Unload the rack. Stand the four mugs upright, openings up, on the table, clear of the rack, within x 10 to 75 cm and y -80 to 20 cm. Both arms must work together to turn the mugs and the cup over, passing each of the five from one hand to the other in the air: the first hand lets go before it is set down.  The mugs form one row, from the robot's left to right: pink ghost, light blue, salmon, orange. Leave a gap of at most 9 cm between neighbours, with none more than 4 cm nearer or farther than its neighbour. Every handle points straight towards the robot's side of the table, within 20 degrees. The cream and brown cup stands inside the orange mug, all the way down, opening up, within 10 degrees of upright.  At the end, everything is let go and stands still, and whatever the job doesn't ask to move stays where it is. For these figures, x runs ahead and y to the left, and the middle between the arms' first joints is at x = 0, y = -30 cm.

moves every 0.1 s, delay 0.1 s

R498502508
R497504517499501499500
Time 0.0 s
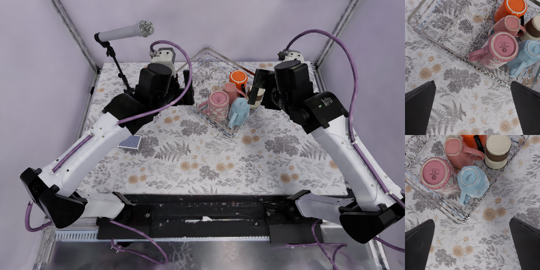C562 R547645364490557582598522497089 L482643371523547585597482484089

R492509538499502498500
R488511556499503497500
R486511574501504497500
R486511584503504496500
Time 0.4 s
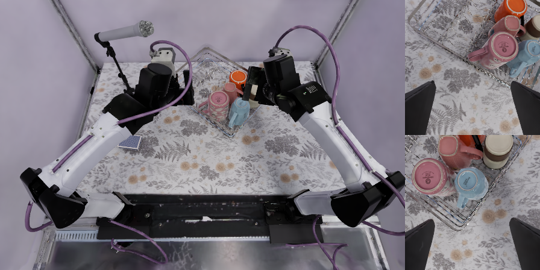C562 R544653373494563577598517493089 L482643371523547585597482484089

R488513587505504496500
R489515588505505495500
R492520586505505495500
R495522585505506494500
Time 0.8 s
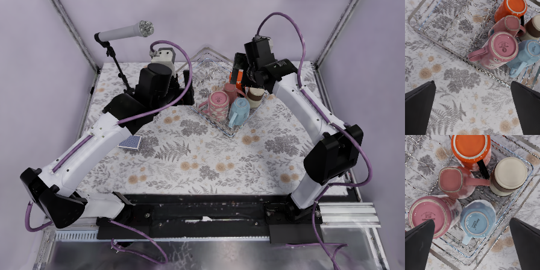C562 R538664397499567574599513490089 L482643371523547585597482484089

R499528580504506494500
R501532576503506493500
R503532562501505493500
R505532549498504493500
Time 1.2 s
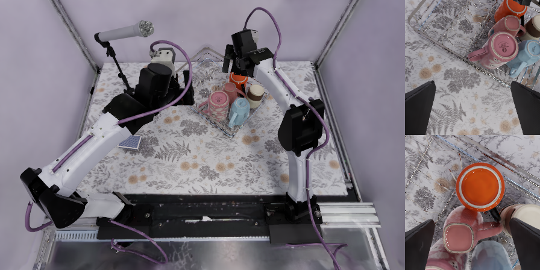C562 R534677422504567574598509486089 L482643371523547585597482484089

R508524526496503493500
R510515513495503493500
R512506501496502494500
R511497500499502495500
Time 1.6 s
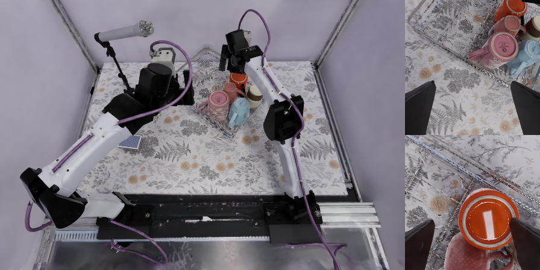C562 R533687432507570571598506484089 L482643371523547585597482484089

R511496498500502495500
R510495500500502496500
R510495500501502496500
R510494500501502496500
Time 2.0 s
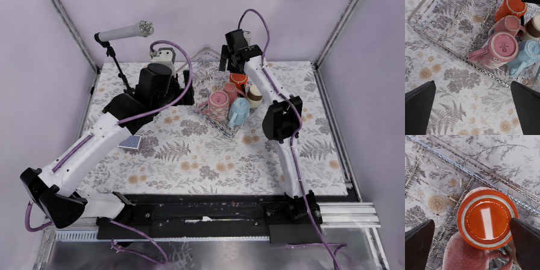C562 R533687431509571570599504483089 L482643371523547585597482484089

R508495502501502497500
R507496501
R504496501
R501498501
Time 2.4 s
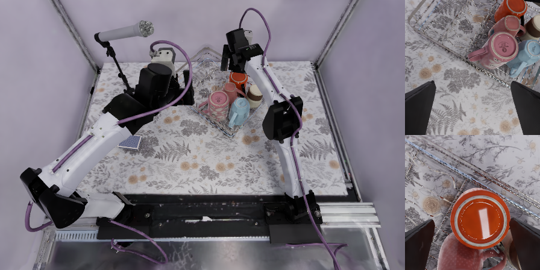C562 R536686431512571570598502482089 L482643371523547585597482484089

hold
R498499501
R498499501
R498499501
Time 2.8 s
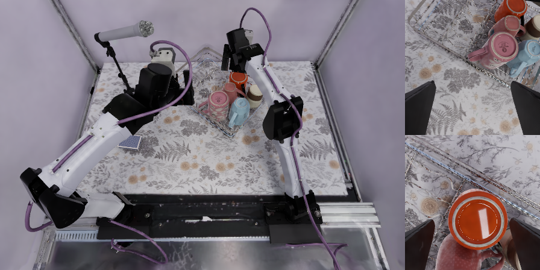C562 R536686431512570570598501482089 L482643371523547585597482484089

R498503500
R499505499
R499505500
R499505500
R499505500
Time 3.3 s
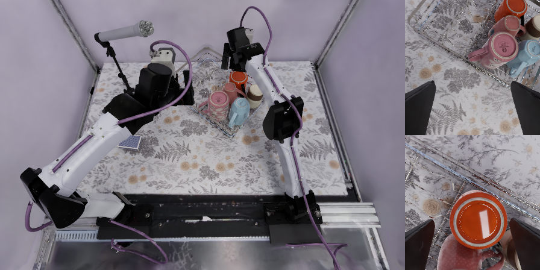C562 R536685432512570571598502482089 L482643371523547585597482484089

R498503499
R499501499
hold
hold
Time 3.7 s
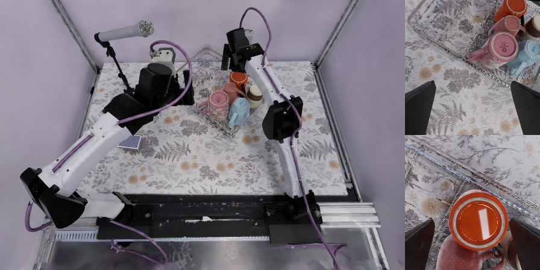C562 R536686432512570570598501482089 L482643371523547585597482484089

L501501500500500496500
R500500499 L503503500499501493500
R501501499500499500500 L507505500499502483500
R502500499 L510502501500503474500
R502497500501499501500 L513497500500504464500
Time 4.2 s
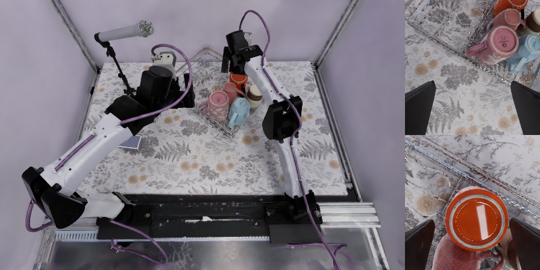C562 R536690430513572568598499482089 L482649370526550583596477484089

R502493501502500501500 L516489498502505457500
R501491503504500502500 L519482496502508453500
R501496503504500502500 L520480493503510451500
R501505503504500502500 L519477490502513451473
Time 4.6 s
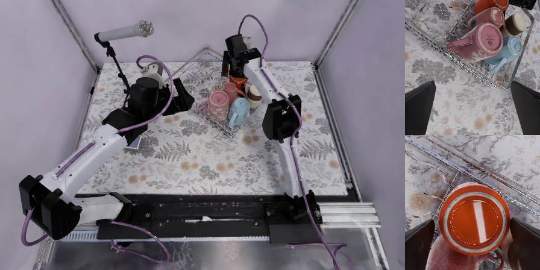C562 R537695429514574565598497482089 L482655370540544580584447486089

R499506504504499502500 L518476485502516452473
R497498507507499503500 L515473479502520453480
R497489509508500504500 L512472473503522454500
R498488505506500503500 L508472464502525457500
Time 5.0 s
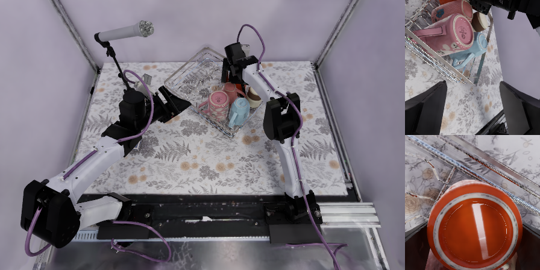C562 R537703429514575565598496482089 L483660367561528574555417486062

R498488504504500503500 L505472457502528460500
R499488503503500503460 L504472457504527467500
R499488501503500502460 L503474460504525473500
R498483502503500502460 L504478469505520482500
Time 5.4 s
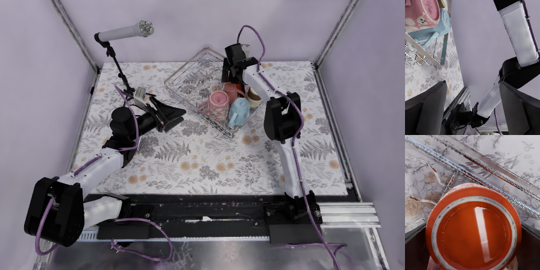C562 R537703430514573566598497482085 L481660358579506561519403485062

R497477503503500502460 L503479477506514488500
R496464505504500503460 L502481485506509493500
R494450507506500503490 L501486491505505496500
R493433510511500504490 L500492494504503497500
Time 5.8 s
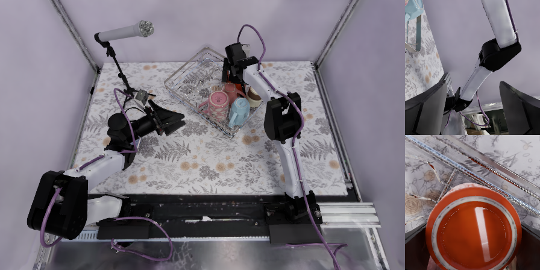C562 R537701429514574566598497482085 L482656353586495551506402481062

R493426510514500505490 L500494496503502498500
R495423503515501507490 L500496497502502499500
R495413498517501509490 L500497499
R488401489519501516490
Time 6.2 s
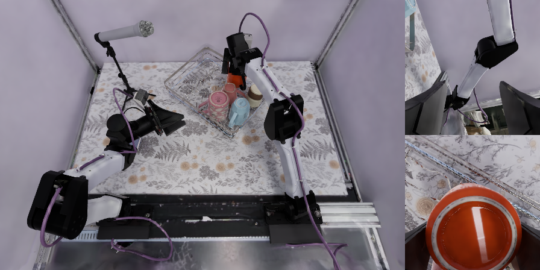C562 R536690431512571569598500482085 L482654352587492549503402479062

R481389482522500524490
R472392470520500534490
R464401465519499541490
R457415461515498546490
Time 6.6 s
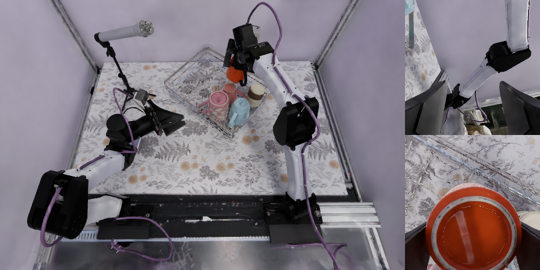C562 R535672423502567574597517481085 L482654351587492548503402479062

R452425459512497548490
R450432456509496550490
R450433453508495551490
R453434448506494551490
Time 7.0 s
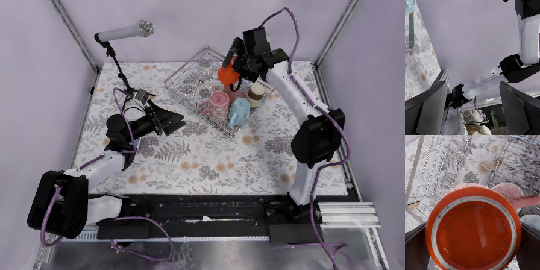C562 R526662407480565573584551478085 L482655351587492548503402479062

R455433446505493551490
R456435442503491551490
R457440439501490551490
R459448435498488550490
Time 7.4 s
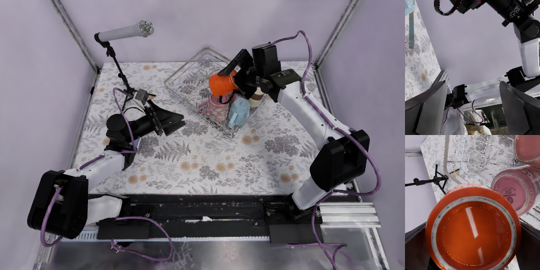C562 R518658388456558568559576473085 L482654351587492548503402479062

R461455432496486549490
R465459435495485545490
R469460439496484542490
R474457454499486535490
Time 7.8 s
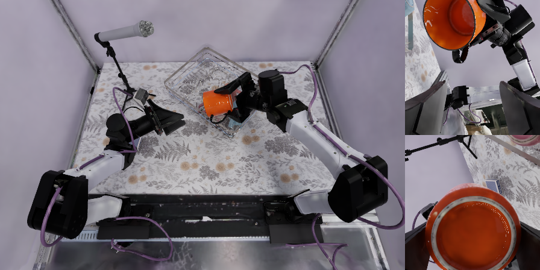C562 R511659366433548557530587462085 L482654352587492548503402478062

R479456466503488529490
R484454481507491521490
R487455490509493516490
R490458494510494512490
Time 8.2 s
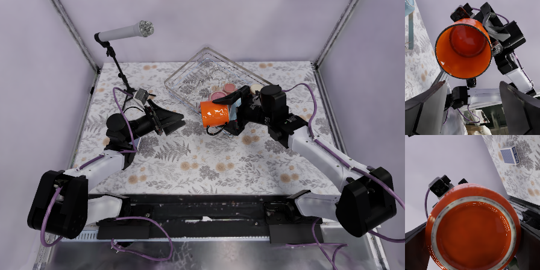C562 R508658357422539549516588455085 L482654352587492548503402479062

R491461495510495511490
R491463495510495510490
R492464495510495509490
R493467495510495508490
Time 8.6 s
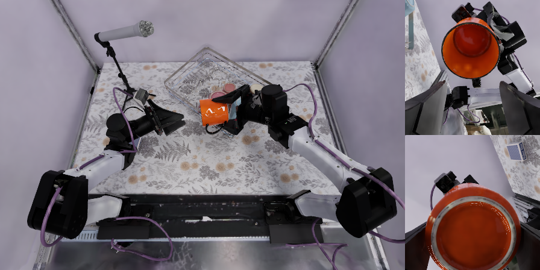C562 R507655357420535549513589456085 L482654352587492548503402479062

R494473497508496506490
R496480501506498504490
R498487503504500502490
R499491504503501501490
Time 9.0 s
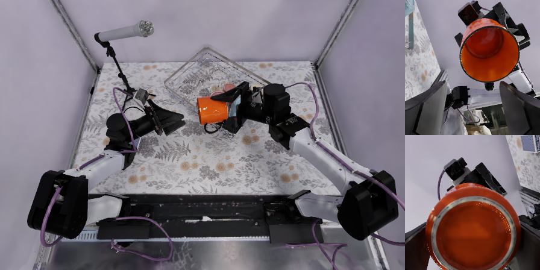C562 R506649355416528547509592462085 L482654352587492548503402479062

R500496504
R500500503
R501503502
R501503502
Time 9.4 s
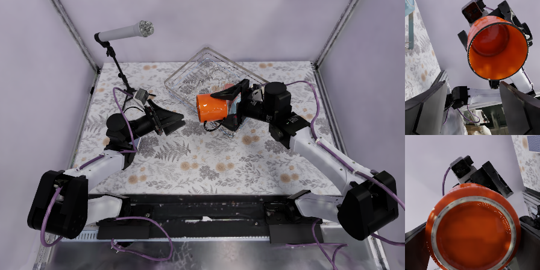C562 R505647355416525548508593464085 L482654352587492548503402479062

R501503502
R501503502
R501503502
R501503502
R501503502
R500503501
R500503501
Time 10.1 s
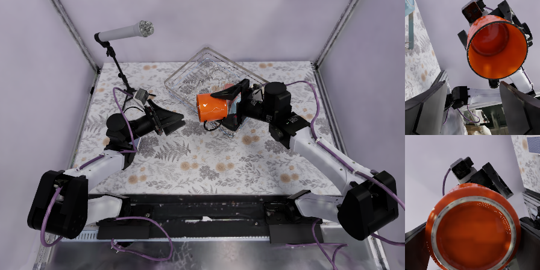C562 R505647356416526548508593464085 L482654352587492548503402479062

R500502500
R500502500
R500502500
R500502500 L503500502
R500502500 L506500504
R500502500 L514500509499502501500
L520500513498503502500
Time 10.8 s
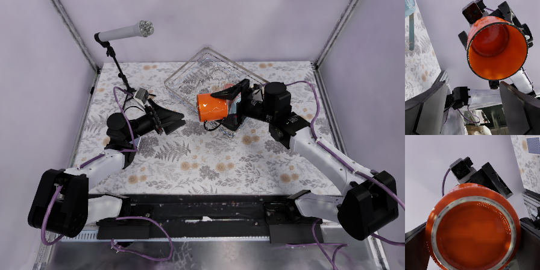C562 R505647356417526549508593464085 L483654353587493548504402479062

L530500515497503502500
L535502515497502502500
L537504512497501502500
L536505511497499501500
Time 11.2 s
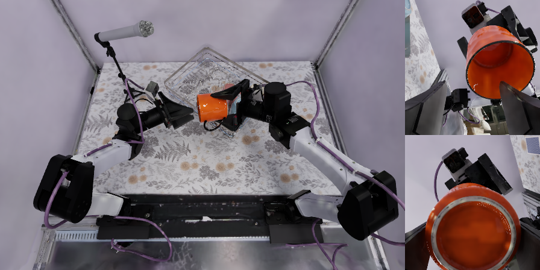C562 R506647356417526549508593464085 L492654357590495544504402480062

L527504508498498501460
L519503506499497500460
L510501504500497500460
L505500503500498500475
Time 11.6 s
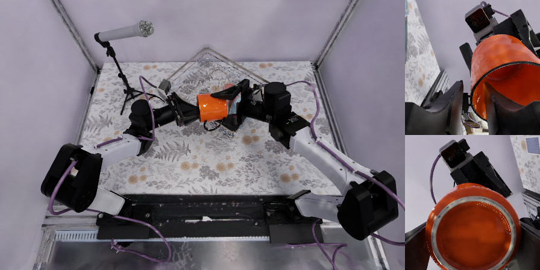C562 R505648356417526549508593464085 L500655359590497543505402482022

L504499501500499500479
L503500500500499500492
R500498499 L503499500498499499493
R500498499 L503499500497499499493
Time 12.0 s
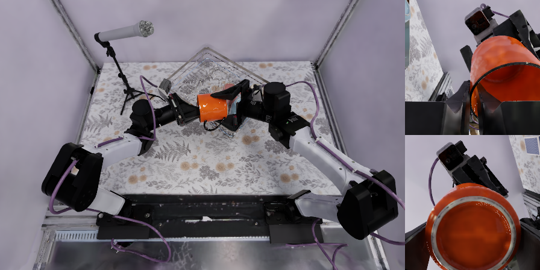C562 R506648356417527549508592462085 L500655360590497544507402479007

R500498499 L503499500497499499493
R499498498 L502499500497499499493
R499498498 L502499500497500499493
R498498498
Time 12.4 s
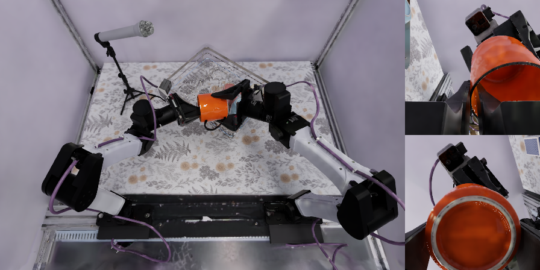C562 R506648356417527549508592462085 L500655360589497545507402479007

R498498497
R498498497
R498498497
R498498497
R498498497502498500514
R498498497502498500505
R504498498
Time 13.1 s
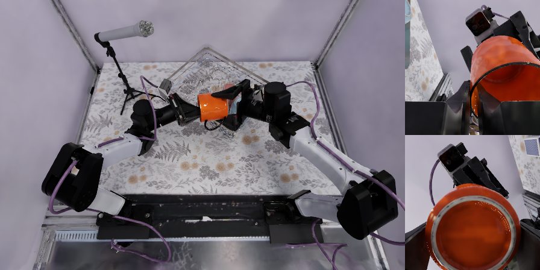C562 R506648356417527549508593463087 L501656360589498545507402482006

R511501500 L499497499
R528504505 L493497497506501501495
R542506509497502499500 L489497496507501501495
R552509519500504495500 L481504493504498506495
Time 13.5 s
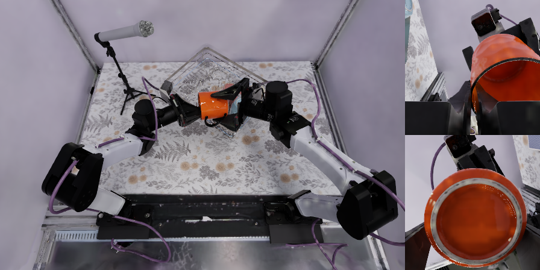C562 R507646355414524544509594467089 L501656361589499546505401489005

R554514526502505490500 L475511487500497510495
R546520536507505481500 L473523478495495519495
R537529542508502475500 L474531473491494525496
R530548546506500467500 L476536474489493531496
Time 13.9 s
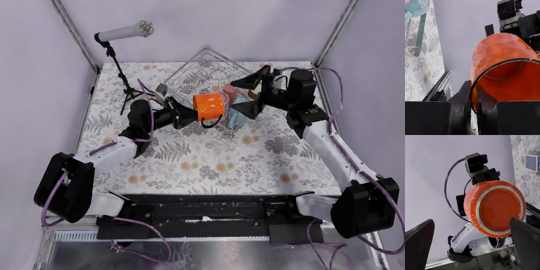C562 R521640364417520552513598483089 L496659358586511550515401496005

R529562548503499463500 L477543476488493535495
R533566547503498460500 L480545477488496539495
R537566546504498459500 L479541479490498541495
R541569542503496458490 L478535479493501542495
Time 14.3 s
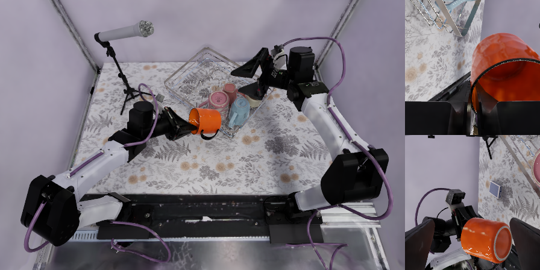C562 R525645381422532554540591504089 L492672352573546550545412515005

R543571538502495457490 L477532480495504542495
R546572535500492456493 L477533481496507542495
R548573531499490456500 L476536482495509542495
R550573526497488457500 L475535482495511542495
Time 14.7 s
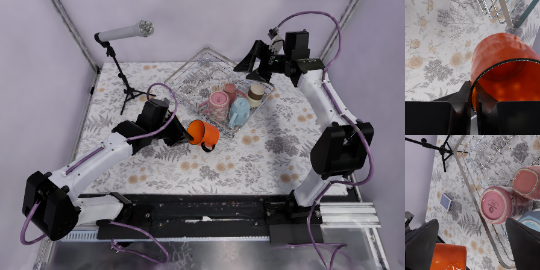C562 R532654398431546556567570526080 L488681346550575543576438521005

R552574521495486457500 L476531483495513541495
R553574516493484458500 L477528485497514539495
R553573512491482458500 L477528486497515537495
R551574503488483462500 L478526488498513531495
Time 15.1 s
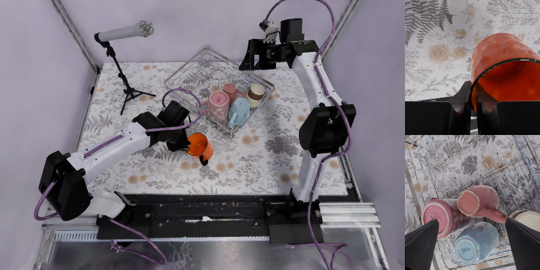C562 R541664413441560555581537546080 L485691340521592532595473515005

R548575496484485466500 L480524490498511525495
R541571485481490474500 L483515495499508516495
R535565480479494480500 L487508498500506509495
R530553474479499486500 L490502500500505505495
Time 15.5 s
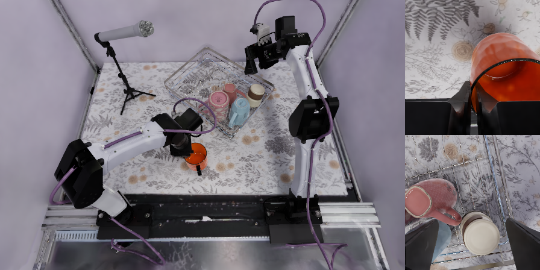C562 R548676421450571549579513560080 L482699337503596528600495508005

R526540474481502490500 L492500500500505504495
R523533474483504492500 L492500499500504503495
R522530476483505494500 L493500499500504503495
R521530476483505494500 L493500499499504503495
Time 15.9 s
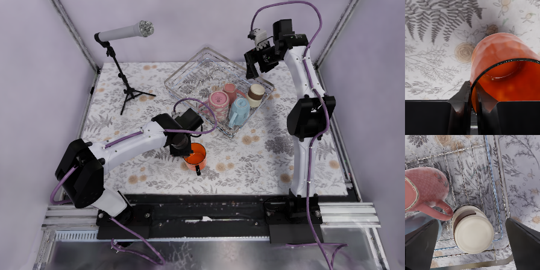C562 R550680420453575546577510563080 L482699337502596528600496507005

R521529476483505495500 L493501498499504503495
R519528477484505495500 L494500498499504502495
R513526479485504497500 L494500499499503502495
R505521481488502498500 L495500499
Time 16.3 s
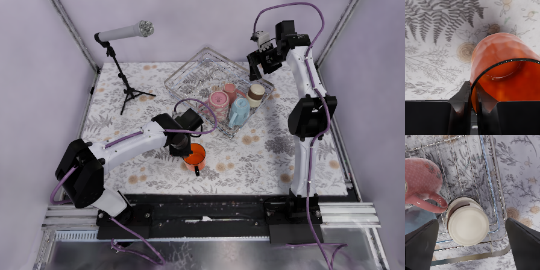C562 R554683418457579544579510560080 L481700337501596528600498504005

R499515484490500499500 L497500499
R498507489494500500500
R497500495
R498496500
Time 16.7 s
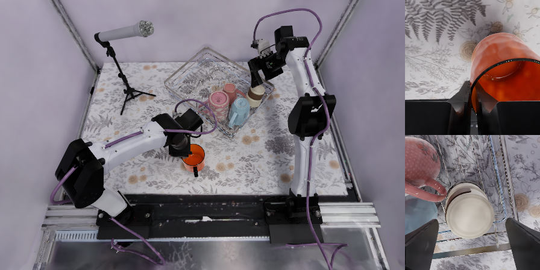C562 R556688414460584535581514558080 L481700336500596527600499502005

R498494502
R498494502
R498494503
R498494502
R499494502
R499494502
R499494502
R499495502
R499495502
R499495502
R499495502
R499495502
R499495501
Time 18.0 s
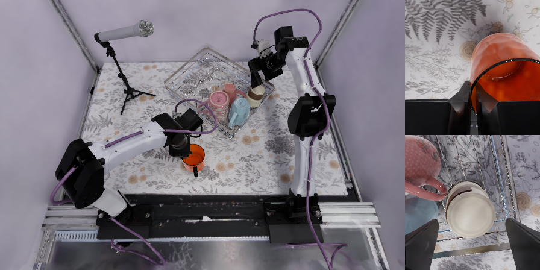C562 R556689414460584535581515557080 L481700336500596527600499502005

R499496501
R499496501
R499496500
R499496500
R499496500
R499497500
R500497499 L500502500
R500499498499500501500 L500504500500502500495
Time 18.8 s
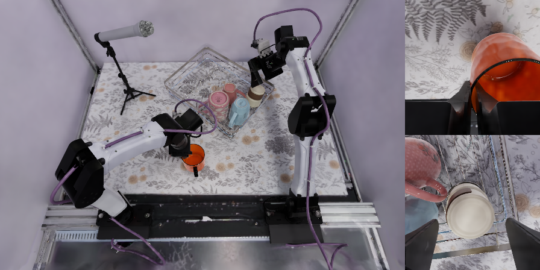C562 R556688414459584536581514558080 L481700336500596527600499502005

R501501497498499503500 L500510500501505500495
R502504496497499504500 L500515501501507500495
R503509495495499505500 L501517501501509501495
R504514493493499505500 L503515503501510500495
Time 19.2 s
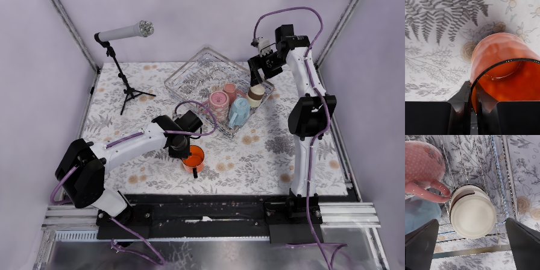C562 R555686414457582536579516559080 L480702336500596527600500501005

R504521492491500504500 L504511504502509500495
R502529491489499502500 L504510503501507500495
R499539490487499501500 L502508502500505501519
R496547489485499500500 L502507501500504501519
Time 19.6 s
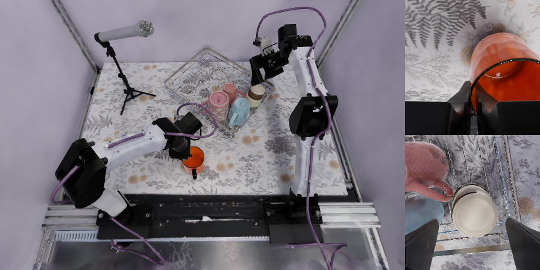C562 R555686414453581536579519558080 L480704336502596528600499496005

R497551489484500499500 L501505501500504501518
R498552489484500499500 L499504500499504502500
R498545489486500499500 L497495499499503503500
R498538489488500499500 L497485498499502503500
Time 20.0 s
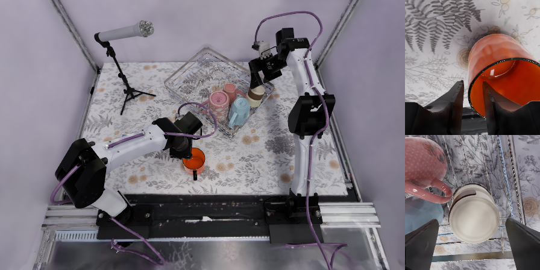C562 R555691413453583532579522557080 L481704337504596529600497495023

R498533489489500499460 L499474500499500499500
R498533489489499499460 L501465502500498495500
R498533489489499499460 L504468505500493486500
R498533490489499499460 L506473507500489480500
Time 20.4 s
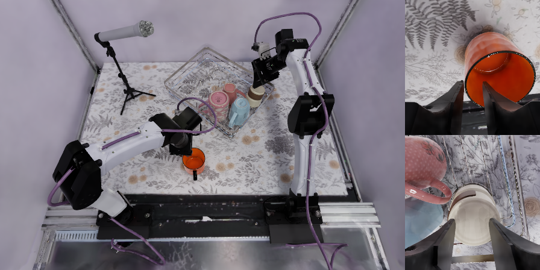C562 R555692413453583531579523557039 L483697338508595530600493495023

R499525491491499499463 L510480509500485474500
R501516492494499499481 L515485512500484469500
R503502494498499500500 L517488512500484465500
R505488496501499500500 L519485515501485462500
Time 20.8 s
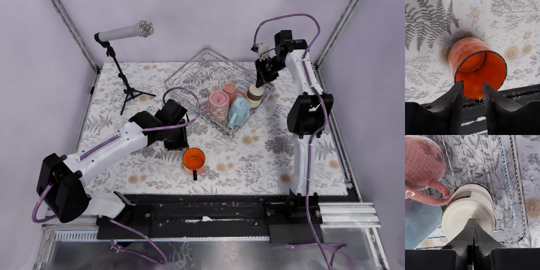C562 R555693413453583530579524556000 L483688342526590536595469509023

R506469497506499501500 L520478517503487460538
R507450498511499502500 L522471519504489458538
R501428495515502506500 L520465519505491457528
R494409493518505510500 L518461518506493456500
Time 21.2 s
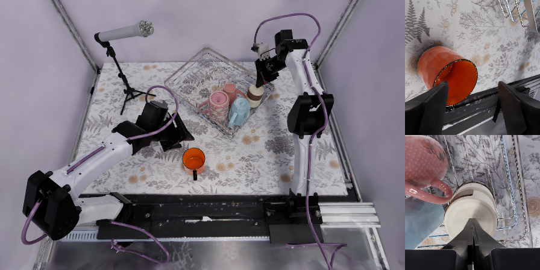C562 R554691413453582531579524557000 L484683346549575545575438522060

R480402487516510518500 L515456514508497456500
R468406484513514525500 L512451512509500456500
R456421478506516531500 L508445507512504456500
R448430476501516536500 L504442502514507456500
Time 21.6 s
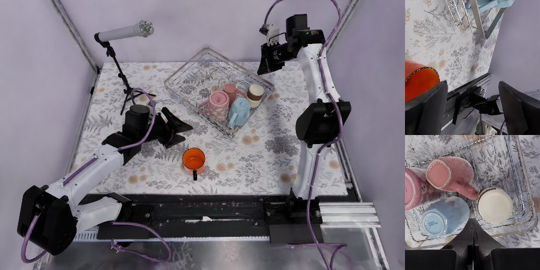C562 R550665408445570545580529553000 L485674351569549554543413524061

R441436473498513539500 L502443496515510460500
R440438470497512542500 L500445491516512465500
R444444466496509543500 L501453490515511474500
R447447462495507543500 L501466490512510482500
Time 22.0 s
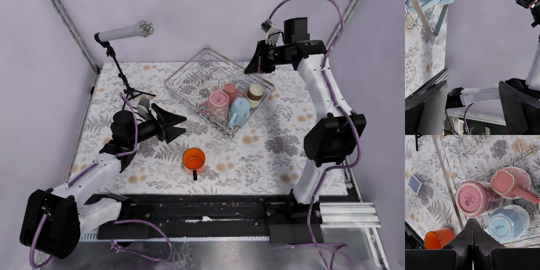C562 R533652396431554549572558538000 L483661352582515556510401512061

R450453458494503543500 L503482492507507489500
R453459454493499542500 L502493495503505494500
R457470449490495541500 L502501498501503497500
R460478445489493540500 L501505500
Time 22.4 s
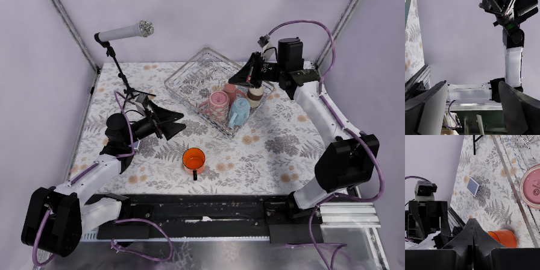C562 R518647380417533546546586523000 L483653350586500551498400503061

R466485444489491537500 L501507501
R470488444490489535500 L501508501
R479484456494491529500 L501508501
R486481467498493523500 L501505500
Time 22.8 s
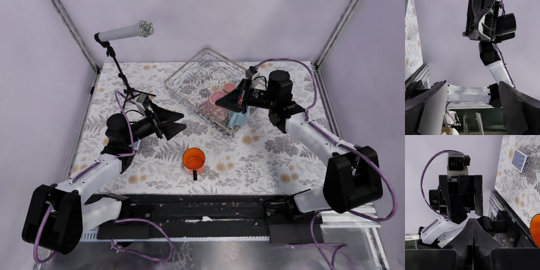C562 R507652360407514533516599504000 L483653350586499550497400503061

R494475482504497516500
R499475492507499511500
R501478497508501507500
R502483499507501505500
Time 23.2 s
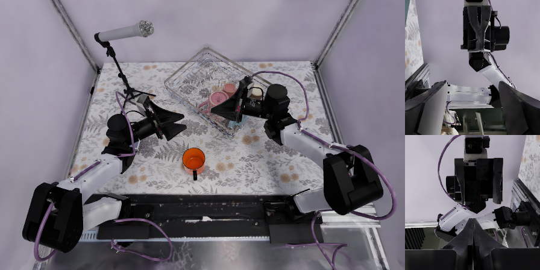C562 R504650354404503528503600500000 L483654350587499550497400503061

R502488499506501503500
R502490499505501503500
R502492500505502502500
R502495500503502501500
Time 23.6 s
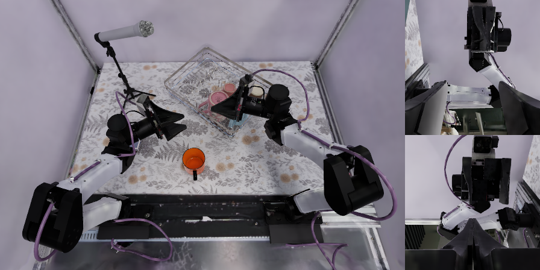C562 R504647354404499528500600503000 L483654350587499550497400503061

R501498501
R501501502
R500503503
R500503503
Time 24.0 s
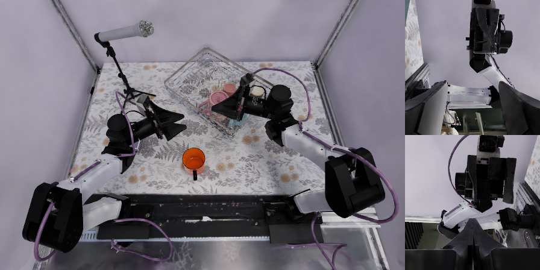C562 R505645353404497528498600506000 L483654350587499550497400503061

R500503503
R500503503
R500503503
R500503502
R500503502
R500503502
R500502501
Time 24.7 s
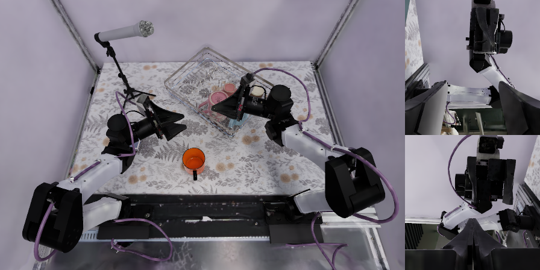C562 R505645354404497529498600506000 L483654350587499550497400503061

R500502501
R500502501
R500502501
hold
hold
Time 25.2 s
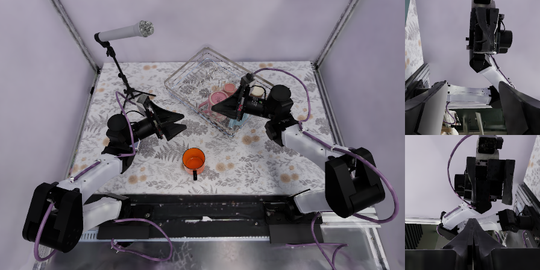C562 R505645354404497529499600506000 L483654350587499550497400503061

hold
hold
R501502508499503499540
R503503515497506497540
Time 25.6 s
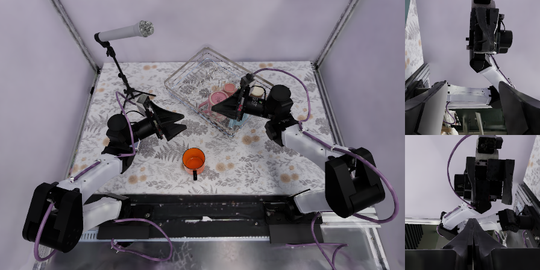C562 R505646354404498529499600505003 L483654350587499550497400503061

R508507534494513493540
R513508550492520490540
R520510565491527485540
R524515571489530481526
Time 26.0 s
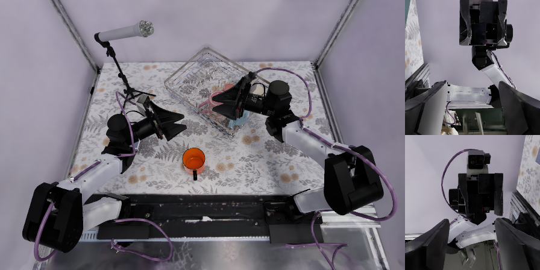C562 R506648362408506539506600499066 L483654350587499550497400503061

R529523569487531477500
R533529566485530474500
R539535559484529471500
R542536553483527468500
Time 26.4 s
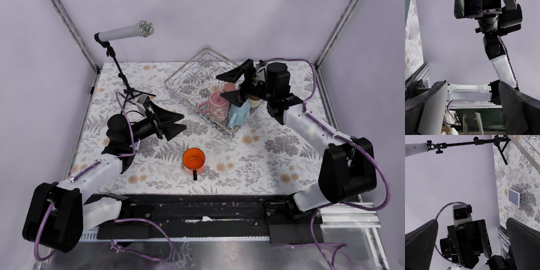C562 R513653384426528562523596485081 L483654350587499550497400503061

R546536546483525466500
R548536540483523465500
R552536532482521464500
R555536526481519463500
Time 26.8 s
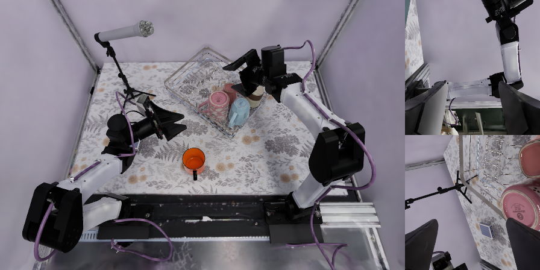C562 R523662400455555570545582464081 L483654350587499550497400503061

R557533519480517462500
R559530515480515461500
R560528508479512461500
R562526503478511460500
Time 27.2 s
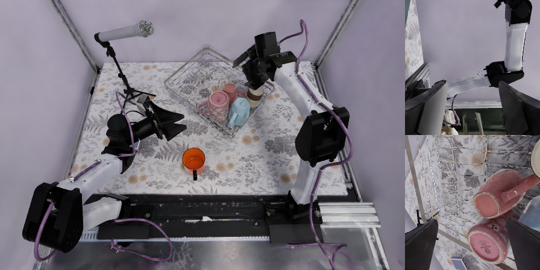C562 R536671410488575565562556445081 L483654350587499550497400503061

R558526496478508463500
R554526492478507466500
R543525487481505474500
R534522487484504480500
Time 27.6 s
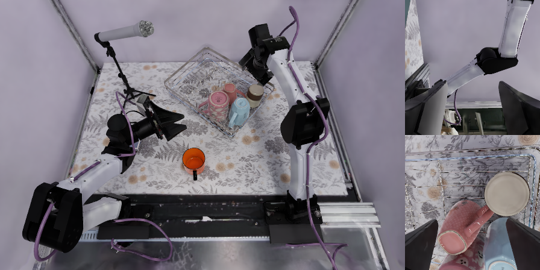C562 R549679414518584551571525434081 L483654350587499550497400503061

R524514486489503487500
R516504491494502492500
R511498494497502495500
R509495497499502496500
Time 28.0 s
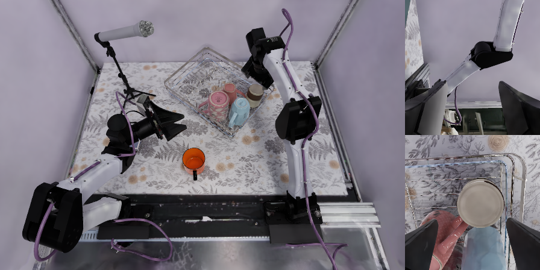C562 R555685411529586541573508432081 L483654350587499550497400503061

R508495499500502497500
R507497499500502497500
R507498499
R506498499
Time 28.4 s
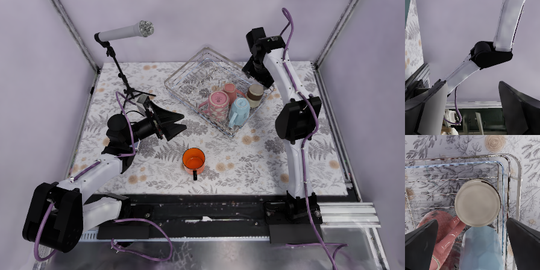C562 R556685411530586541572507431081 L483654350587499550497400503061

R504498500
R503499500
hold
hold
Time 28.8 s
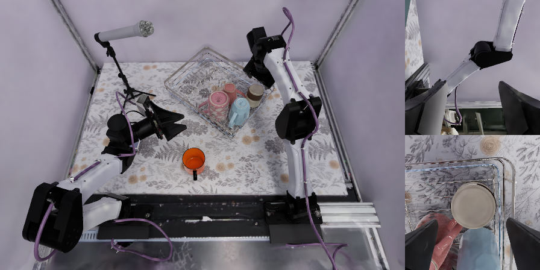C562 R557684411532586540572506431081 L483654350587499550497400503061

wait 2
R499502500500501501500
R498503500500502501500
R498508500499505501500
R497513499499507502500
R497520499498508501500
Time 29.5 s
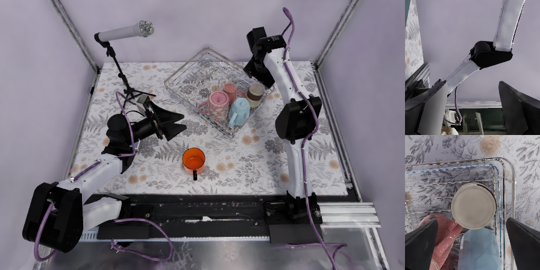C562 R557685411533586540570506429081 L483654350587499550497400503061

R497523499498508501500
R497528499498506500500
R497533500498504500500
R496534502
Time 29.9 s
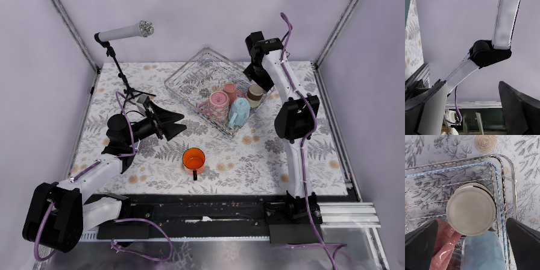C562 R558691410535587535565504424081 L483654350587499550497400503061

R496530506501501501500
R496523507
R496519507502500501500
R495513507
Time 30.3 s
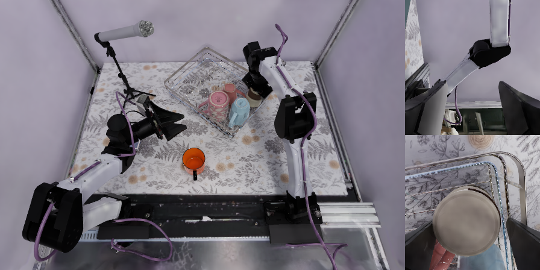C562 R558701409536588532564501423081 L483654350587499550497400503061

R495510505
R496508503
R496508502
R497507501500500500460
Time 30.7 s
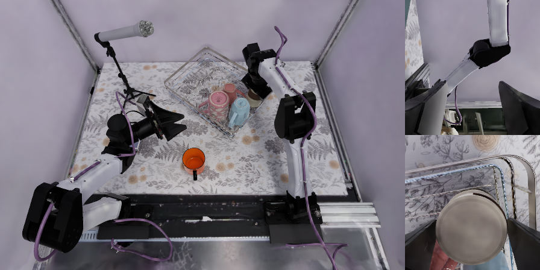C562 R557702410536587533564503423081 L483654350587499550497400503061

R496506501500500500460
R497506501500500500460
R497506501500500500460
R498505501500500500460
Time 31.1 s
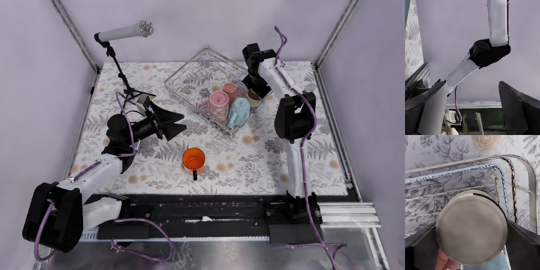C562 R557702411536587533564503423070 L483654350587499550497400503061

R498505501500500500460
R498505501
R498505501
R498505501
R498505501
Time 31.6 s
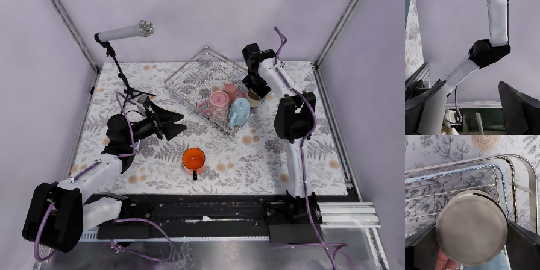C562 R557702411536587533564503423070 L483654350587499550497400503061

R498505501
R498505501
R498505501
R498505501
R499500502 L500500503500504500500
R500496502 L500500505500508500500
R503484504501500501490 L501499509500513500500
R507473505 L501495512501518500500
R509456506505500502490 L502489509503518499500
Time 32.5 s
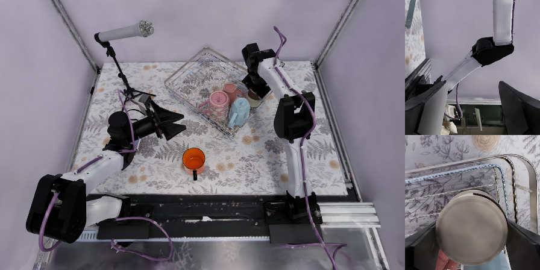C562 R557702411536587532564502423070 L483657352589502545498400507061

R510440505509499502490 L502488504504516498500
R507423501515499505490 L502490498503512498500
R503405499521499508490 L502491497502508498500
R488394491526499515490 L501491499501505499500
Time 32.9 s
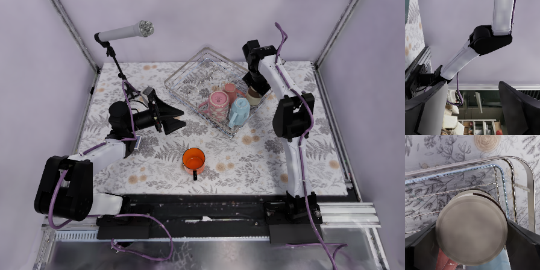C562 R557698411536587533564503423070 L483656354594501534499400505061

R470390483529498522490 L501492501501503499500
R453401475529496530490 L501492502
R438413471528494536490 L501494503
R429425467526491540490 L500495503
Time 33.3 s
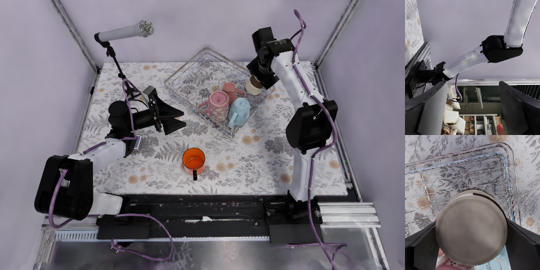C562 R553675406523583550560528425070 L483655353595500531498400504061

R427429465526490543490 L500498502
R429430462525488544490
R430428458525487546490
R432429453524485547490
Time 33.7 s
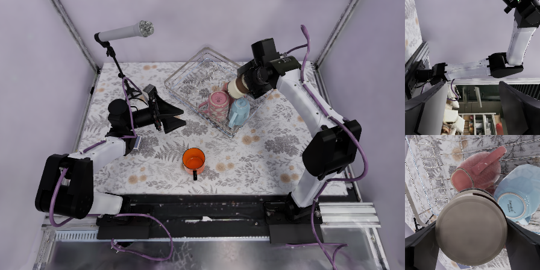C562 R535666393493578562550557434070 L483654354595499531498400504061

R434431449523483547490
R437437443520480547490
R440440439519478547490
R445446438518476545490
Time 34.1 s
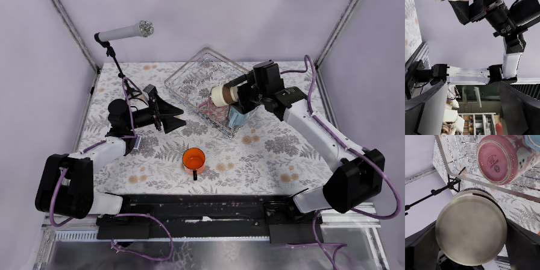C562 R519661376461562568531578446070 L483654354595499531498400504061

R451448437517476543490
R461447449516479536490
R470446460515482530490
R480445475515487523490
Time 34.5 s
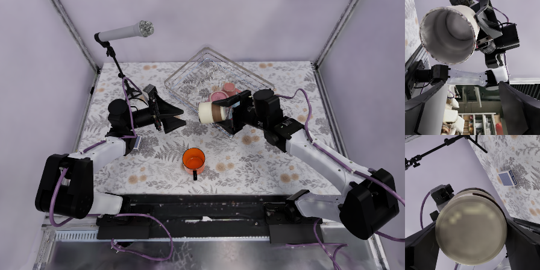C562 R508661359435544561513586451070 L483654354595499531498400504061

R488449483514490517490
R492454487512492512490
R494458488511493510490
R495461488510493508490
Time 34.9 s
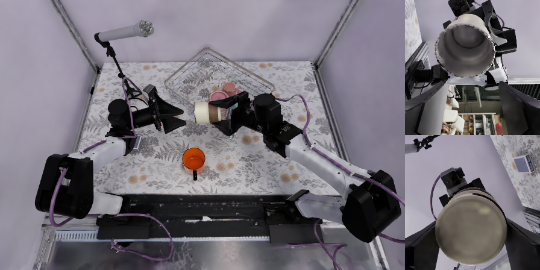C562 R505657357428535560505589455070 L483654354595499531498400504061

R496463487510493508490
R496466488509494507490
R497475492507495505490
R498486497504497502490
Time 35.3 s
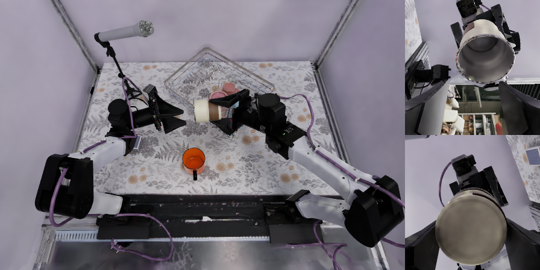C562 R504650354424526559501592461070 L483654354595499531498400504061

R498495501
R499498503
R500500503
R500503503
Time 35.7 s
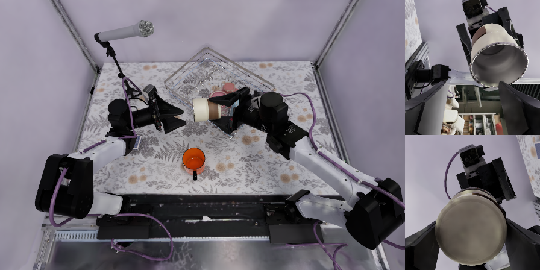C562 R503646353422523558500593463070 L483654354595499531498400504061

R501506503
R501506503
R501506502
R501504502
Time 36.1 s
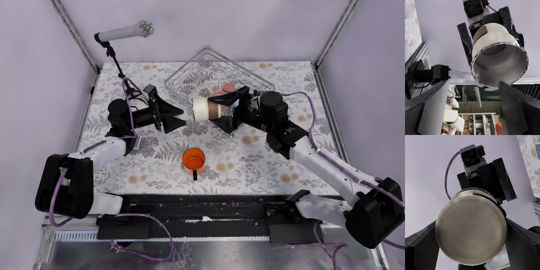C562 R503646354422523558501593464070 L483654354595499531498400504061

R501503502
R501503501
R501503501
R501502501
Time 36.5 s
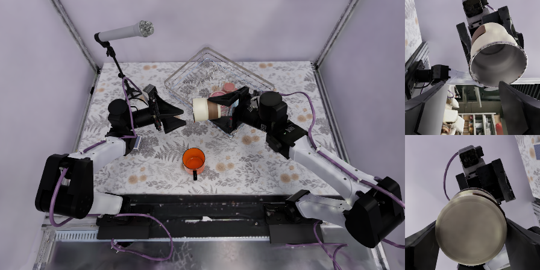C562 R503647354422524558501593463070 L483654354595499531498400504061

hold
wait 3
L504501501500497500500
L507501501500495500500
L516503502500491500500
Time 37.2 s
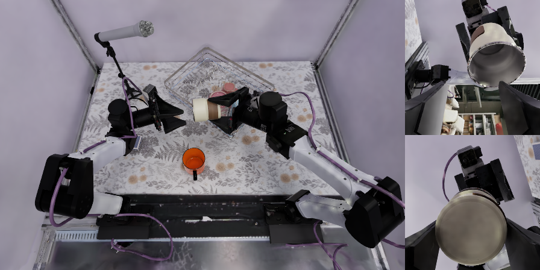C562 R503647354422524558501593463070 L483654354595499531498400504061

L525504502500489500500
L529504501500489500500
L527502504500490500500
L518501506501491500460
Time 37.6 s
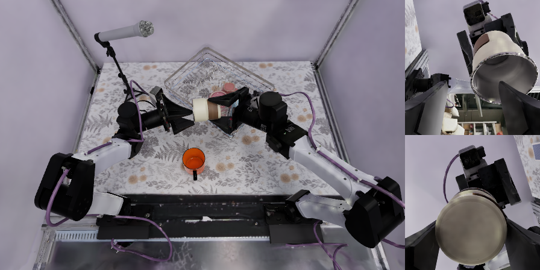C562 R503647354422524558501593463070 L491655354593499536498400504061

L511501506500493500460
L505502505500495500460
L502502504500497500476
L502502502500498500481
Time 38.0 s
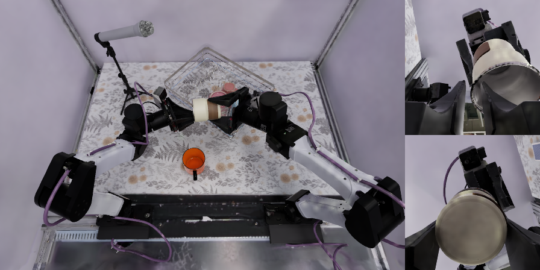C562 R503647354422524557502593463070 L494655355591499542497400503013

L502502501500499500493
L502502500499499500493
L502502500499499500493
L502502500
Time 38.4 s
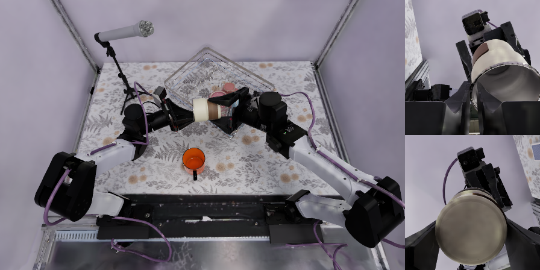C562 R503647354422525558501593462070 L494655355591498542497400502008

L501502500
L501502499
L501502499
L501502499
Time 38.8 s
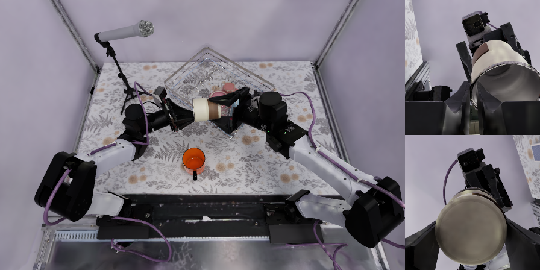C562 R504647354422525558501593462070 L495655356590498543498400502008

L500502499
L500502498
L500502498
L500502498
L500501498
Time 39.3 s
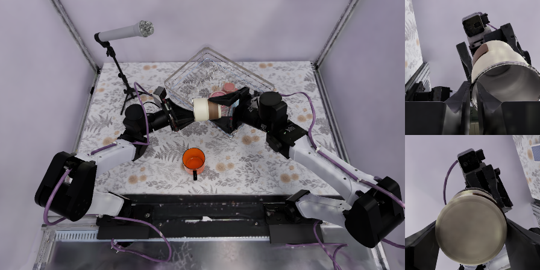C562 R504648354423525558501593462070 L495655356590498543497400502007

L500501498
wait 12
R500498500501500501520
R500499500501500500520
R506499500501500500519
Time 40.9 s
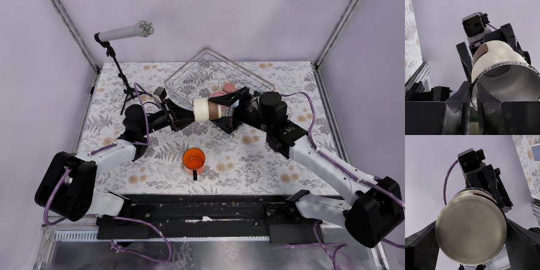C562 R503647354422524558501593463078 L495656356590499543497400504007

R513503501 L499496501503500500494
R527504504497501499500 L494495500505500501494
R539504506497501499500 L490495500506499501494
R547508515493505495500 L483498497505498506494
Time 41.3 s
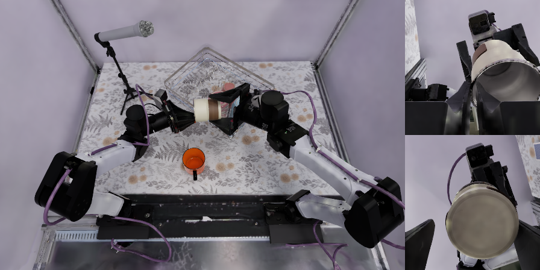C562 R505646354421523557501594465089 L495656355590501543497400508007

R546512522489508490500 L479502494504497511494
R534522530482511483500 L480510490502495521493
R523531534475512477500 L483511489503494528493
R518550536468514470500 L487514490503495535494
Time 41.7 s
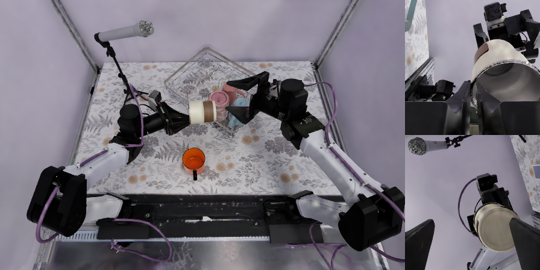C562 R517641364428526565502594465089 L490658352589510545507401510007

R522565535463516465500 L489513494504496540494
R527571527462516462500 L490516494504499543494
R531571519463515460500 L487522492503502546494
R535571510463513458500 L484522492504505546494
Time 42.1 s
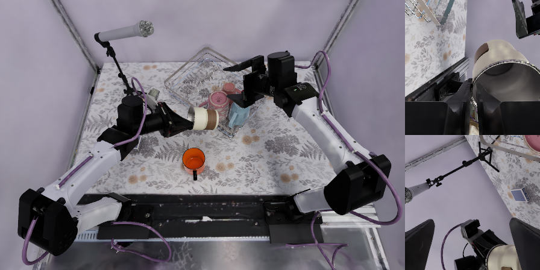C562 R519649382450558564521580444089 L489660348578543546543410510007

R539569504464511456500 L483522493504508546494
R542567497464509455500 L483522494504511546494
R546565490464507454500 L482520493504514545494
R548563482463504455500 L482516494505516543494
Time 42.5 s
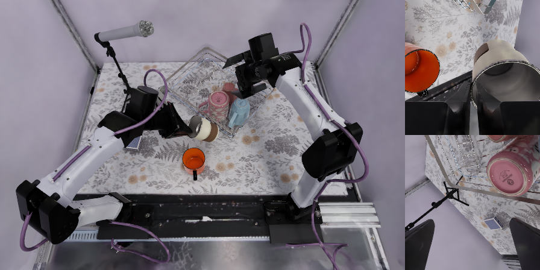C562 R522659392474579556536561430089 L489665345561569539573432505007

R549560477463502456500 L481513495505518542494
R546556470465501462500 L481510496505520541494
R543551465467501467500 L481508496504522540494
R537539461472501475500 L481510497503521536494
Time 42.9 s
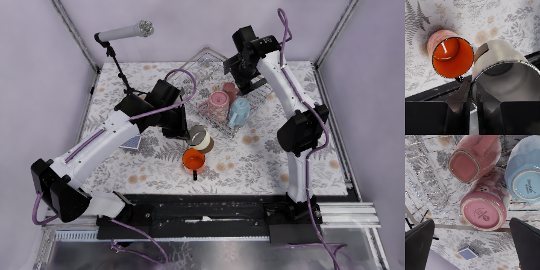C562 R527672397502592540550534420089 L488670341537588530593464490007

R532527463477501481500 L481512498503520532494
R528518466481501485500 L483513500503515524494
R525513469484501488500 L486511503503511518494
R522513472486502489500 L491504506504507510494
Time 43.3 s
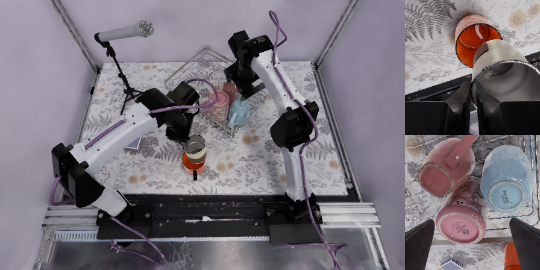C562 R531677394511594531553521418089 L485675338517596522596490473007

R521514473486502490500 L494499508504505506494
R521514473486502490500 L497497509504503503494
R521514473486502490500 L498496508504503503494
R519514474486502491500 L498496508503502502494
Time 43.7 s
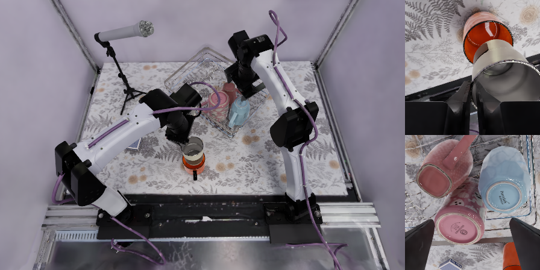C562 R532677393513594530553519418089 L484677338512597523595495469007

R517513476487501492500 L499496507503502502494
R513511480489501494500 L500496507503502501494
R510508484491501496500 L500497506
R507503488494501498500 L500498504
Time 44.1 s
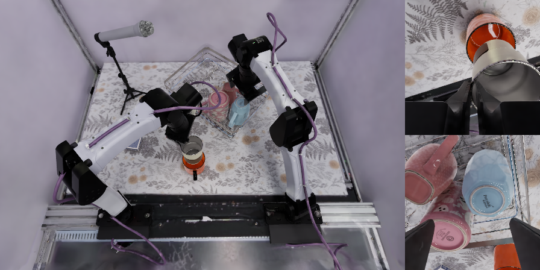C562 R535680390519595524554510416089 L483676339511596524595497468007

R504501493497501499500 L500499502
R501499497 L501499502
hold
R499497501
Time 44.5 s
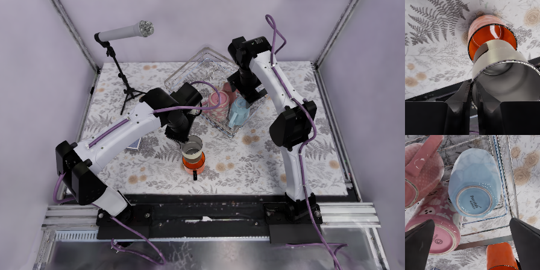C562 R536681387521596519554505416089 L483676339511596525594498467007

R499497502
R499497502
R499497502
R499497502
R499497502
R499497502
R499497501
R499497501
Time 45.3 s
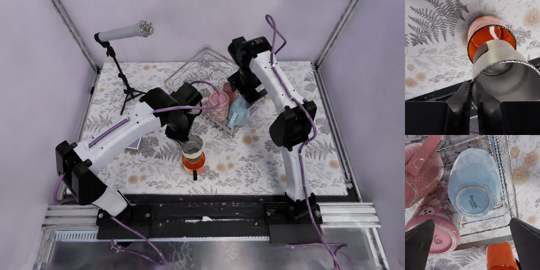C562 R536681387521596519554505416089 L483676340511596525594498467007

R500497501
R500498500
R499498500
R499498500
R499497501
R500497501
R500498501
R501499501500500500500
R502500502 L500502500502499500494
R503502502498500500500 L500504500503499500494
R505505503 L500508501504499499494
R506508503497500499500 L498514500505499500494
R506518502495500498500 L497520498504500500494
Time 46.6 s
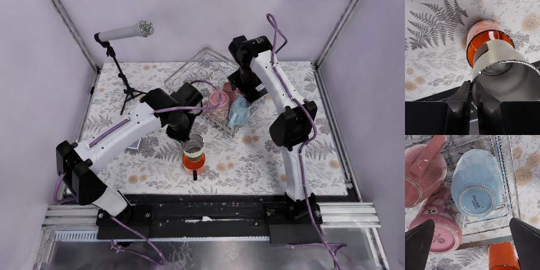C562 R536680388521596520553506415089 L484677341512596527594498467007

R504525501494499498500 L497521498504500500494
R503534500494499498500 L499523498504500499494
R502541500494498498500 L500524499504500499494
R501540502495498499500 L501526499504500498494
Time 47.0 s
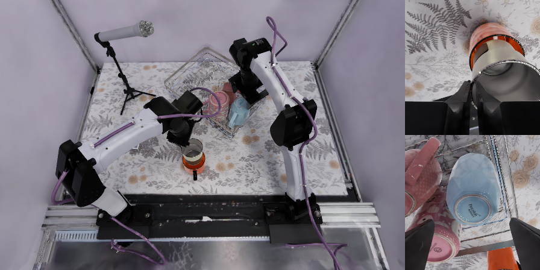C562 R538685387522596516552502415089 L483686340510596527595499467007

R500532505 L501526500504500498494
R499522507 L501522500504500498494
R500519505500499500500 L502519500504500498494
R499509504 L502512500504500498494
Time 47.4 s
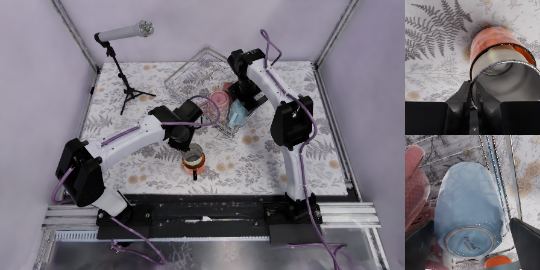C562 R538696387524596512553498415089 L483694340510596527594499467007

R499504503 L500509500503500499494
R501504500499499500460 L499504500
R501504499499499500460 L499502500
R501504499499499500460 L498502499502500500514
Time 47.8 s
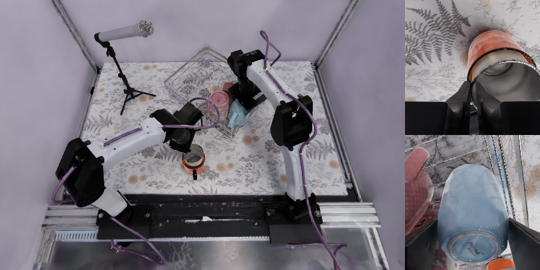C562 R538697388523596514553499415077 L483697340512595528594498467007

R501504499498499500460 L498502499502500500512
R501498499498499500460 L498500499502500500510
R501493499498499500460 L496499497
R501479499500499500490 L496492497501499500500
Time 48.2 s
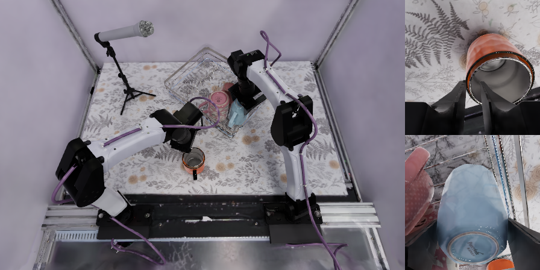C562 R538697388523596514553500415077 L484697341513595530594498467018

R501465499502499501490 L496485497501498499500
R501451497505499502490 L499477500500495493500
R502442494507499503490 L502471502499492488500
R503432490511499505490 L507471507498487479500
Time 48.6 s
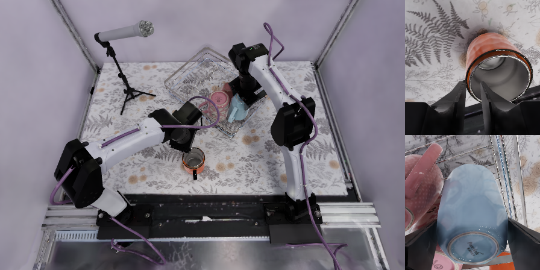C562 R537688389522596518553504415077 L484694341514594530595496468018

R504419488516499507490 L510475510497484472500
R501416485521499512490 L513479512496482466500
R496416484523499517490 L516482512496483463500
R487436481522499525490 L517482511495484461500
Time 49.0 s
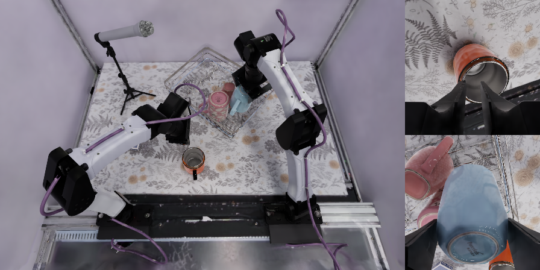C562 R538670386516594529553517417077 L485687346531589534595473485018

R477456484520498531490 L520477513496486458500
R467475488518496537490 L519471514497488456540
R458479494519494542490 L517465515498490455540
R452474498522491546490 L514459514498493454533
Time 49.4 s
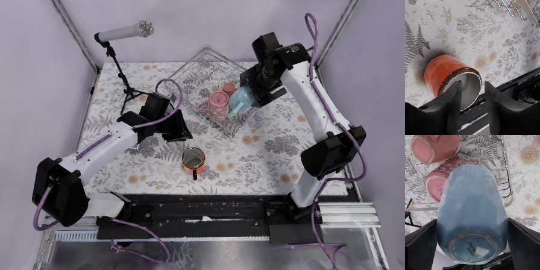C562 R538661375496592540548537420077 L486684351553575539581441503042

R449467498524489549490 L512455513499496454506
R447458497525486550490 L507450509500501453500
R446453496525483550490 L503447505502504453500
R446450494525479549490 L496443498504510454500
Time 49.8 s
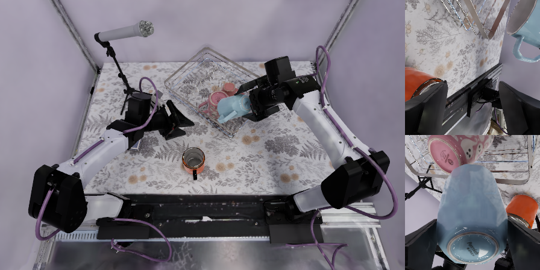C562 R530664367464581547534558426077 L485675356574550544550414513061

R446448490525476548490 L492439491505514456500
R448446485525472546490 L490442486507517463500
R449443481526470545490 L490451481507519470500
R452440477526468542490 L494468481506517480500
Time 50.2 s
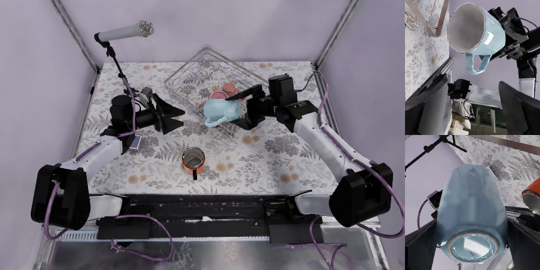C562 R519664362433557546520575436077 L481661358589516543513401509061

R455440473527466539490 L496481482504514488500
R462441473525469532490 L499489485503509493500
R468449475522471527490 L499496489502506497500
R479460481517479519490 L499502492500504498500
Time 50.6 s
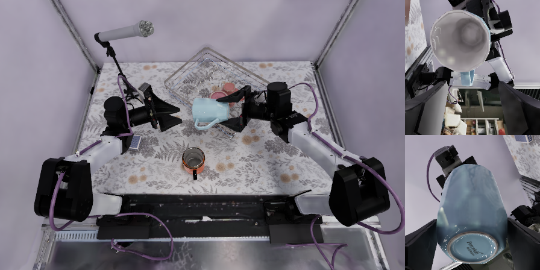C562 R509656357411528536508587451077 L480654355594501533500400504061

R487469486513484513490 L499505495
R491475489510489509490 L499506496
R493479490508490507490 L499506497
R493481492507492506490 L499504498
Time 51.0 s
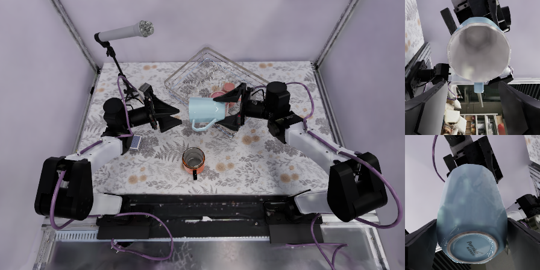C562 R507652355406518530504590457077 L480654354595500531499400504061

R493483492507492506490
R494484494506493505490
R495486496506495504490
R498488498505497503490
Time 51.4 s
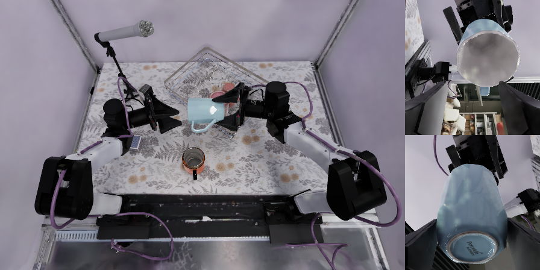C562 R505650353404515525503591459077 L480654353595500530499400504061

R499489501505499502490
R500491502504500502490
R500494503
R500498503
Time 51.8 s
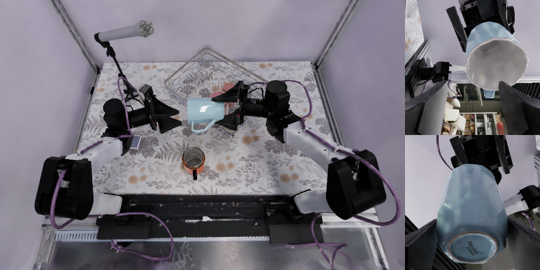C562 R505647352403511523502593463077 L480654353595500530499400504061

R500501503
R500502502
R500502502
R500501502
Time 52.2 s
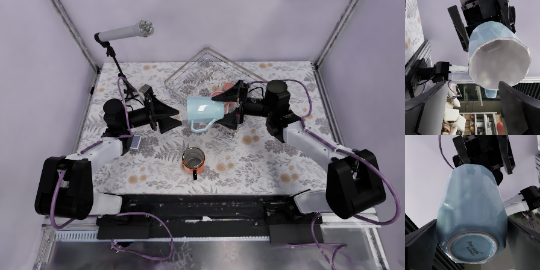C562 R505647353403510523501593464077 L480654353595500530499400504061

R500501502
R500501502
hold
hold
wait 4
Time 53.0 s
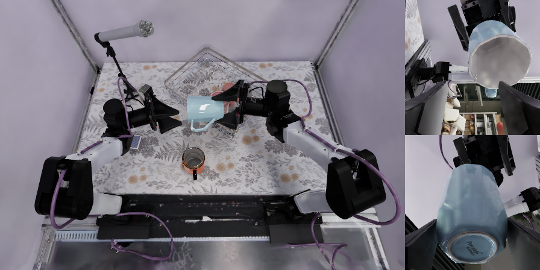C562 R505647353403510524501593464077 L480654353595500530499400504061

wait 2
L504501502
L507501503501499501500
L517502505
L526500507504498501500
L536498506504499501500
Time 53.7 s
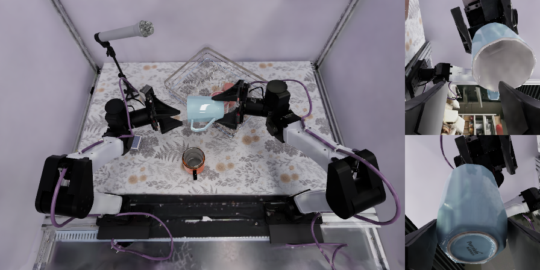C562 R505647353404510524501593463077 L481656354595501531500400506061

L539495508505498500500
L532489509506497500460
L525487510507497499460
L515486509507497499460
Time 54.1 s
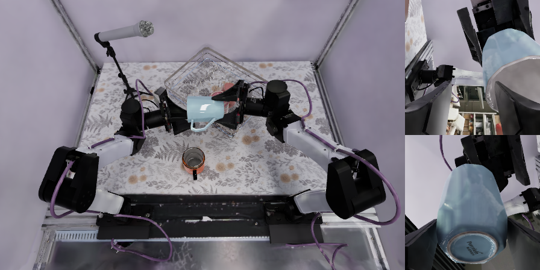C562 R505648353404512524502592462077 L492658355595503530501400506023

R500496499 L510490506505498499476
R501496499 L507491504505499499481
R501493498 L506494502503500500493
R500493498503499501490 L506494501503500500494
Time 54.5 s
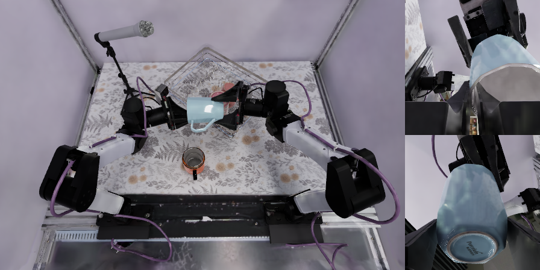C562 R505649354404513524502592461077 L493657356595502532501400504006

R500493498503499501490 L506494501503500500494
R500493498 L506494501503500500494
R500493498 L506494501
R500494497 L506495501
R500494497 L506495501
R500494497 L505495500
R500494497 L505495500
R499494497502499501514 L505495500
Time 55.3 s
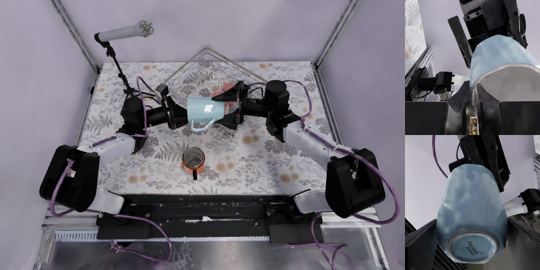C562 R505649354404513525502592461077 L493657356595502532501400504006

R499494497502499501513 L505495500
R505494497502499501512 L505495500
R512498497 L503493500503500499494
R525499498 L496493499
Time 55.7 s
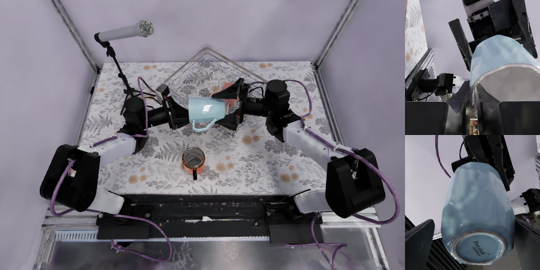C562 R505647354404511524501592462089 L494657356594503533502400503006

R538501499502500499500 L490494499
R540505509505503494500 L476500503503495503494
R537511517508506490500 L465505504504492507494
R518521528511507481500 L454512507506486514494
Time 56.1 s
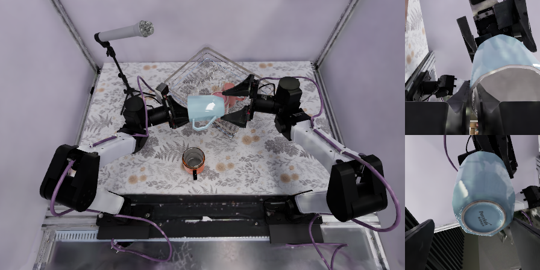C562 R514643355404508526500595468089 L493658358593504536503400503006

R504532535513508475500 L449515506508481519494
R495546541512508468500 L447518505509479525494
R492561546510510463500 L445525505508478529494
R493570543509509459500 L441533502504480533494
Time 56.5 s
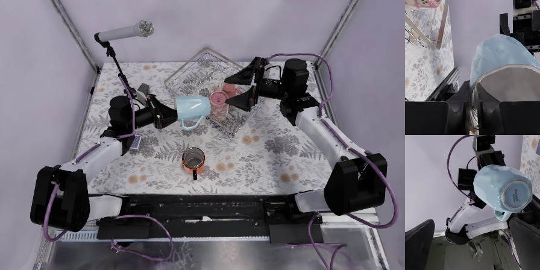C562 R514638366407514535512599494089 L479662361583518552522402499006

R497571539509508456500 L439536501502482536494
R502571533509505454500 L437533496500486538494
R505571529508502452500 L437525493500489539494
R509572524507499450500 L437518487499494539494
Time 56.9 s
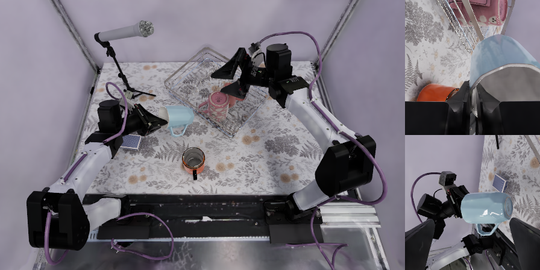C562 R509645379417532546541590512089 L462675360561547564555417509006

R512573520506497449500 L437516482497497539494
R516572515504494449500 L437515476493502538494
R519571511503492448500 L438514472490504538494
R522568507502490448500 L440512467487508536494
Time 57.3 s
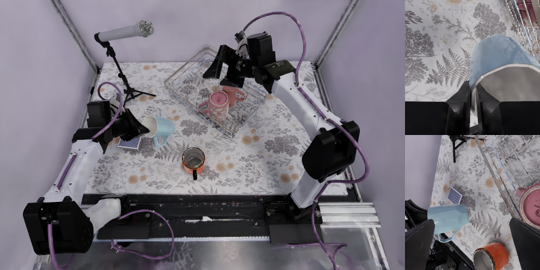C562 R506652388431550552569567528089 L444683355535571561582445516006

R524566504501488447500 L442513463483510534494
R527565500499487448500 L445514460480513531494
R529563499498486448500 L447515458478514528494
R531564495495488454500 L457514462481513522494
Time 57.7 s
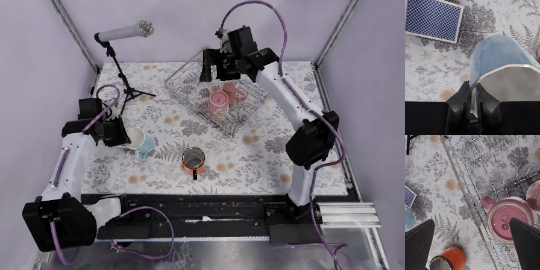C562 R505659395447564555584534542089 L428688346513588545597479513006

R531564491493489459500 L465512468484511517494
R531560488491493468500 L478509478490507511494
R528554487490495475500 L487507487494504506494
R525544487490497481500 L493504492497501502494
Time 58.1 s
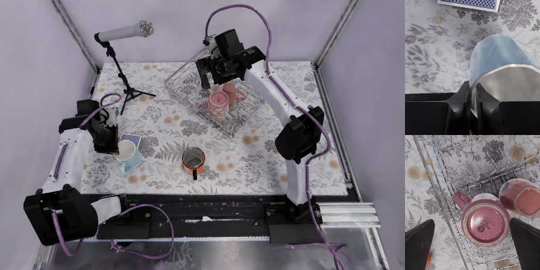C562 R507667397460573555586510550089 L419692338501596529600498503006

R522542486489498484500 L497504494
R521542485489498485500 L498503494498498498494
R520542484488499486500 L499503494498497498494
R520541484488499486500 L500503494499497498494
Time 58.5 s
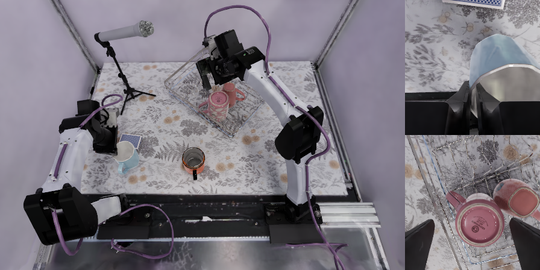C562 R508668397461574555586506551089 L418693337499596529600501500006

R519538485489499487500 L500503494499497498494
R518535486489499488500 L501502495499497498494
R514529487490500490500 L501502495499497498494
R510519490493500493500 L502502496
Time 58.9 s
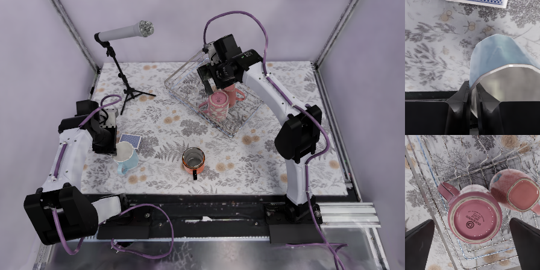C562 R511674395467579551585502552089 L417693337499596528600501502006

R507508493496500497500 L503501497
R504500496 L503500498
R501496499 L503498500
R499494500 L502498501
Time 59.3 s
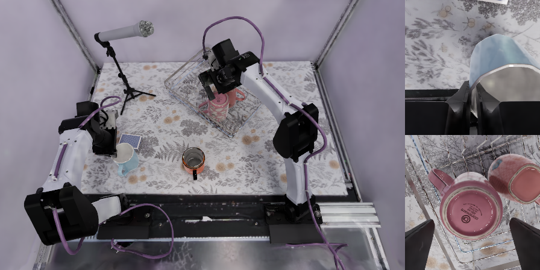C562 R513679393471584546585500552089 L417694336500596527600500503006

R498494500
R498494501
R499494501
R499494501
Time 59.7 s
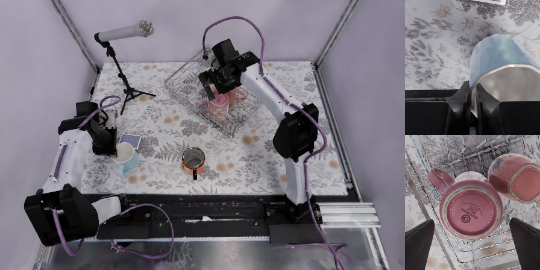C562 R513679393471584546585500552089 L418693336500596527600499504006

R498494500
R498494500
R498494500
R499495501
R499494501
R499495501
R499496501
R499497501
R499499501
hold
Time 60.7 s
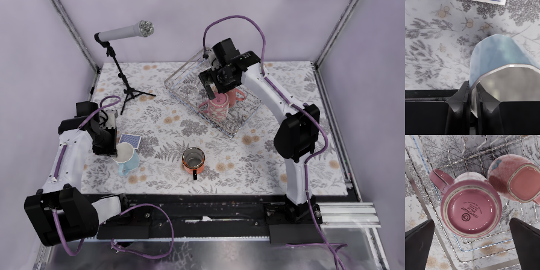C562 R513678393471583547585500552089 L418693336500596527600499504006

hold
hold
hold
hold
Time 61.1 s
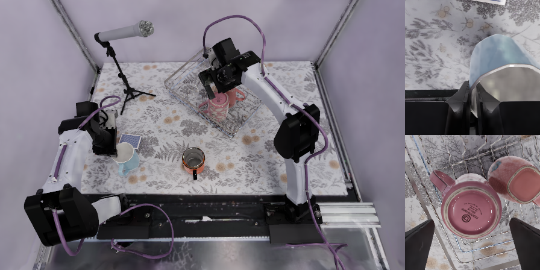C562 R513678393470583548585500552089 L418693336500596527600499504006

R500503499 L500502500
R499504499 L500504500
R499508499499498499500 L501509500
R499510500 L501515499
R500516501500497500500 L502518499
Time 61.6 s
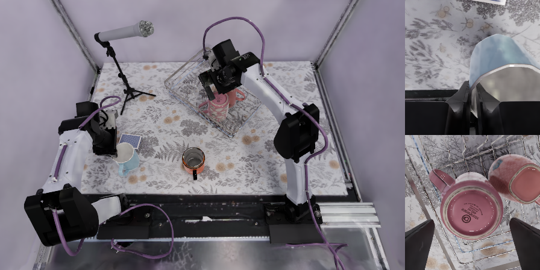C562 R513679393471583547585501553089 L418694336500596527600499504006

R500522500 L501517500
R499525501501497500500 L501512503
R498524504503498500500 L501508504
R497520506504498501500 L501505504503500500518
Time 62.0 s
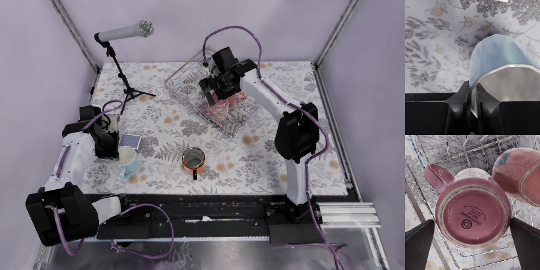C562 R513689391471585544585501553089 L418698335500596526600499504006

R497518506504498501500 L501504503502500500518
R498511507504498501500 L501502502501500500516
R497504506504498501500 L500502500
R497498506503498501460 L500493499
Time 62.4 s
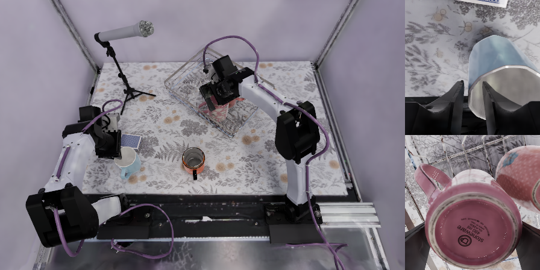C562 R513695391470585544584501554089 L418698336501596528600498503023

R498497504503498500460 L500484499
R499491503502498500460 L505471503501499497500
R499486503502498500460 L510463506503497493500
R500473502502499500460 L523465511505494485500
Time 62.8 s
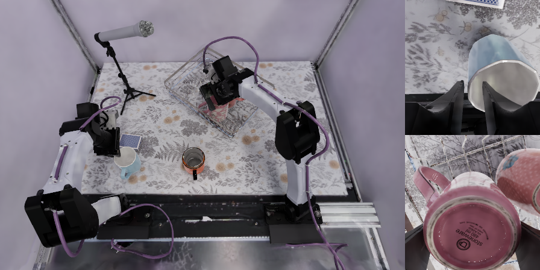C562 R513695392470584545584501554086 L419691338502595531600496504023

R500459501 L533470514506492477500
R497443500505500505490 L544475518506491469500
R493432503510502511490 L550476523507491464500
R489428500514505519490 L554473526506491460500
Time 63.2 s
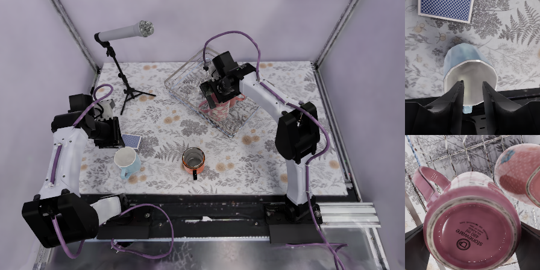C562 R514689390470585544584502554086 L426683342518591539597477509023

R485422496517508527490 L556470530505492458500
R481419494520509535490 L556465531503495456539
R477419496523509540490 L557462530502498456539
R474420498524508544490 L557459527499502456528
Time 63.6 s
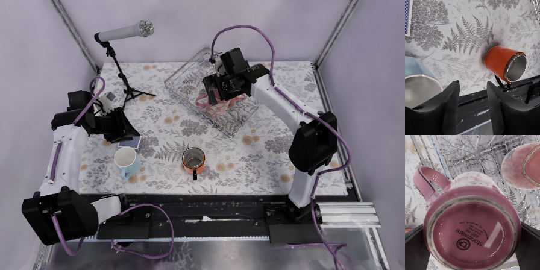C562 R513676385460575552587513548086 L440675349546577545580443516046

R473419499525507547490 L557456523498504456500
R473417496526504549490 L554453519495508456500
R475412493527502550490 L552452515493511457500
R478409488528499551490 L549451511490515459500
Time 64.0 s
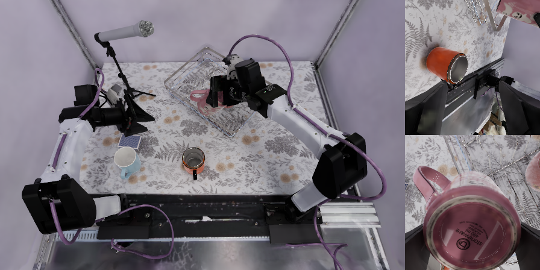C562 R510667378444553563583537542086 L455665355573554543552416517061

R480405482529497552490 L546451508488518461500
R485406474530493553490 L543452503487520464500
R489406467531491553490 L541455499487521467500
R495410460531488552490 L538463496489519474500
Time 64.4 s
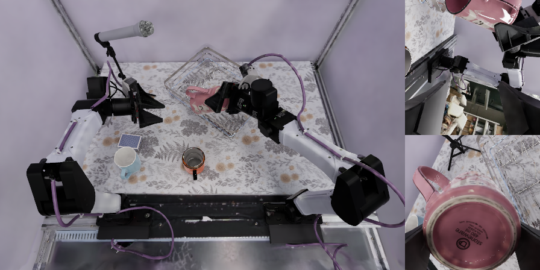C562 R507659370431523568565561546086 L467653358592528526522405523061

R498411453532486550490 L535472495491516481500
R502415455531487545490 L526486495493511488500
R505419455530488541490 L519495497495506493500
R505424465527490533490 L510501500497503496500
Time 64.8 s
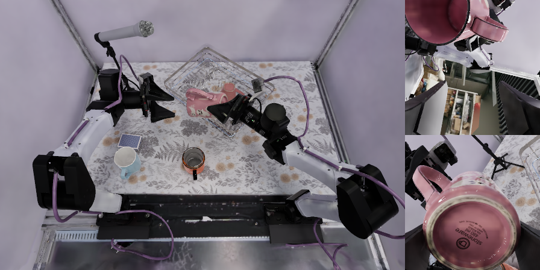C562 R507653359424491564538574556086 L477644356599512512508404527061

R504429474524493526490 L506504501498502498500
R504436483521496519490 L504506501
R504447488517498515490 L503508500
R503458491514499512490 L503509500
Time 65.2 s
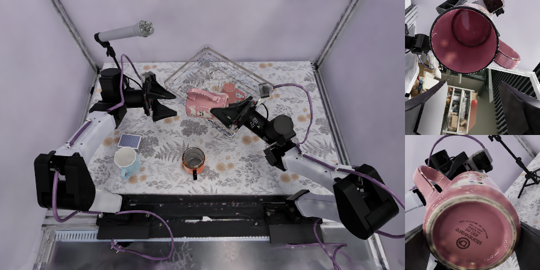C562 R507644354423472557522572565086 L478642357599509511506404528061

R503463493512500510490 L503510500
R503465494512500509490 L503510500
R503467494511501509490 L502508500
R503470496510501508490 L501504501
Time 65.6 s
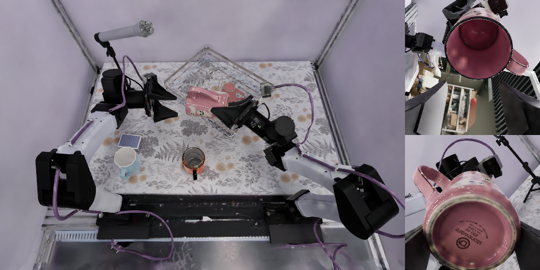C562 R507641352423467555518571568086 L479644356599509509506404529061

R503474497509501506490
R503479500507502505490
R503484502505502504490
R502489503503502502490
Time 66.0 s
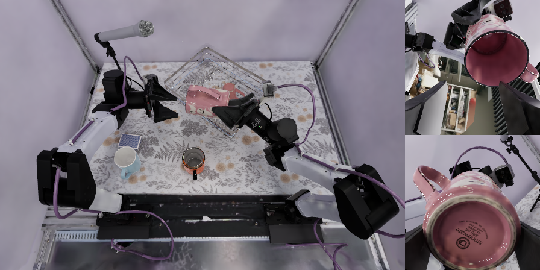C562 R507636351424460552514567573086 L479645357599509509506405529061

R501496503
R501502504
R500506503
R500506503
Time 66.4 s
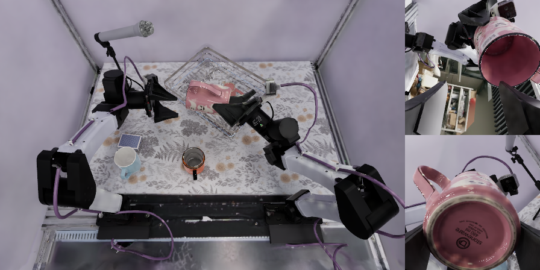C562 R508632351426457551513565575086 L479645357599509509506405529061

R500506502
R500506502
R499506502
R499506502
R499505501
R500504501
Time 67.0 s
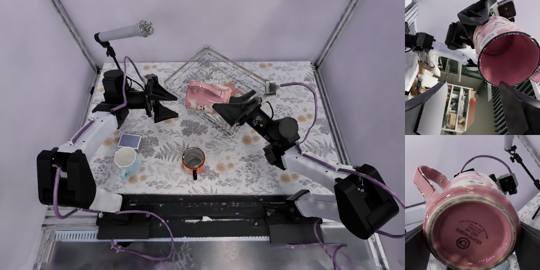C562 R508633351426457552514566574086 L479645357599509509506405529061

R500503501
hold
hold
hold
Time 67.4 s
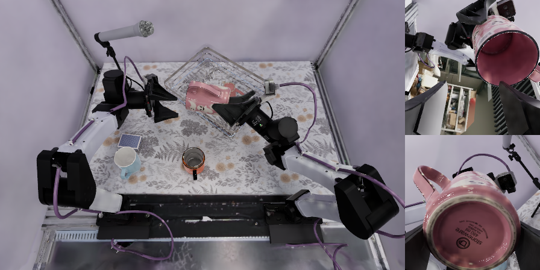C562 R507634351426458552514567573086 L479645357599509509506405529061

L504499501
L508499501499501501500
L516499502499501503500
L523498504499501504500
L530497504500500504500
L533499503501499503500
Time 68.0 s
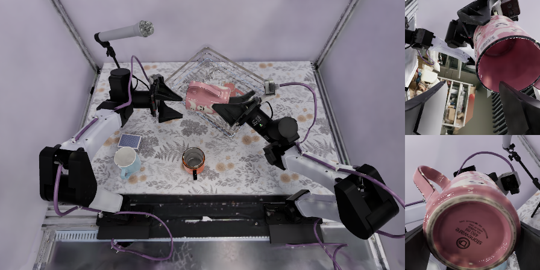C562 R507634351426458552514566573086 L485645356599511505509405531061

L531500502500497503500
L528498503501496502500
L519497506502495501460
L513496507502494500460
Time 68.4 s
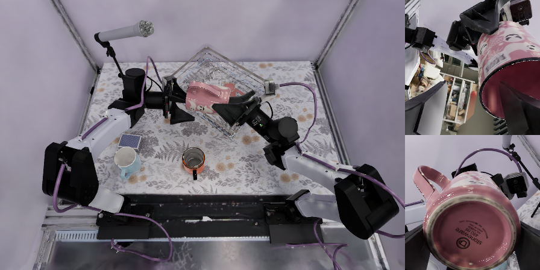C562 R507634351426458552514566573086 L494646354599514501512406532056

L506497509502494500460
L503498508501495500476
L501499506501496500480
R501498499 L501500505500497500493
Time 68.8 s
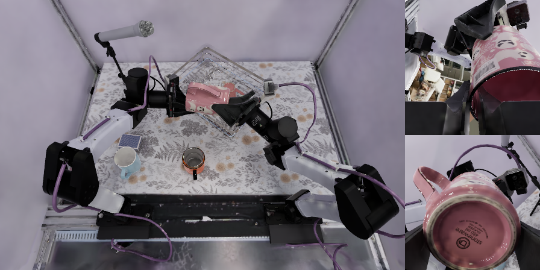C562 R507635352425460552515567573086 L496645355599513503512405530006

R501497499 L501500505500497500494
R501497499 L501500505500497500494
R501497498 L501501504501497500494
R500498499 L501501504
R500499498 L500501503
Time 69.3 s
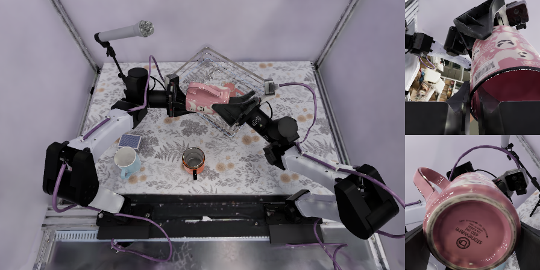C562 R507634352426459553515567573086 L497644355599513504511405530006

R500499498 L500502502
L499502502
L499502502
R499500498 L499502502
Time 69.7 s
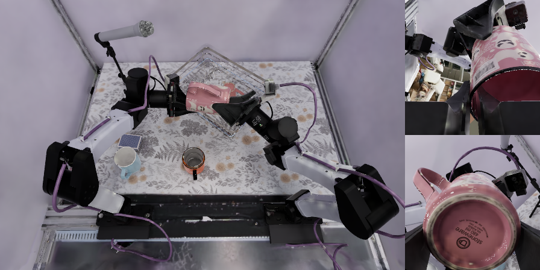C562 R508634352426459553515566573086 L497644355599512504511405530006

R499500498 L499502502
L499502502
L499502502
L499501502
hold
R500499499500499500514
hold
R506499497
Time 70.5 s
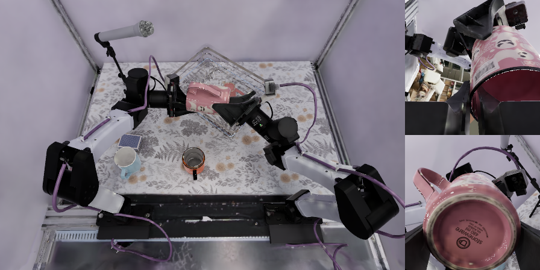C562 R508634352426459553515567573087 L497644355599512504511405530006

R511500496
R525501492 L494501501
R538501488 L488500503500499501494
R546504489499500497500 L477499507506497503494
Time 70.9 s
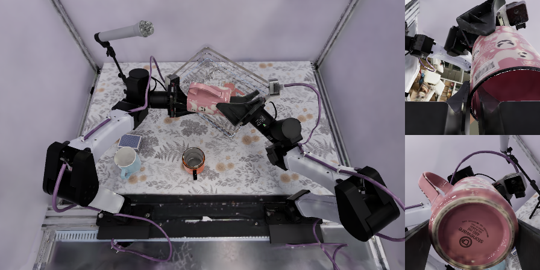C562 R513633352427457554515566573089 L497645355599514505512405531006

R546508493497500495500 L467498511511495504494
R531522517491503487500 L458495513520492507494
R516544545480506480500 L459486505530495509494
R498559574472509472500 L459477500538497512494
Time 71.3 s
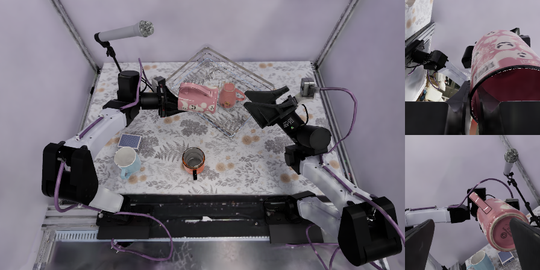C562 R529624349431448551519554582089 L486655363595525520518407533006

R489563592469513467500 L459468497544499515494
R486573597469515461492 L457464496546502518494
R488585595467516456492 L455466497545503520494
R490596586467514452494 L454471497542505523494
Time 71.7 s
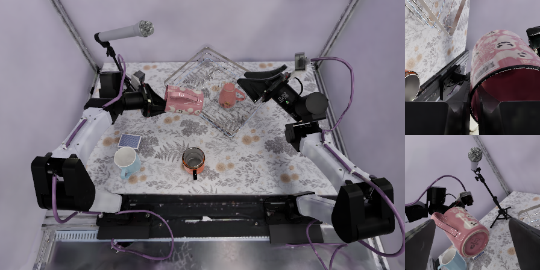C562 R527625370428467561539554575084 L471657366584539538537408511006

R492601580468512449500 L453475495539506526494
R495605572468508446500 L453475493536509528494
R497610563468504443500 L453473492535511529494
R501614550468499441500 L453471490532514531494
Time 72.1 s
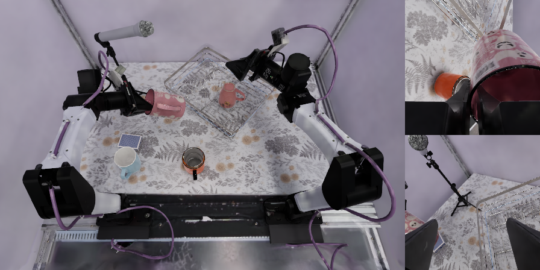C562 R522634393430495571562545565082 L453660366568553551565425492006

R503615538467495440500 L453472489530515532494
R506614526467490440500 L453471486526518533494
R509613516467486440500 L453473485523520533494
R511612504467483443500 L453473483520522533494
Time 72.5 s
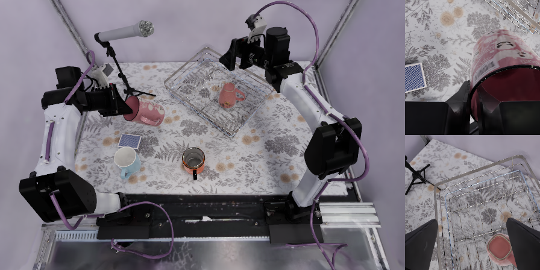C562 R520647411435526571576524561082 L435661363549567555587456476006

R514611494466481445500 L453475483517524533494
R516606482468482453500 L454478481512526532494
R517600472469484460500 L455480481509528531494
R518585462471488470500 L457482481505531530494
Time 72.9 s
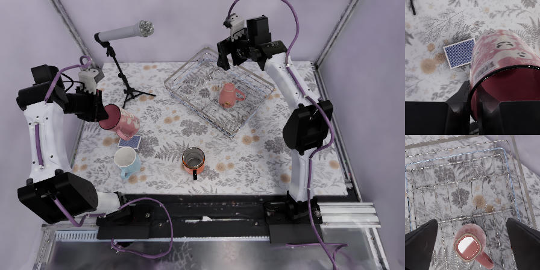C562 R519663421444554563575502566082 L416660356531579553591491459006

R517566459475492479500 L458484479502532529494
R515545461479494485500 L461484478499534526494
R512536466482495489500 L462484477498535524494
R511535466482496490500 L470495480496532518494
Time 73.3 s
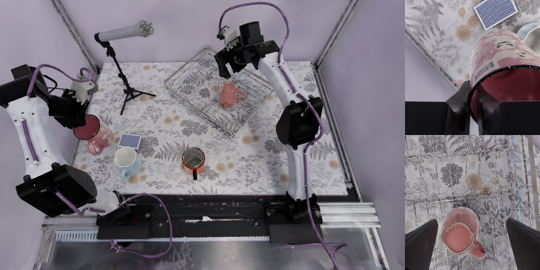C562 R521673420449566556572496570081 L400659348518589542577514437006

R510534466482496491500 L478506483495529513494
R510534466481497491500 L491524491494523505494
R510535466481497491500 L500540497494517499494
R509534467482497492500 L505554502493511493494
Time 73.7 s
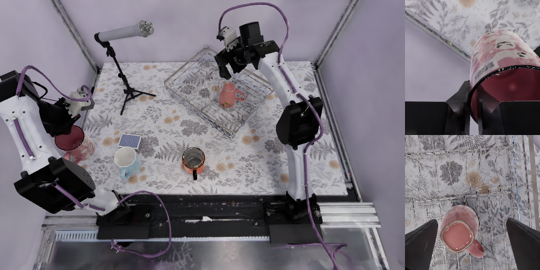C562 R522674419450567555571496570081 L390664341513595528558516420006

R508531470483498493500 L505558508495506492494
R507528473484499494500 L503554513498503492494
R506522476486499495500 L503550514499502493494
R505518481489500496500 L504535514501501493494
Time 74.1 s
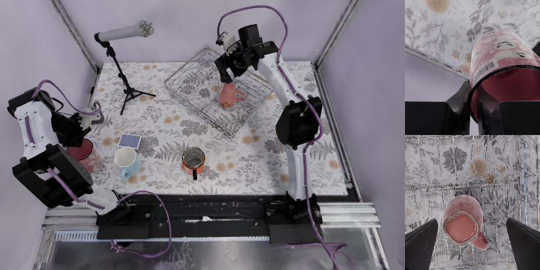C562 R523678415452572549569497572081 L391684339520597514554502416006

R505512485491500497500 L505524512502501494494
R504506490494500498500 L506510510504501495494
R502503493496500499500 L508501508504501495494
R501499498 L509497506504501495494
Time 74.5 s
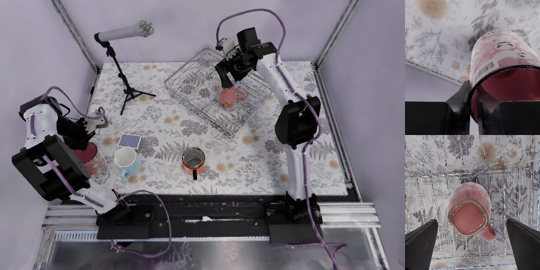C562 R524682411454578543569501572081 L389693341521597512553499415006

R500495501 L510496504503500494494
R499493503 L511496504503500494494
R499494503 L511496503502500494494
R499496503 L511496503502500494494
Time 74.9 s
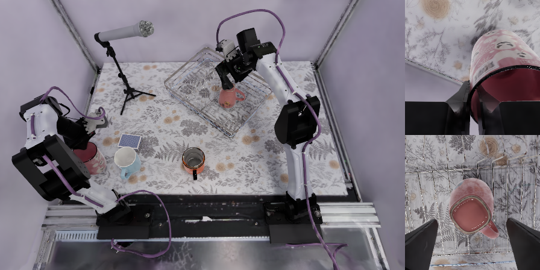C562 R525683410455579541569502572081 L389693341520597513553500415006

R499496503 L510496503502500494494
R499496503 L509496502502500495494
R500498502 L506496502501500497494
L503496502
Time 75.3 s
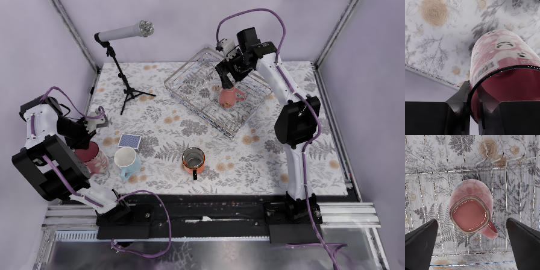C562 R524682411454578542569502572081 L391693341525596514553499415006

L500497502
L499497502
L499497502
L499498501
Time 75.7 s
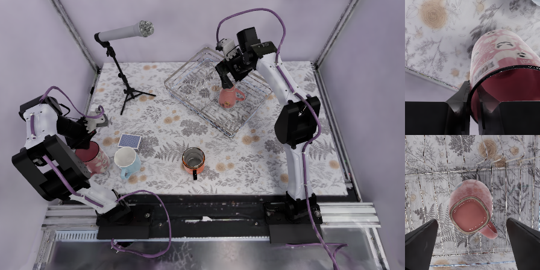C562 R524682411454578542569501572081 L392692341526596515553498415006

hold
hold
hold
hold
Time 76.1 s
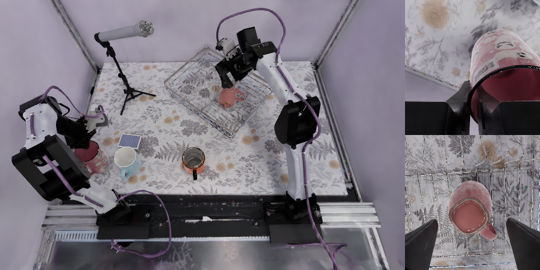C562 R524682411454578543569501572081 L392692342526596515553499415006

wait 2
R500502498 L499502500
R499503498 L499504500
R499504497 L499510499501500500494
R499504498 L499515499
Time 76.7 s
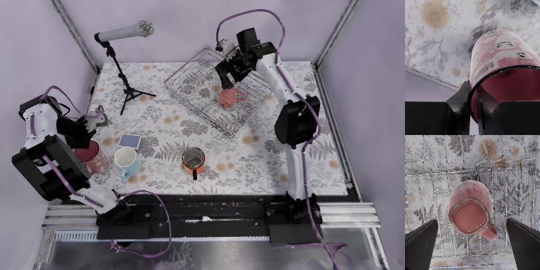C562 R524683411454579542569502572081 L392692342526596515553499415006

R499506498 L500520499
R498506498 L500522498502500500494
R498507499504499502500 L500518498
R497506501505499502500 L499514499
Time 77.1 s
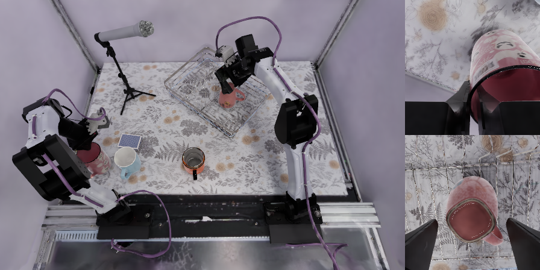C562 R525691409455581539569504572081 L392696341526596515553499415006

R497504503506499502500 L498508500
R496502506507499503500 L498506500
R496502506507499503500 L499506499501500500518
R496502505507499503500 L500506497501500500518
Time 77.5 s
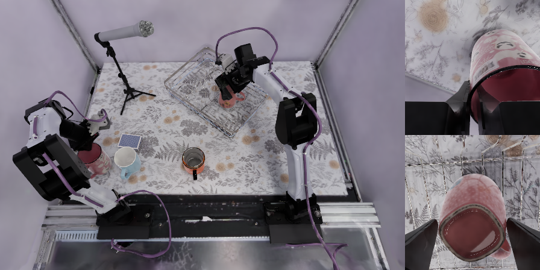C562 R525700408456581538569504572081 L392697342525596516553500415007

R496496506507499503500 L500504497501500500516
R496490506507499503500 L500503497
R496483506507499503460 L500492500
R496481505506499502460 L500483501
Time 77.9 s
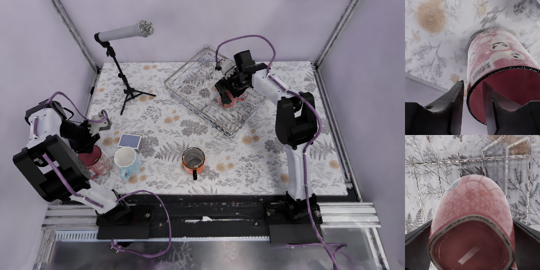C562 R525705409455581539569503572079 L392698341525595516553500415023

R496480503505499502460 L502475508503497499500
R497480503504499502460 L503468515506493499500
R496476503504499502460 L512476529511484497500
R496472503505499502490 L521487539513478494500
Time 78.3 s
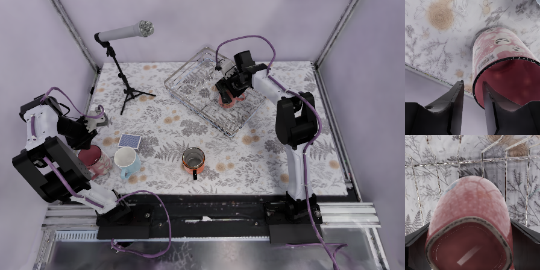C562 R525705409455580539569503572076 L392691344525595520555503417023

R497460503504500502490 L530496551517472490500
R496447503504500502490 L534503560520468487500
R494434500504502506490 L540503562522467481500
R491428498505505509490 L543498565524467477500
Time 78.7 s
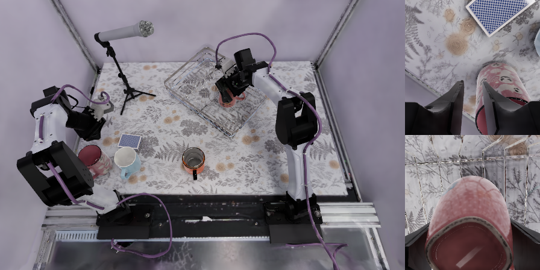C562 R525701409455581539569503572076 L401690355526590536572507431023

R486434485501511517490 L548488564524470473539
R481436477499516523490 L553480562524473469539
R475437471497519531490 L559473556523477465528
R470440469497521536490 L563468549522481462500
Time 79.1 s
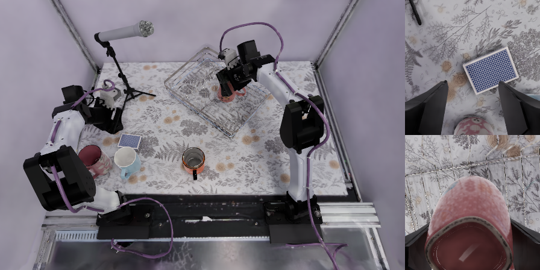C562 R524689405452577542576512564076 L416691369532576557588498453061

R466442471496521539490 L566462540519485460500
R464442472496520541490 L567456533518489458500
R464440473495518543490 L569451522515494457500
R465438472495517544490 L569448513513498456500
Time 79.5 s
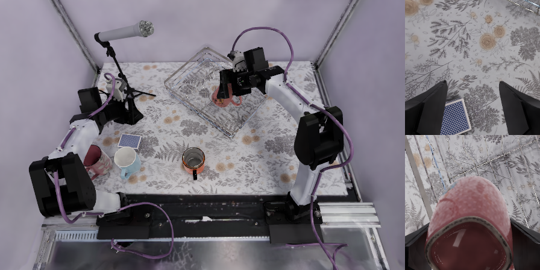C562 R518681392442566547581540544076 L436685377546555570589471464061

R467436469493515545490 L568444501510502456500
R468434468492513546490 L567442491508506456500
R470433465490510546490 L563441479505510457500
R472434463489507546490 L560440470503513458500
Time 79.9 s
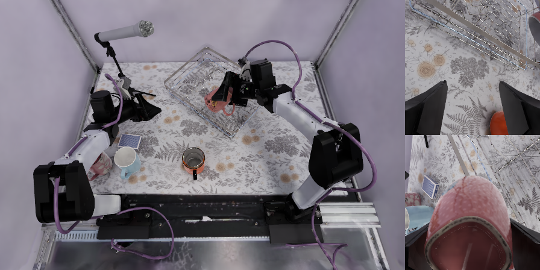C562 R512673380430551551568570522076 L456675375564531571571440462061

R475435459488504546490 L555441460501516460500
R478436456487502545490 L551443453499519462500
R481438456486500543490 L542448453499518467500
R484438457487498541490 L533453455499517471500
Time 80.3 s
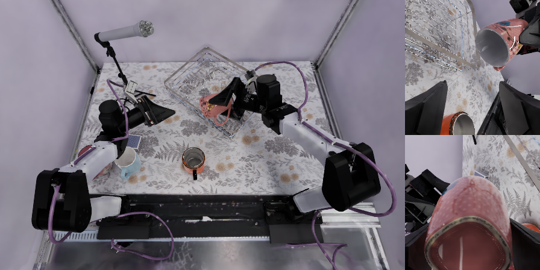C562 R506663365419531549535593499076 L474662361582505557534416458061

R487443465490497535490 L521462467500512478500
R491450472493497529490 L513470478502508484500
R493458484498497521490 L506477489504503490500
R495465493502498515490 L502484495505501493500
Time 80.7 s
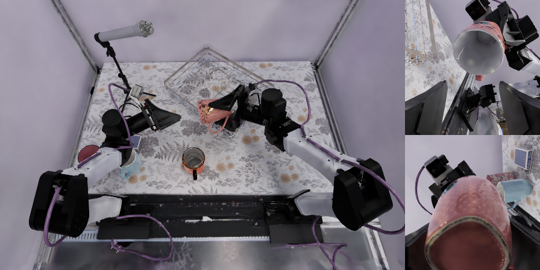C562 R504655356413518546513598486076 L479655354588494548516410459061

R496471497504499510490 L501490498504499496500
R497475498505499508490 L500492499504499497500
R497478498505499506490 L500494500504498497500
R497479498506499505490 L500494500504498497500
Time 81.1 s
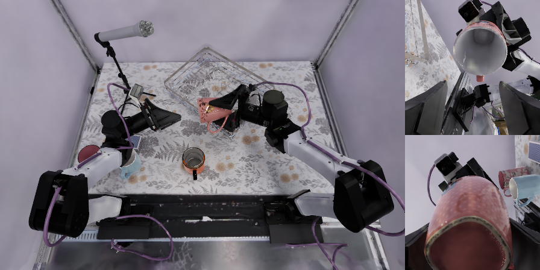C562 R504652355412514545507598483076 L480653353588491547513410458061

R498481498506499504490 L500495500504499498500
R498484499505499504490 L500495501504499499500
R499487500504500503490 L499496502503498499500
R500491501503500502490 L499498502
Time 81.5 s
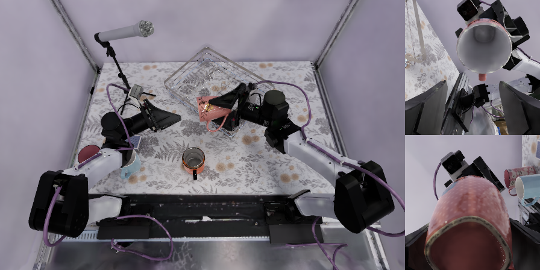C562 R503649354411509545504599486076 L480652352588489546512411456061

R500495501 L500500502
R500497501 L500501502
R500498501 L500502501
L500502501
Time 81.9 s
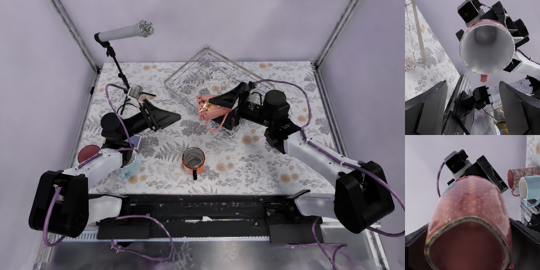C562 R503647354411507545502599488076 L480652352587487547512412454061

L500502500
hold
hold
hold
hold
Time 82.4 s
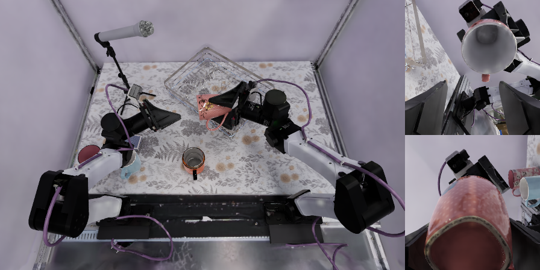C562 R503647354411507545502599489076 L480652352587487547512412455061

R500502501
R500502501
R500502501
R500502501 L503501502
R500502501 L506501505500501500500
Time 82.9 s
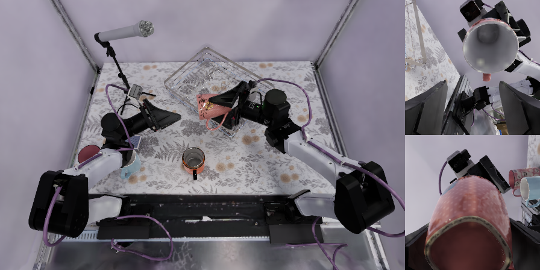C562 R503646354411507545502599489076 L480652352587488547512411455061

R500502501 L513502511501502500500
R500503501 L518502518501503499500
R500502501 L525497523503503499500
R500502500 L530489525506502498500
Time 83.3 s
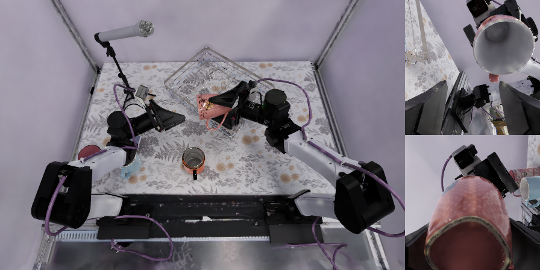C562 R503646354411507545502599489076 L484657354589491545511409460061

R500502500 L534484522508501497500
L536485520508500497500
L532486517508499498500
L527486515508498498500
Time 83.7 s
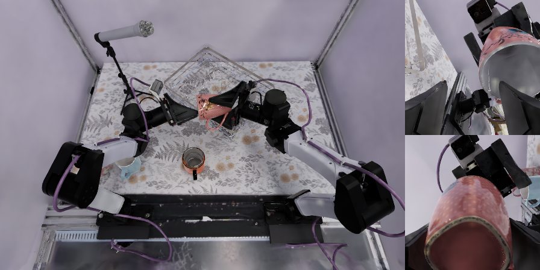C562 R503647354411507545502599488076 L495657359591491541509409460061

L517486513508497498460
L510488511507497498460
L504489510506497499460
L502491509505497499476
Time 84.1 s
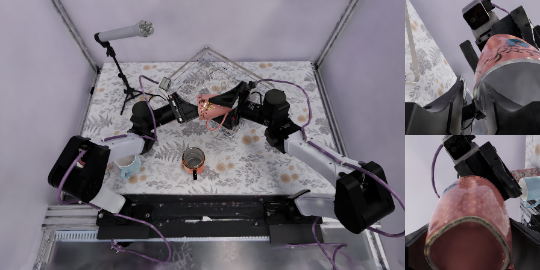C562 R503647355411508545503599488076 L500655360590489541508410457022

L501493509504498500480
R500497498 L501495509503498500490
R500497498 L501495509503498500490
R500497498 L501495509503498500490
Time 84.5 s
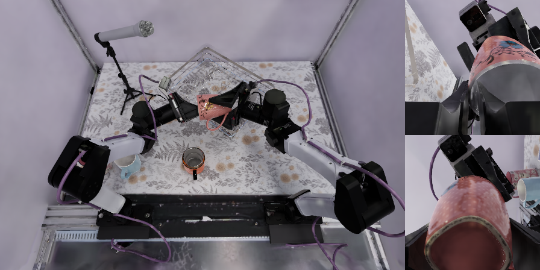C562 R503648355412509546503599487076 L501655361590488541508410456010

R499498498 L500496508503498500490
R499500498 L500498507503498500491
R498501497 L499500505
R498502497 L499501505
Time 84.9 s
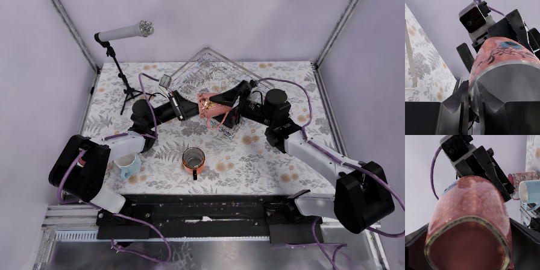C562 R504647356412507547502599490076 L501653361590487541507411455009

R498502496 L499501504
R498502496 L499501504
R497502496498498500514 L499501504
R497502496498498500513 L499501504
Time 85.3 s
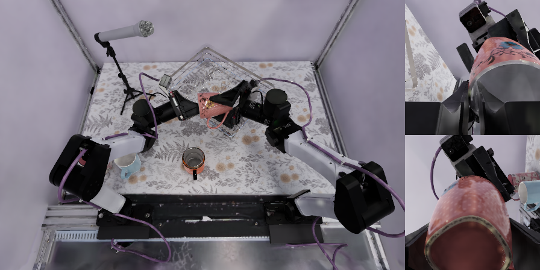C562 R504647356412507547502599490076 L501653362590487541507411455009

R503502497498498500513 L498501504
R509501498 L497502503501498501494
R524501500 L492501502500498501494
R539501503 L487501501500497501494
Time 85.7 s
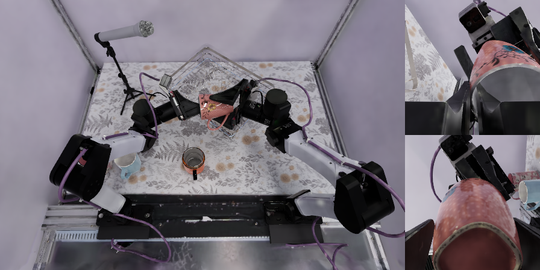C562 R504647355411507546502599490089 L502653362590487540507411454007

R553501506499500499500 L476500497497494505494
R559503507499501497500 L465498492494491507494
R555506508502505492500 L456497482488487514494
R548511508503508486500 L455497474485484518494
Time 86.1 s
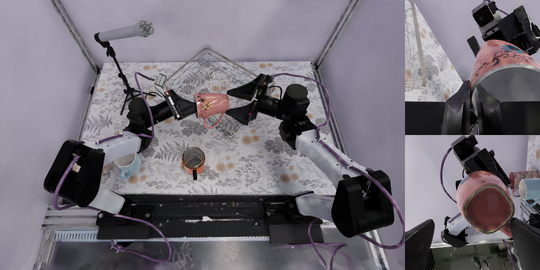C562 R519643358411504546500600492089 L496654363588493548516411458007

R538517509505512478500 L457497470482484523494
R533522511506515471500 L457503470480484527494
R533528511505518465500 L458511474478485530494
R537534513504520460500 L457517475477485533494
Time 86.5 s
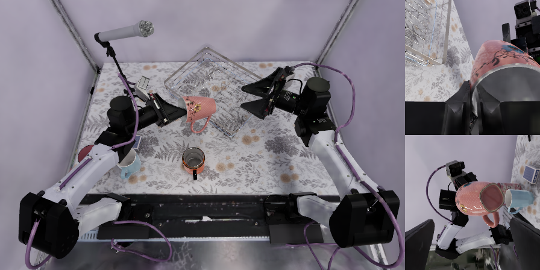C562 R528638359415508553514599508089 L484651356577519561542413473007

R542540511501521457500 L456524472477488534494
R546545508499520454500 L456524469478491535494
R550547502496517452500 L457523469480495535494
R552547497495514450500 L460522470481497534494
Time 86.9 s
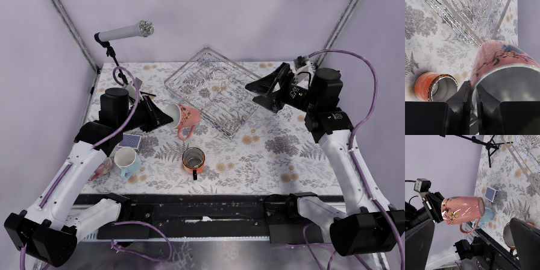C562 R535637362429522567545588518089 L471657352554556563573432498006

R554546491493511448500 L463525471481500534494
R555546486491509448500 L465526470481502533494
R556546481488506447500 L465526471481505532494
R556545477486503447500 L466526473482506532494
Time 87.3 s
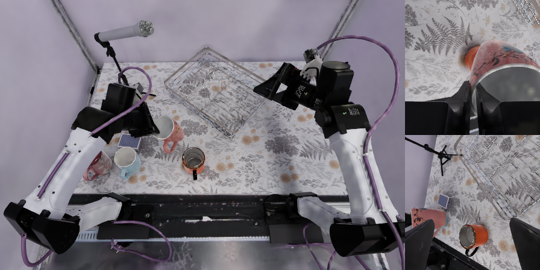C562 R546638362448540576576563519089 L460666345527583548593465509006

R555544474483500447500 L470530477484506527494
R556542471482499448500 L475535479486506523494
R551540471481498454500 L483543484491504515494
R546537472481498460500 L489554487493502510494
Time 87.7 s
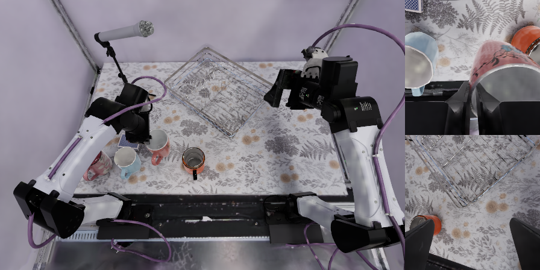C562 R556640358468556576594529519089 L451676339503595532600495504006

R537534477482500470500 L496555490496500504494
R530531481484501478500 L502547498
R524528484485502484500 L507529504503498496494
R520526487487502487500 L509517506504498494494
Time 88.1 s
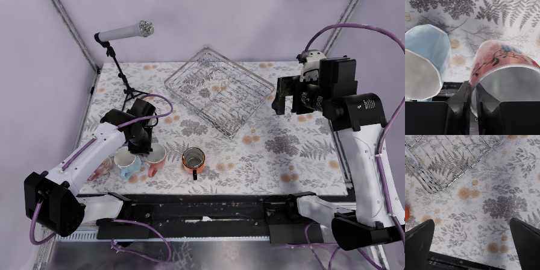C562 R563642355478565573597510520089 L447692335494597524600506502006

R518524488488502488500 L509508505504498494494
R517523489488502489500 L508506501502498495494
R517523489488502490500 L506505497500498496494
R514522489488502491500 L505504496500498496494
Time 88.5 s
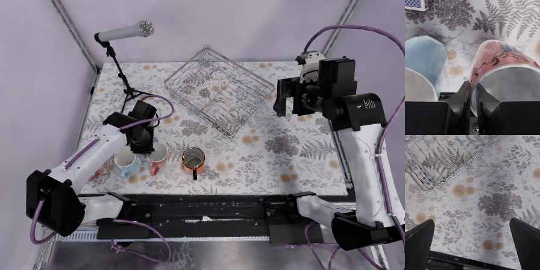C562 R564644354481567572598506520089 L448694337495596528600504501006

R511517490491502494500 L505504495499498496494
R508511491493502496500 L505504495499498496494
R505506494496501498500 L505503495499497496494
R502504496 L505501496500498496494
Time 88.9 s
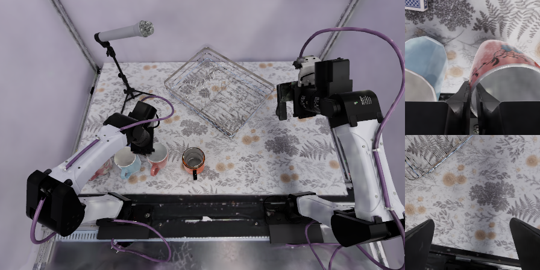C562 R567648352487573567598501519089 L448695337495596527600505501006

L504499498500498497494
L504498499501498497494
L503497500
L502497500
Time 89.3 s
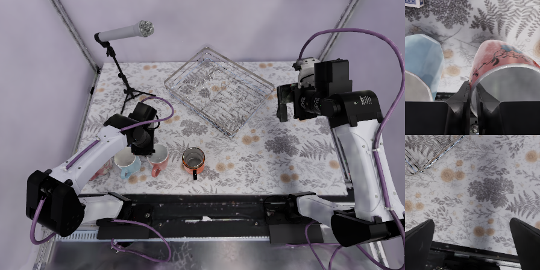C562 R568649351487575565598500519089 L449696336497596527600502503006

hold
R498500501
R498500501
R498500501
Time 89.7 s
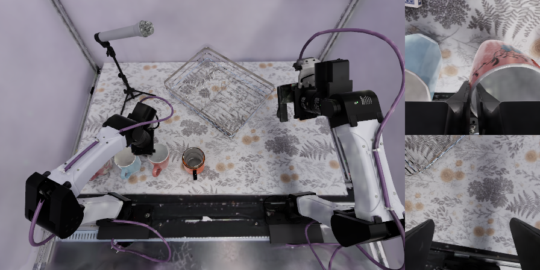C562 R568649351488575565598500519089 L449695336498596528600501504006

R498500501
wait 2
L499503499500499500494
L499505499500497500494
L500510498501494499494
L500513498501490498494
L501513498502489497494
L502511500502489496494
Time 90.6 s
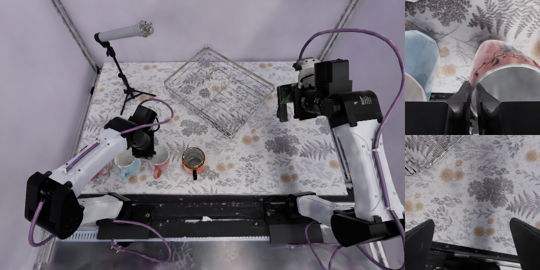C562 R568649351488575565598500519089 L449698335497596526600500509006

L502506502503492497494
L502503504503494498494
L501501504502497499518
L500501503502498499518
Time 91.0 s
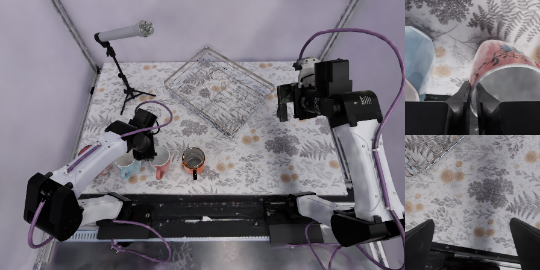C562 R568649351488574566598500518089 L449701335498596527599498516007

L499499502501499500516
L499498500
L498490499
L498481499
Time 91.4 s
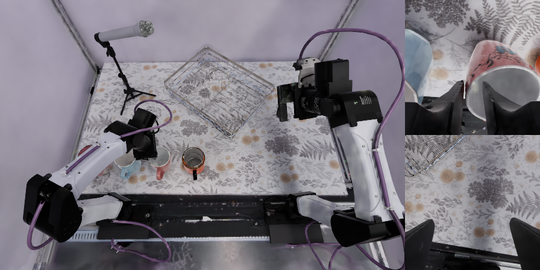C562 R568649351488574566598500518089 L450700336499596529599496517023

L497461500
L496445502500501501500
L492431505499503502540
L486426505498505504540
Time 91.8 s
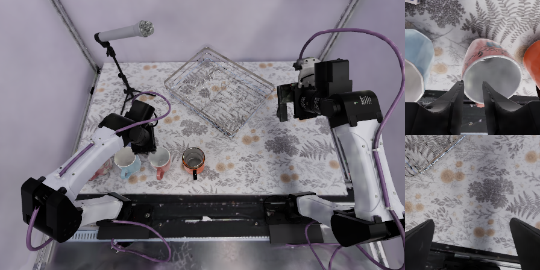C562 R568649351488574566598500518089 L451688339500595533598494516028

L479424506496508506540
L475429507494510509528
L475443503492511510523
L477454499491512509512
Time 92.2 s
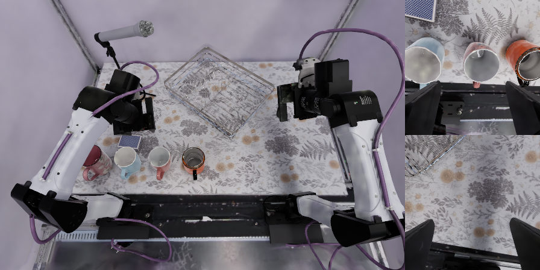C562 R568649351488574566598500518089 L449661346501592540599493512082

L481475493490510508500
L485488491490508507500
L490500490491506505500
L492504493492504504500
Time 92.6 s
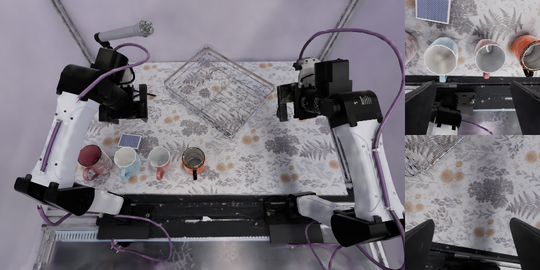C562 R568649351488574566598500518089 L444650347500593538600498506087

L494504496494503503500
L495503499496502503500
L495503500496501502500
L496503501497501502500
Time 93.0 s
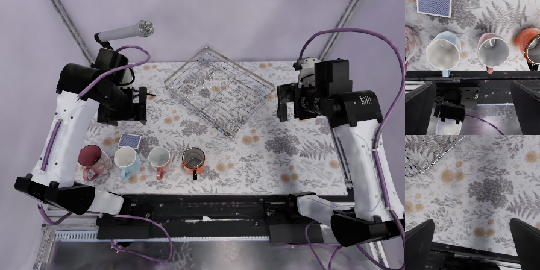C562 R568649351488574566598500518089 L444650345499594535600499504087

L496502501497501502500
L498502500
hold
hold
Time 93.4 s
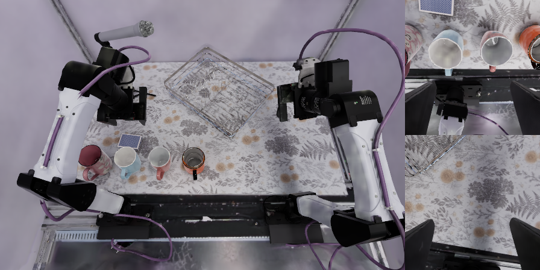C562 R568649351488574566598500518089 L443651345498595532600501503087

hold
hold
hold
hold
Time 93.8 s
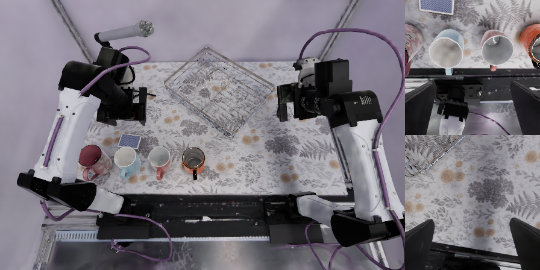C562 R568649351488574566598500518089 L443651345498595532600501503087

hold
hold
hold
hold
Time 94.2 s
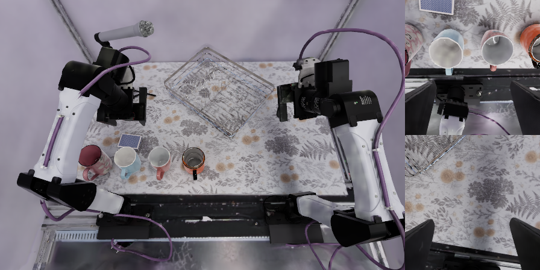C562 R568649351488574566598500518089 L443651345498595532600501503087

hold
hold
hold
hold
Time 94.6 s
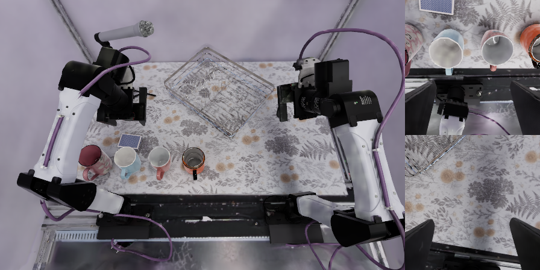C562 R568649351488574566598500518089 L443651345498595532600501503087

done
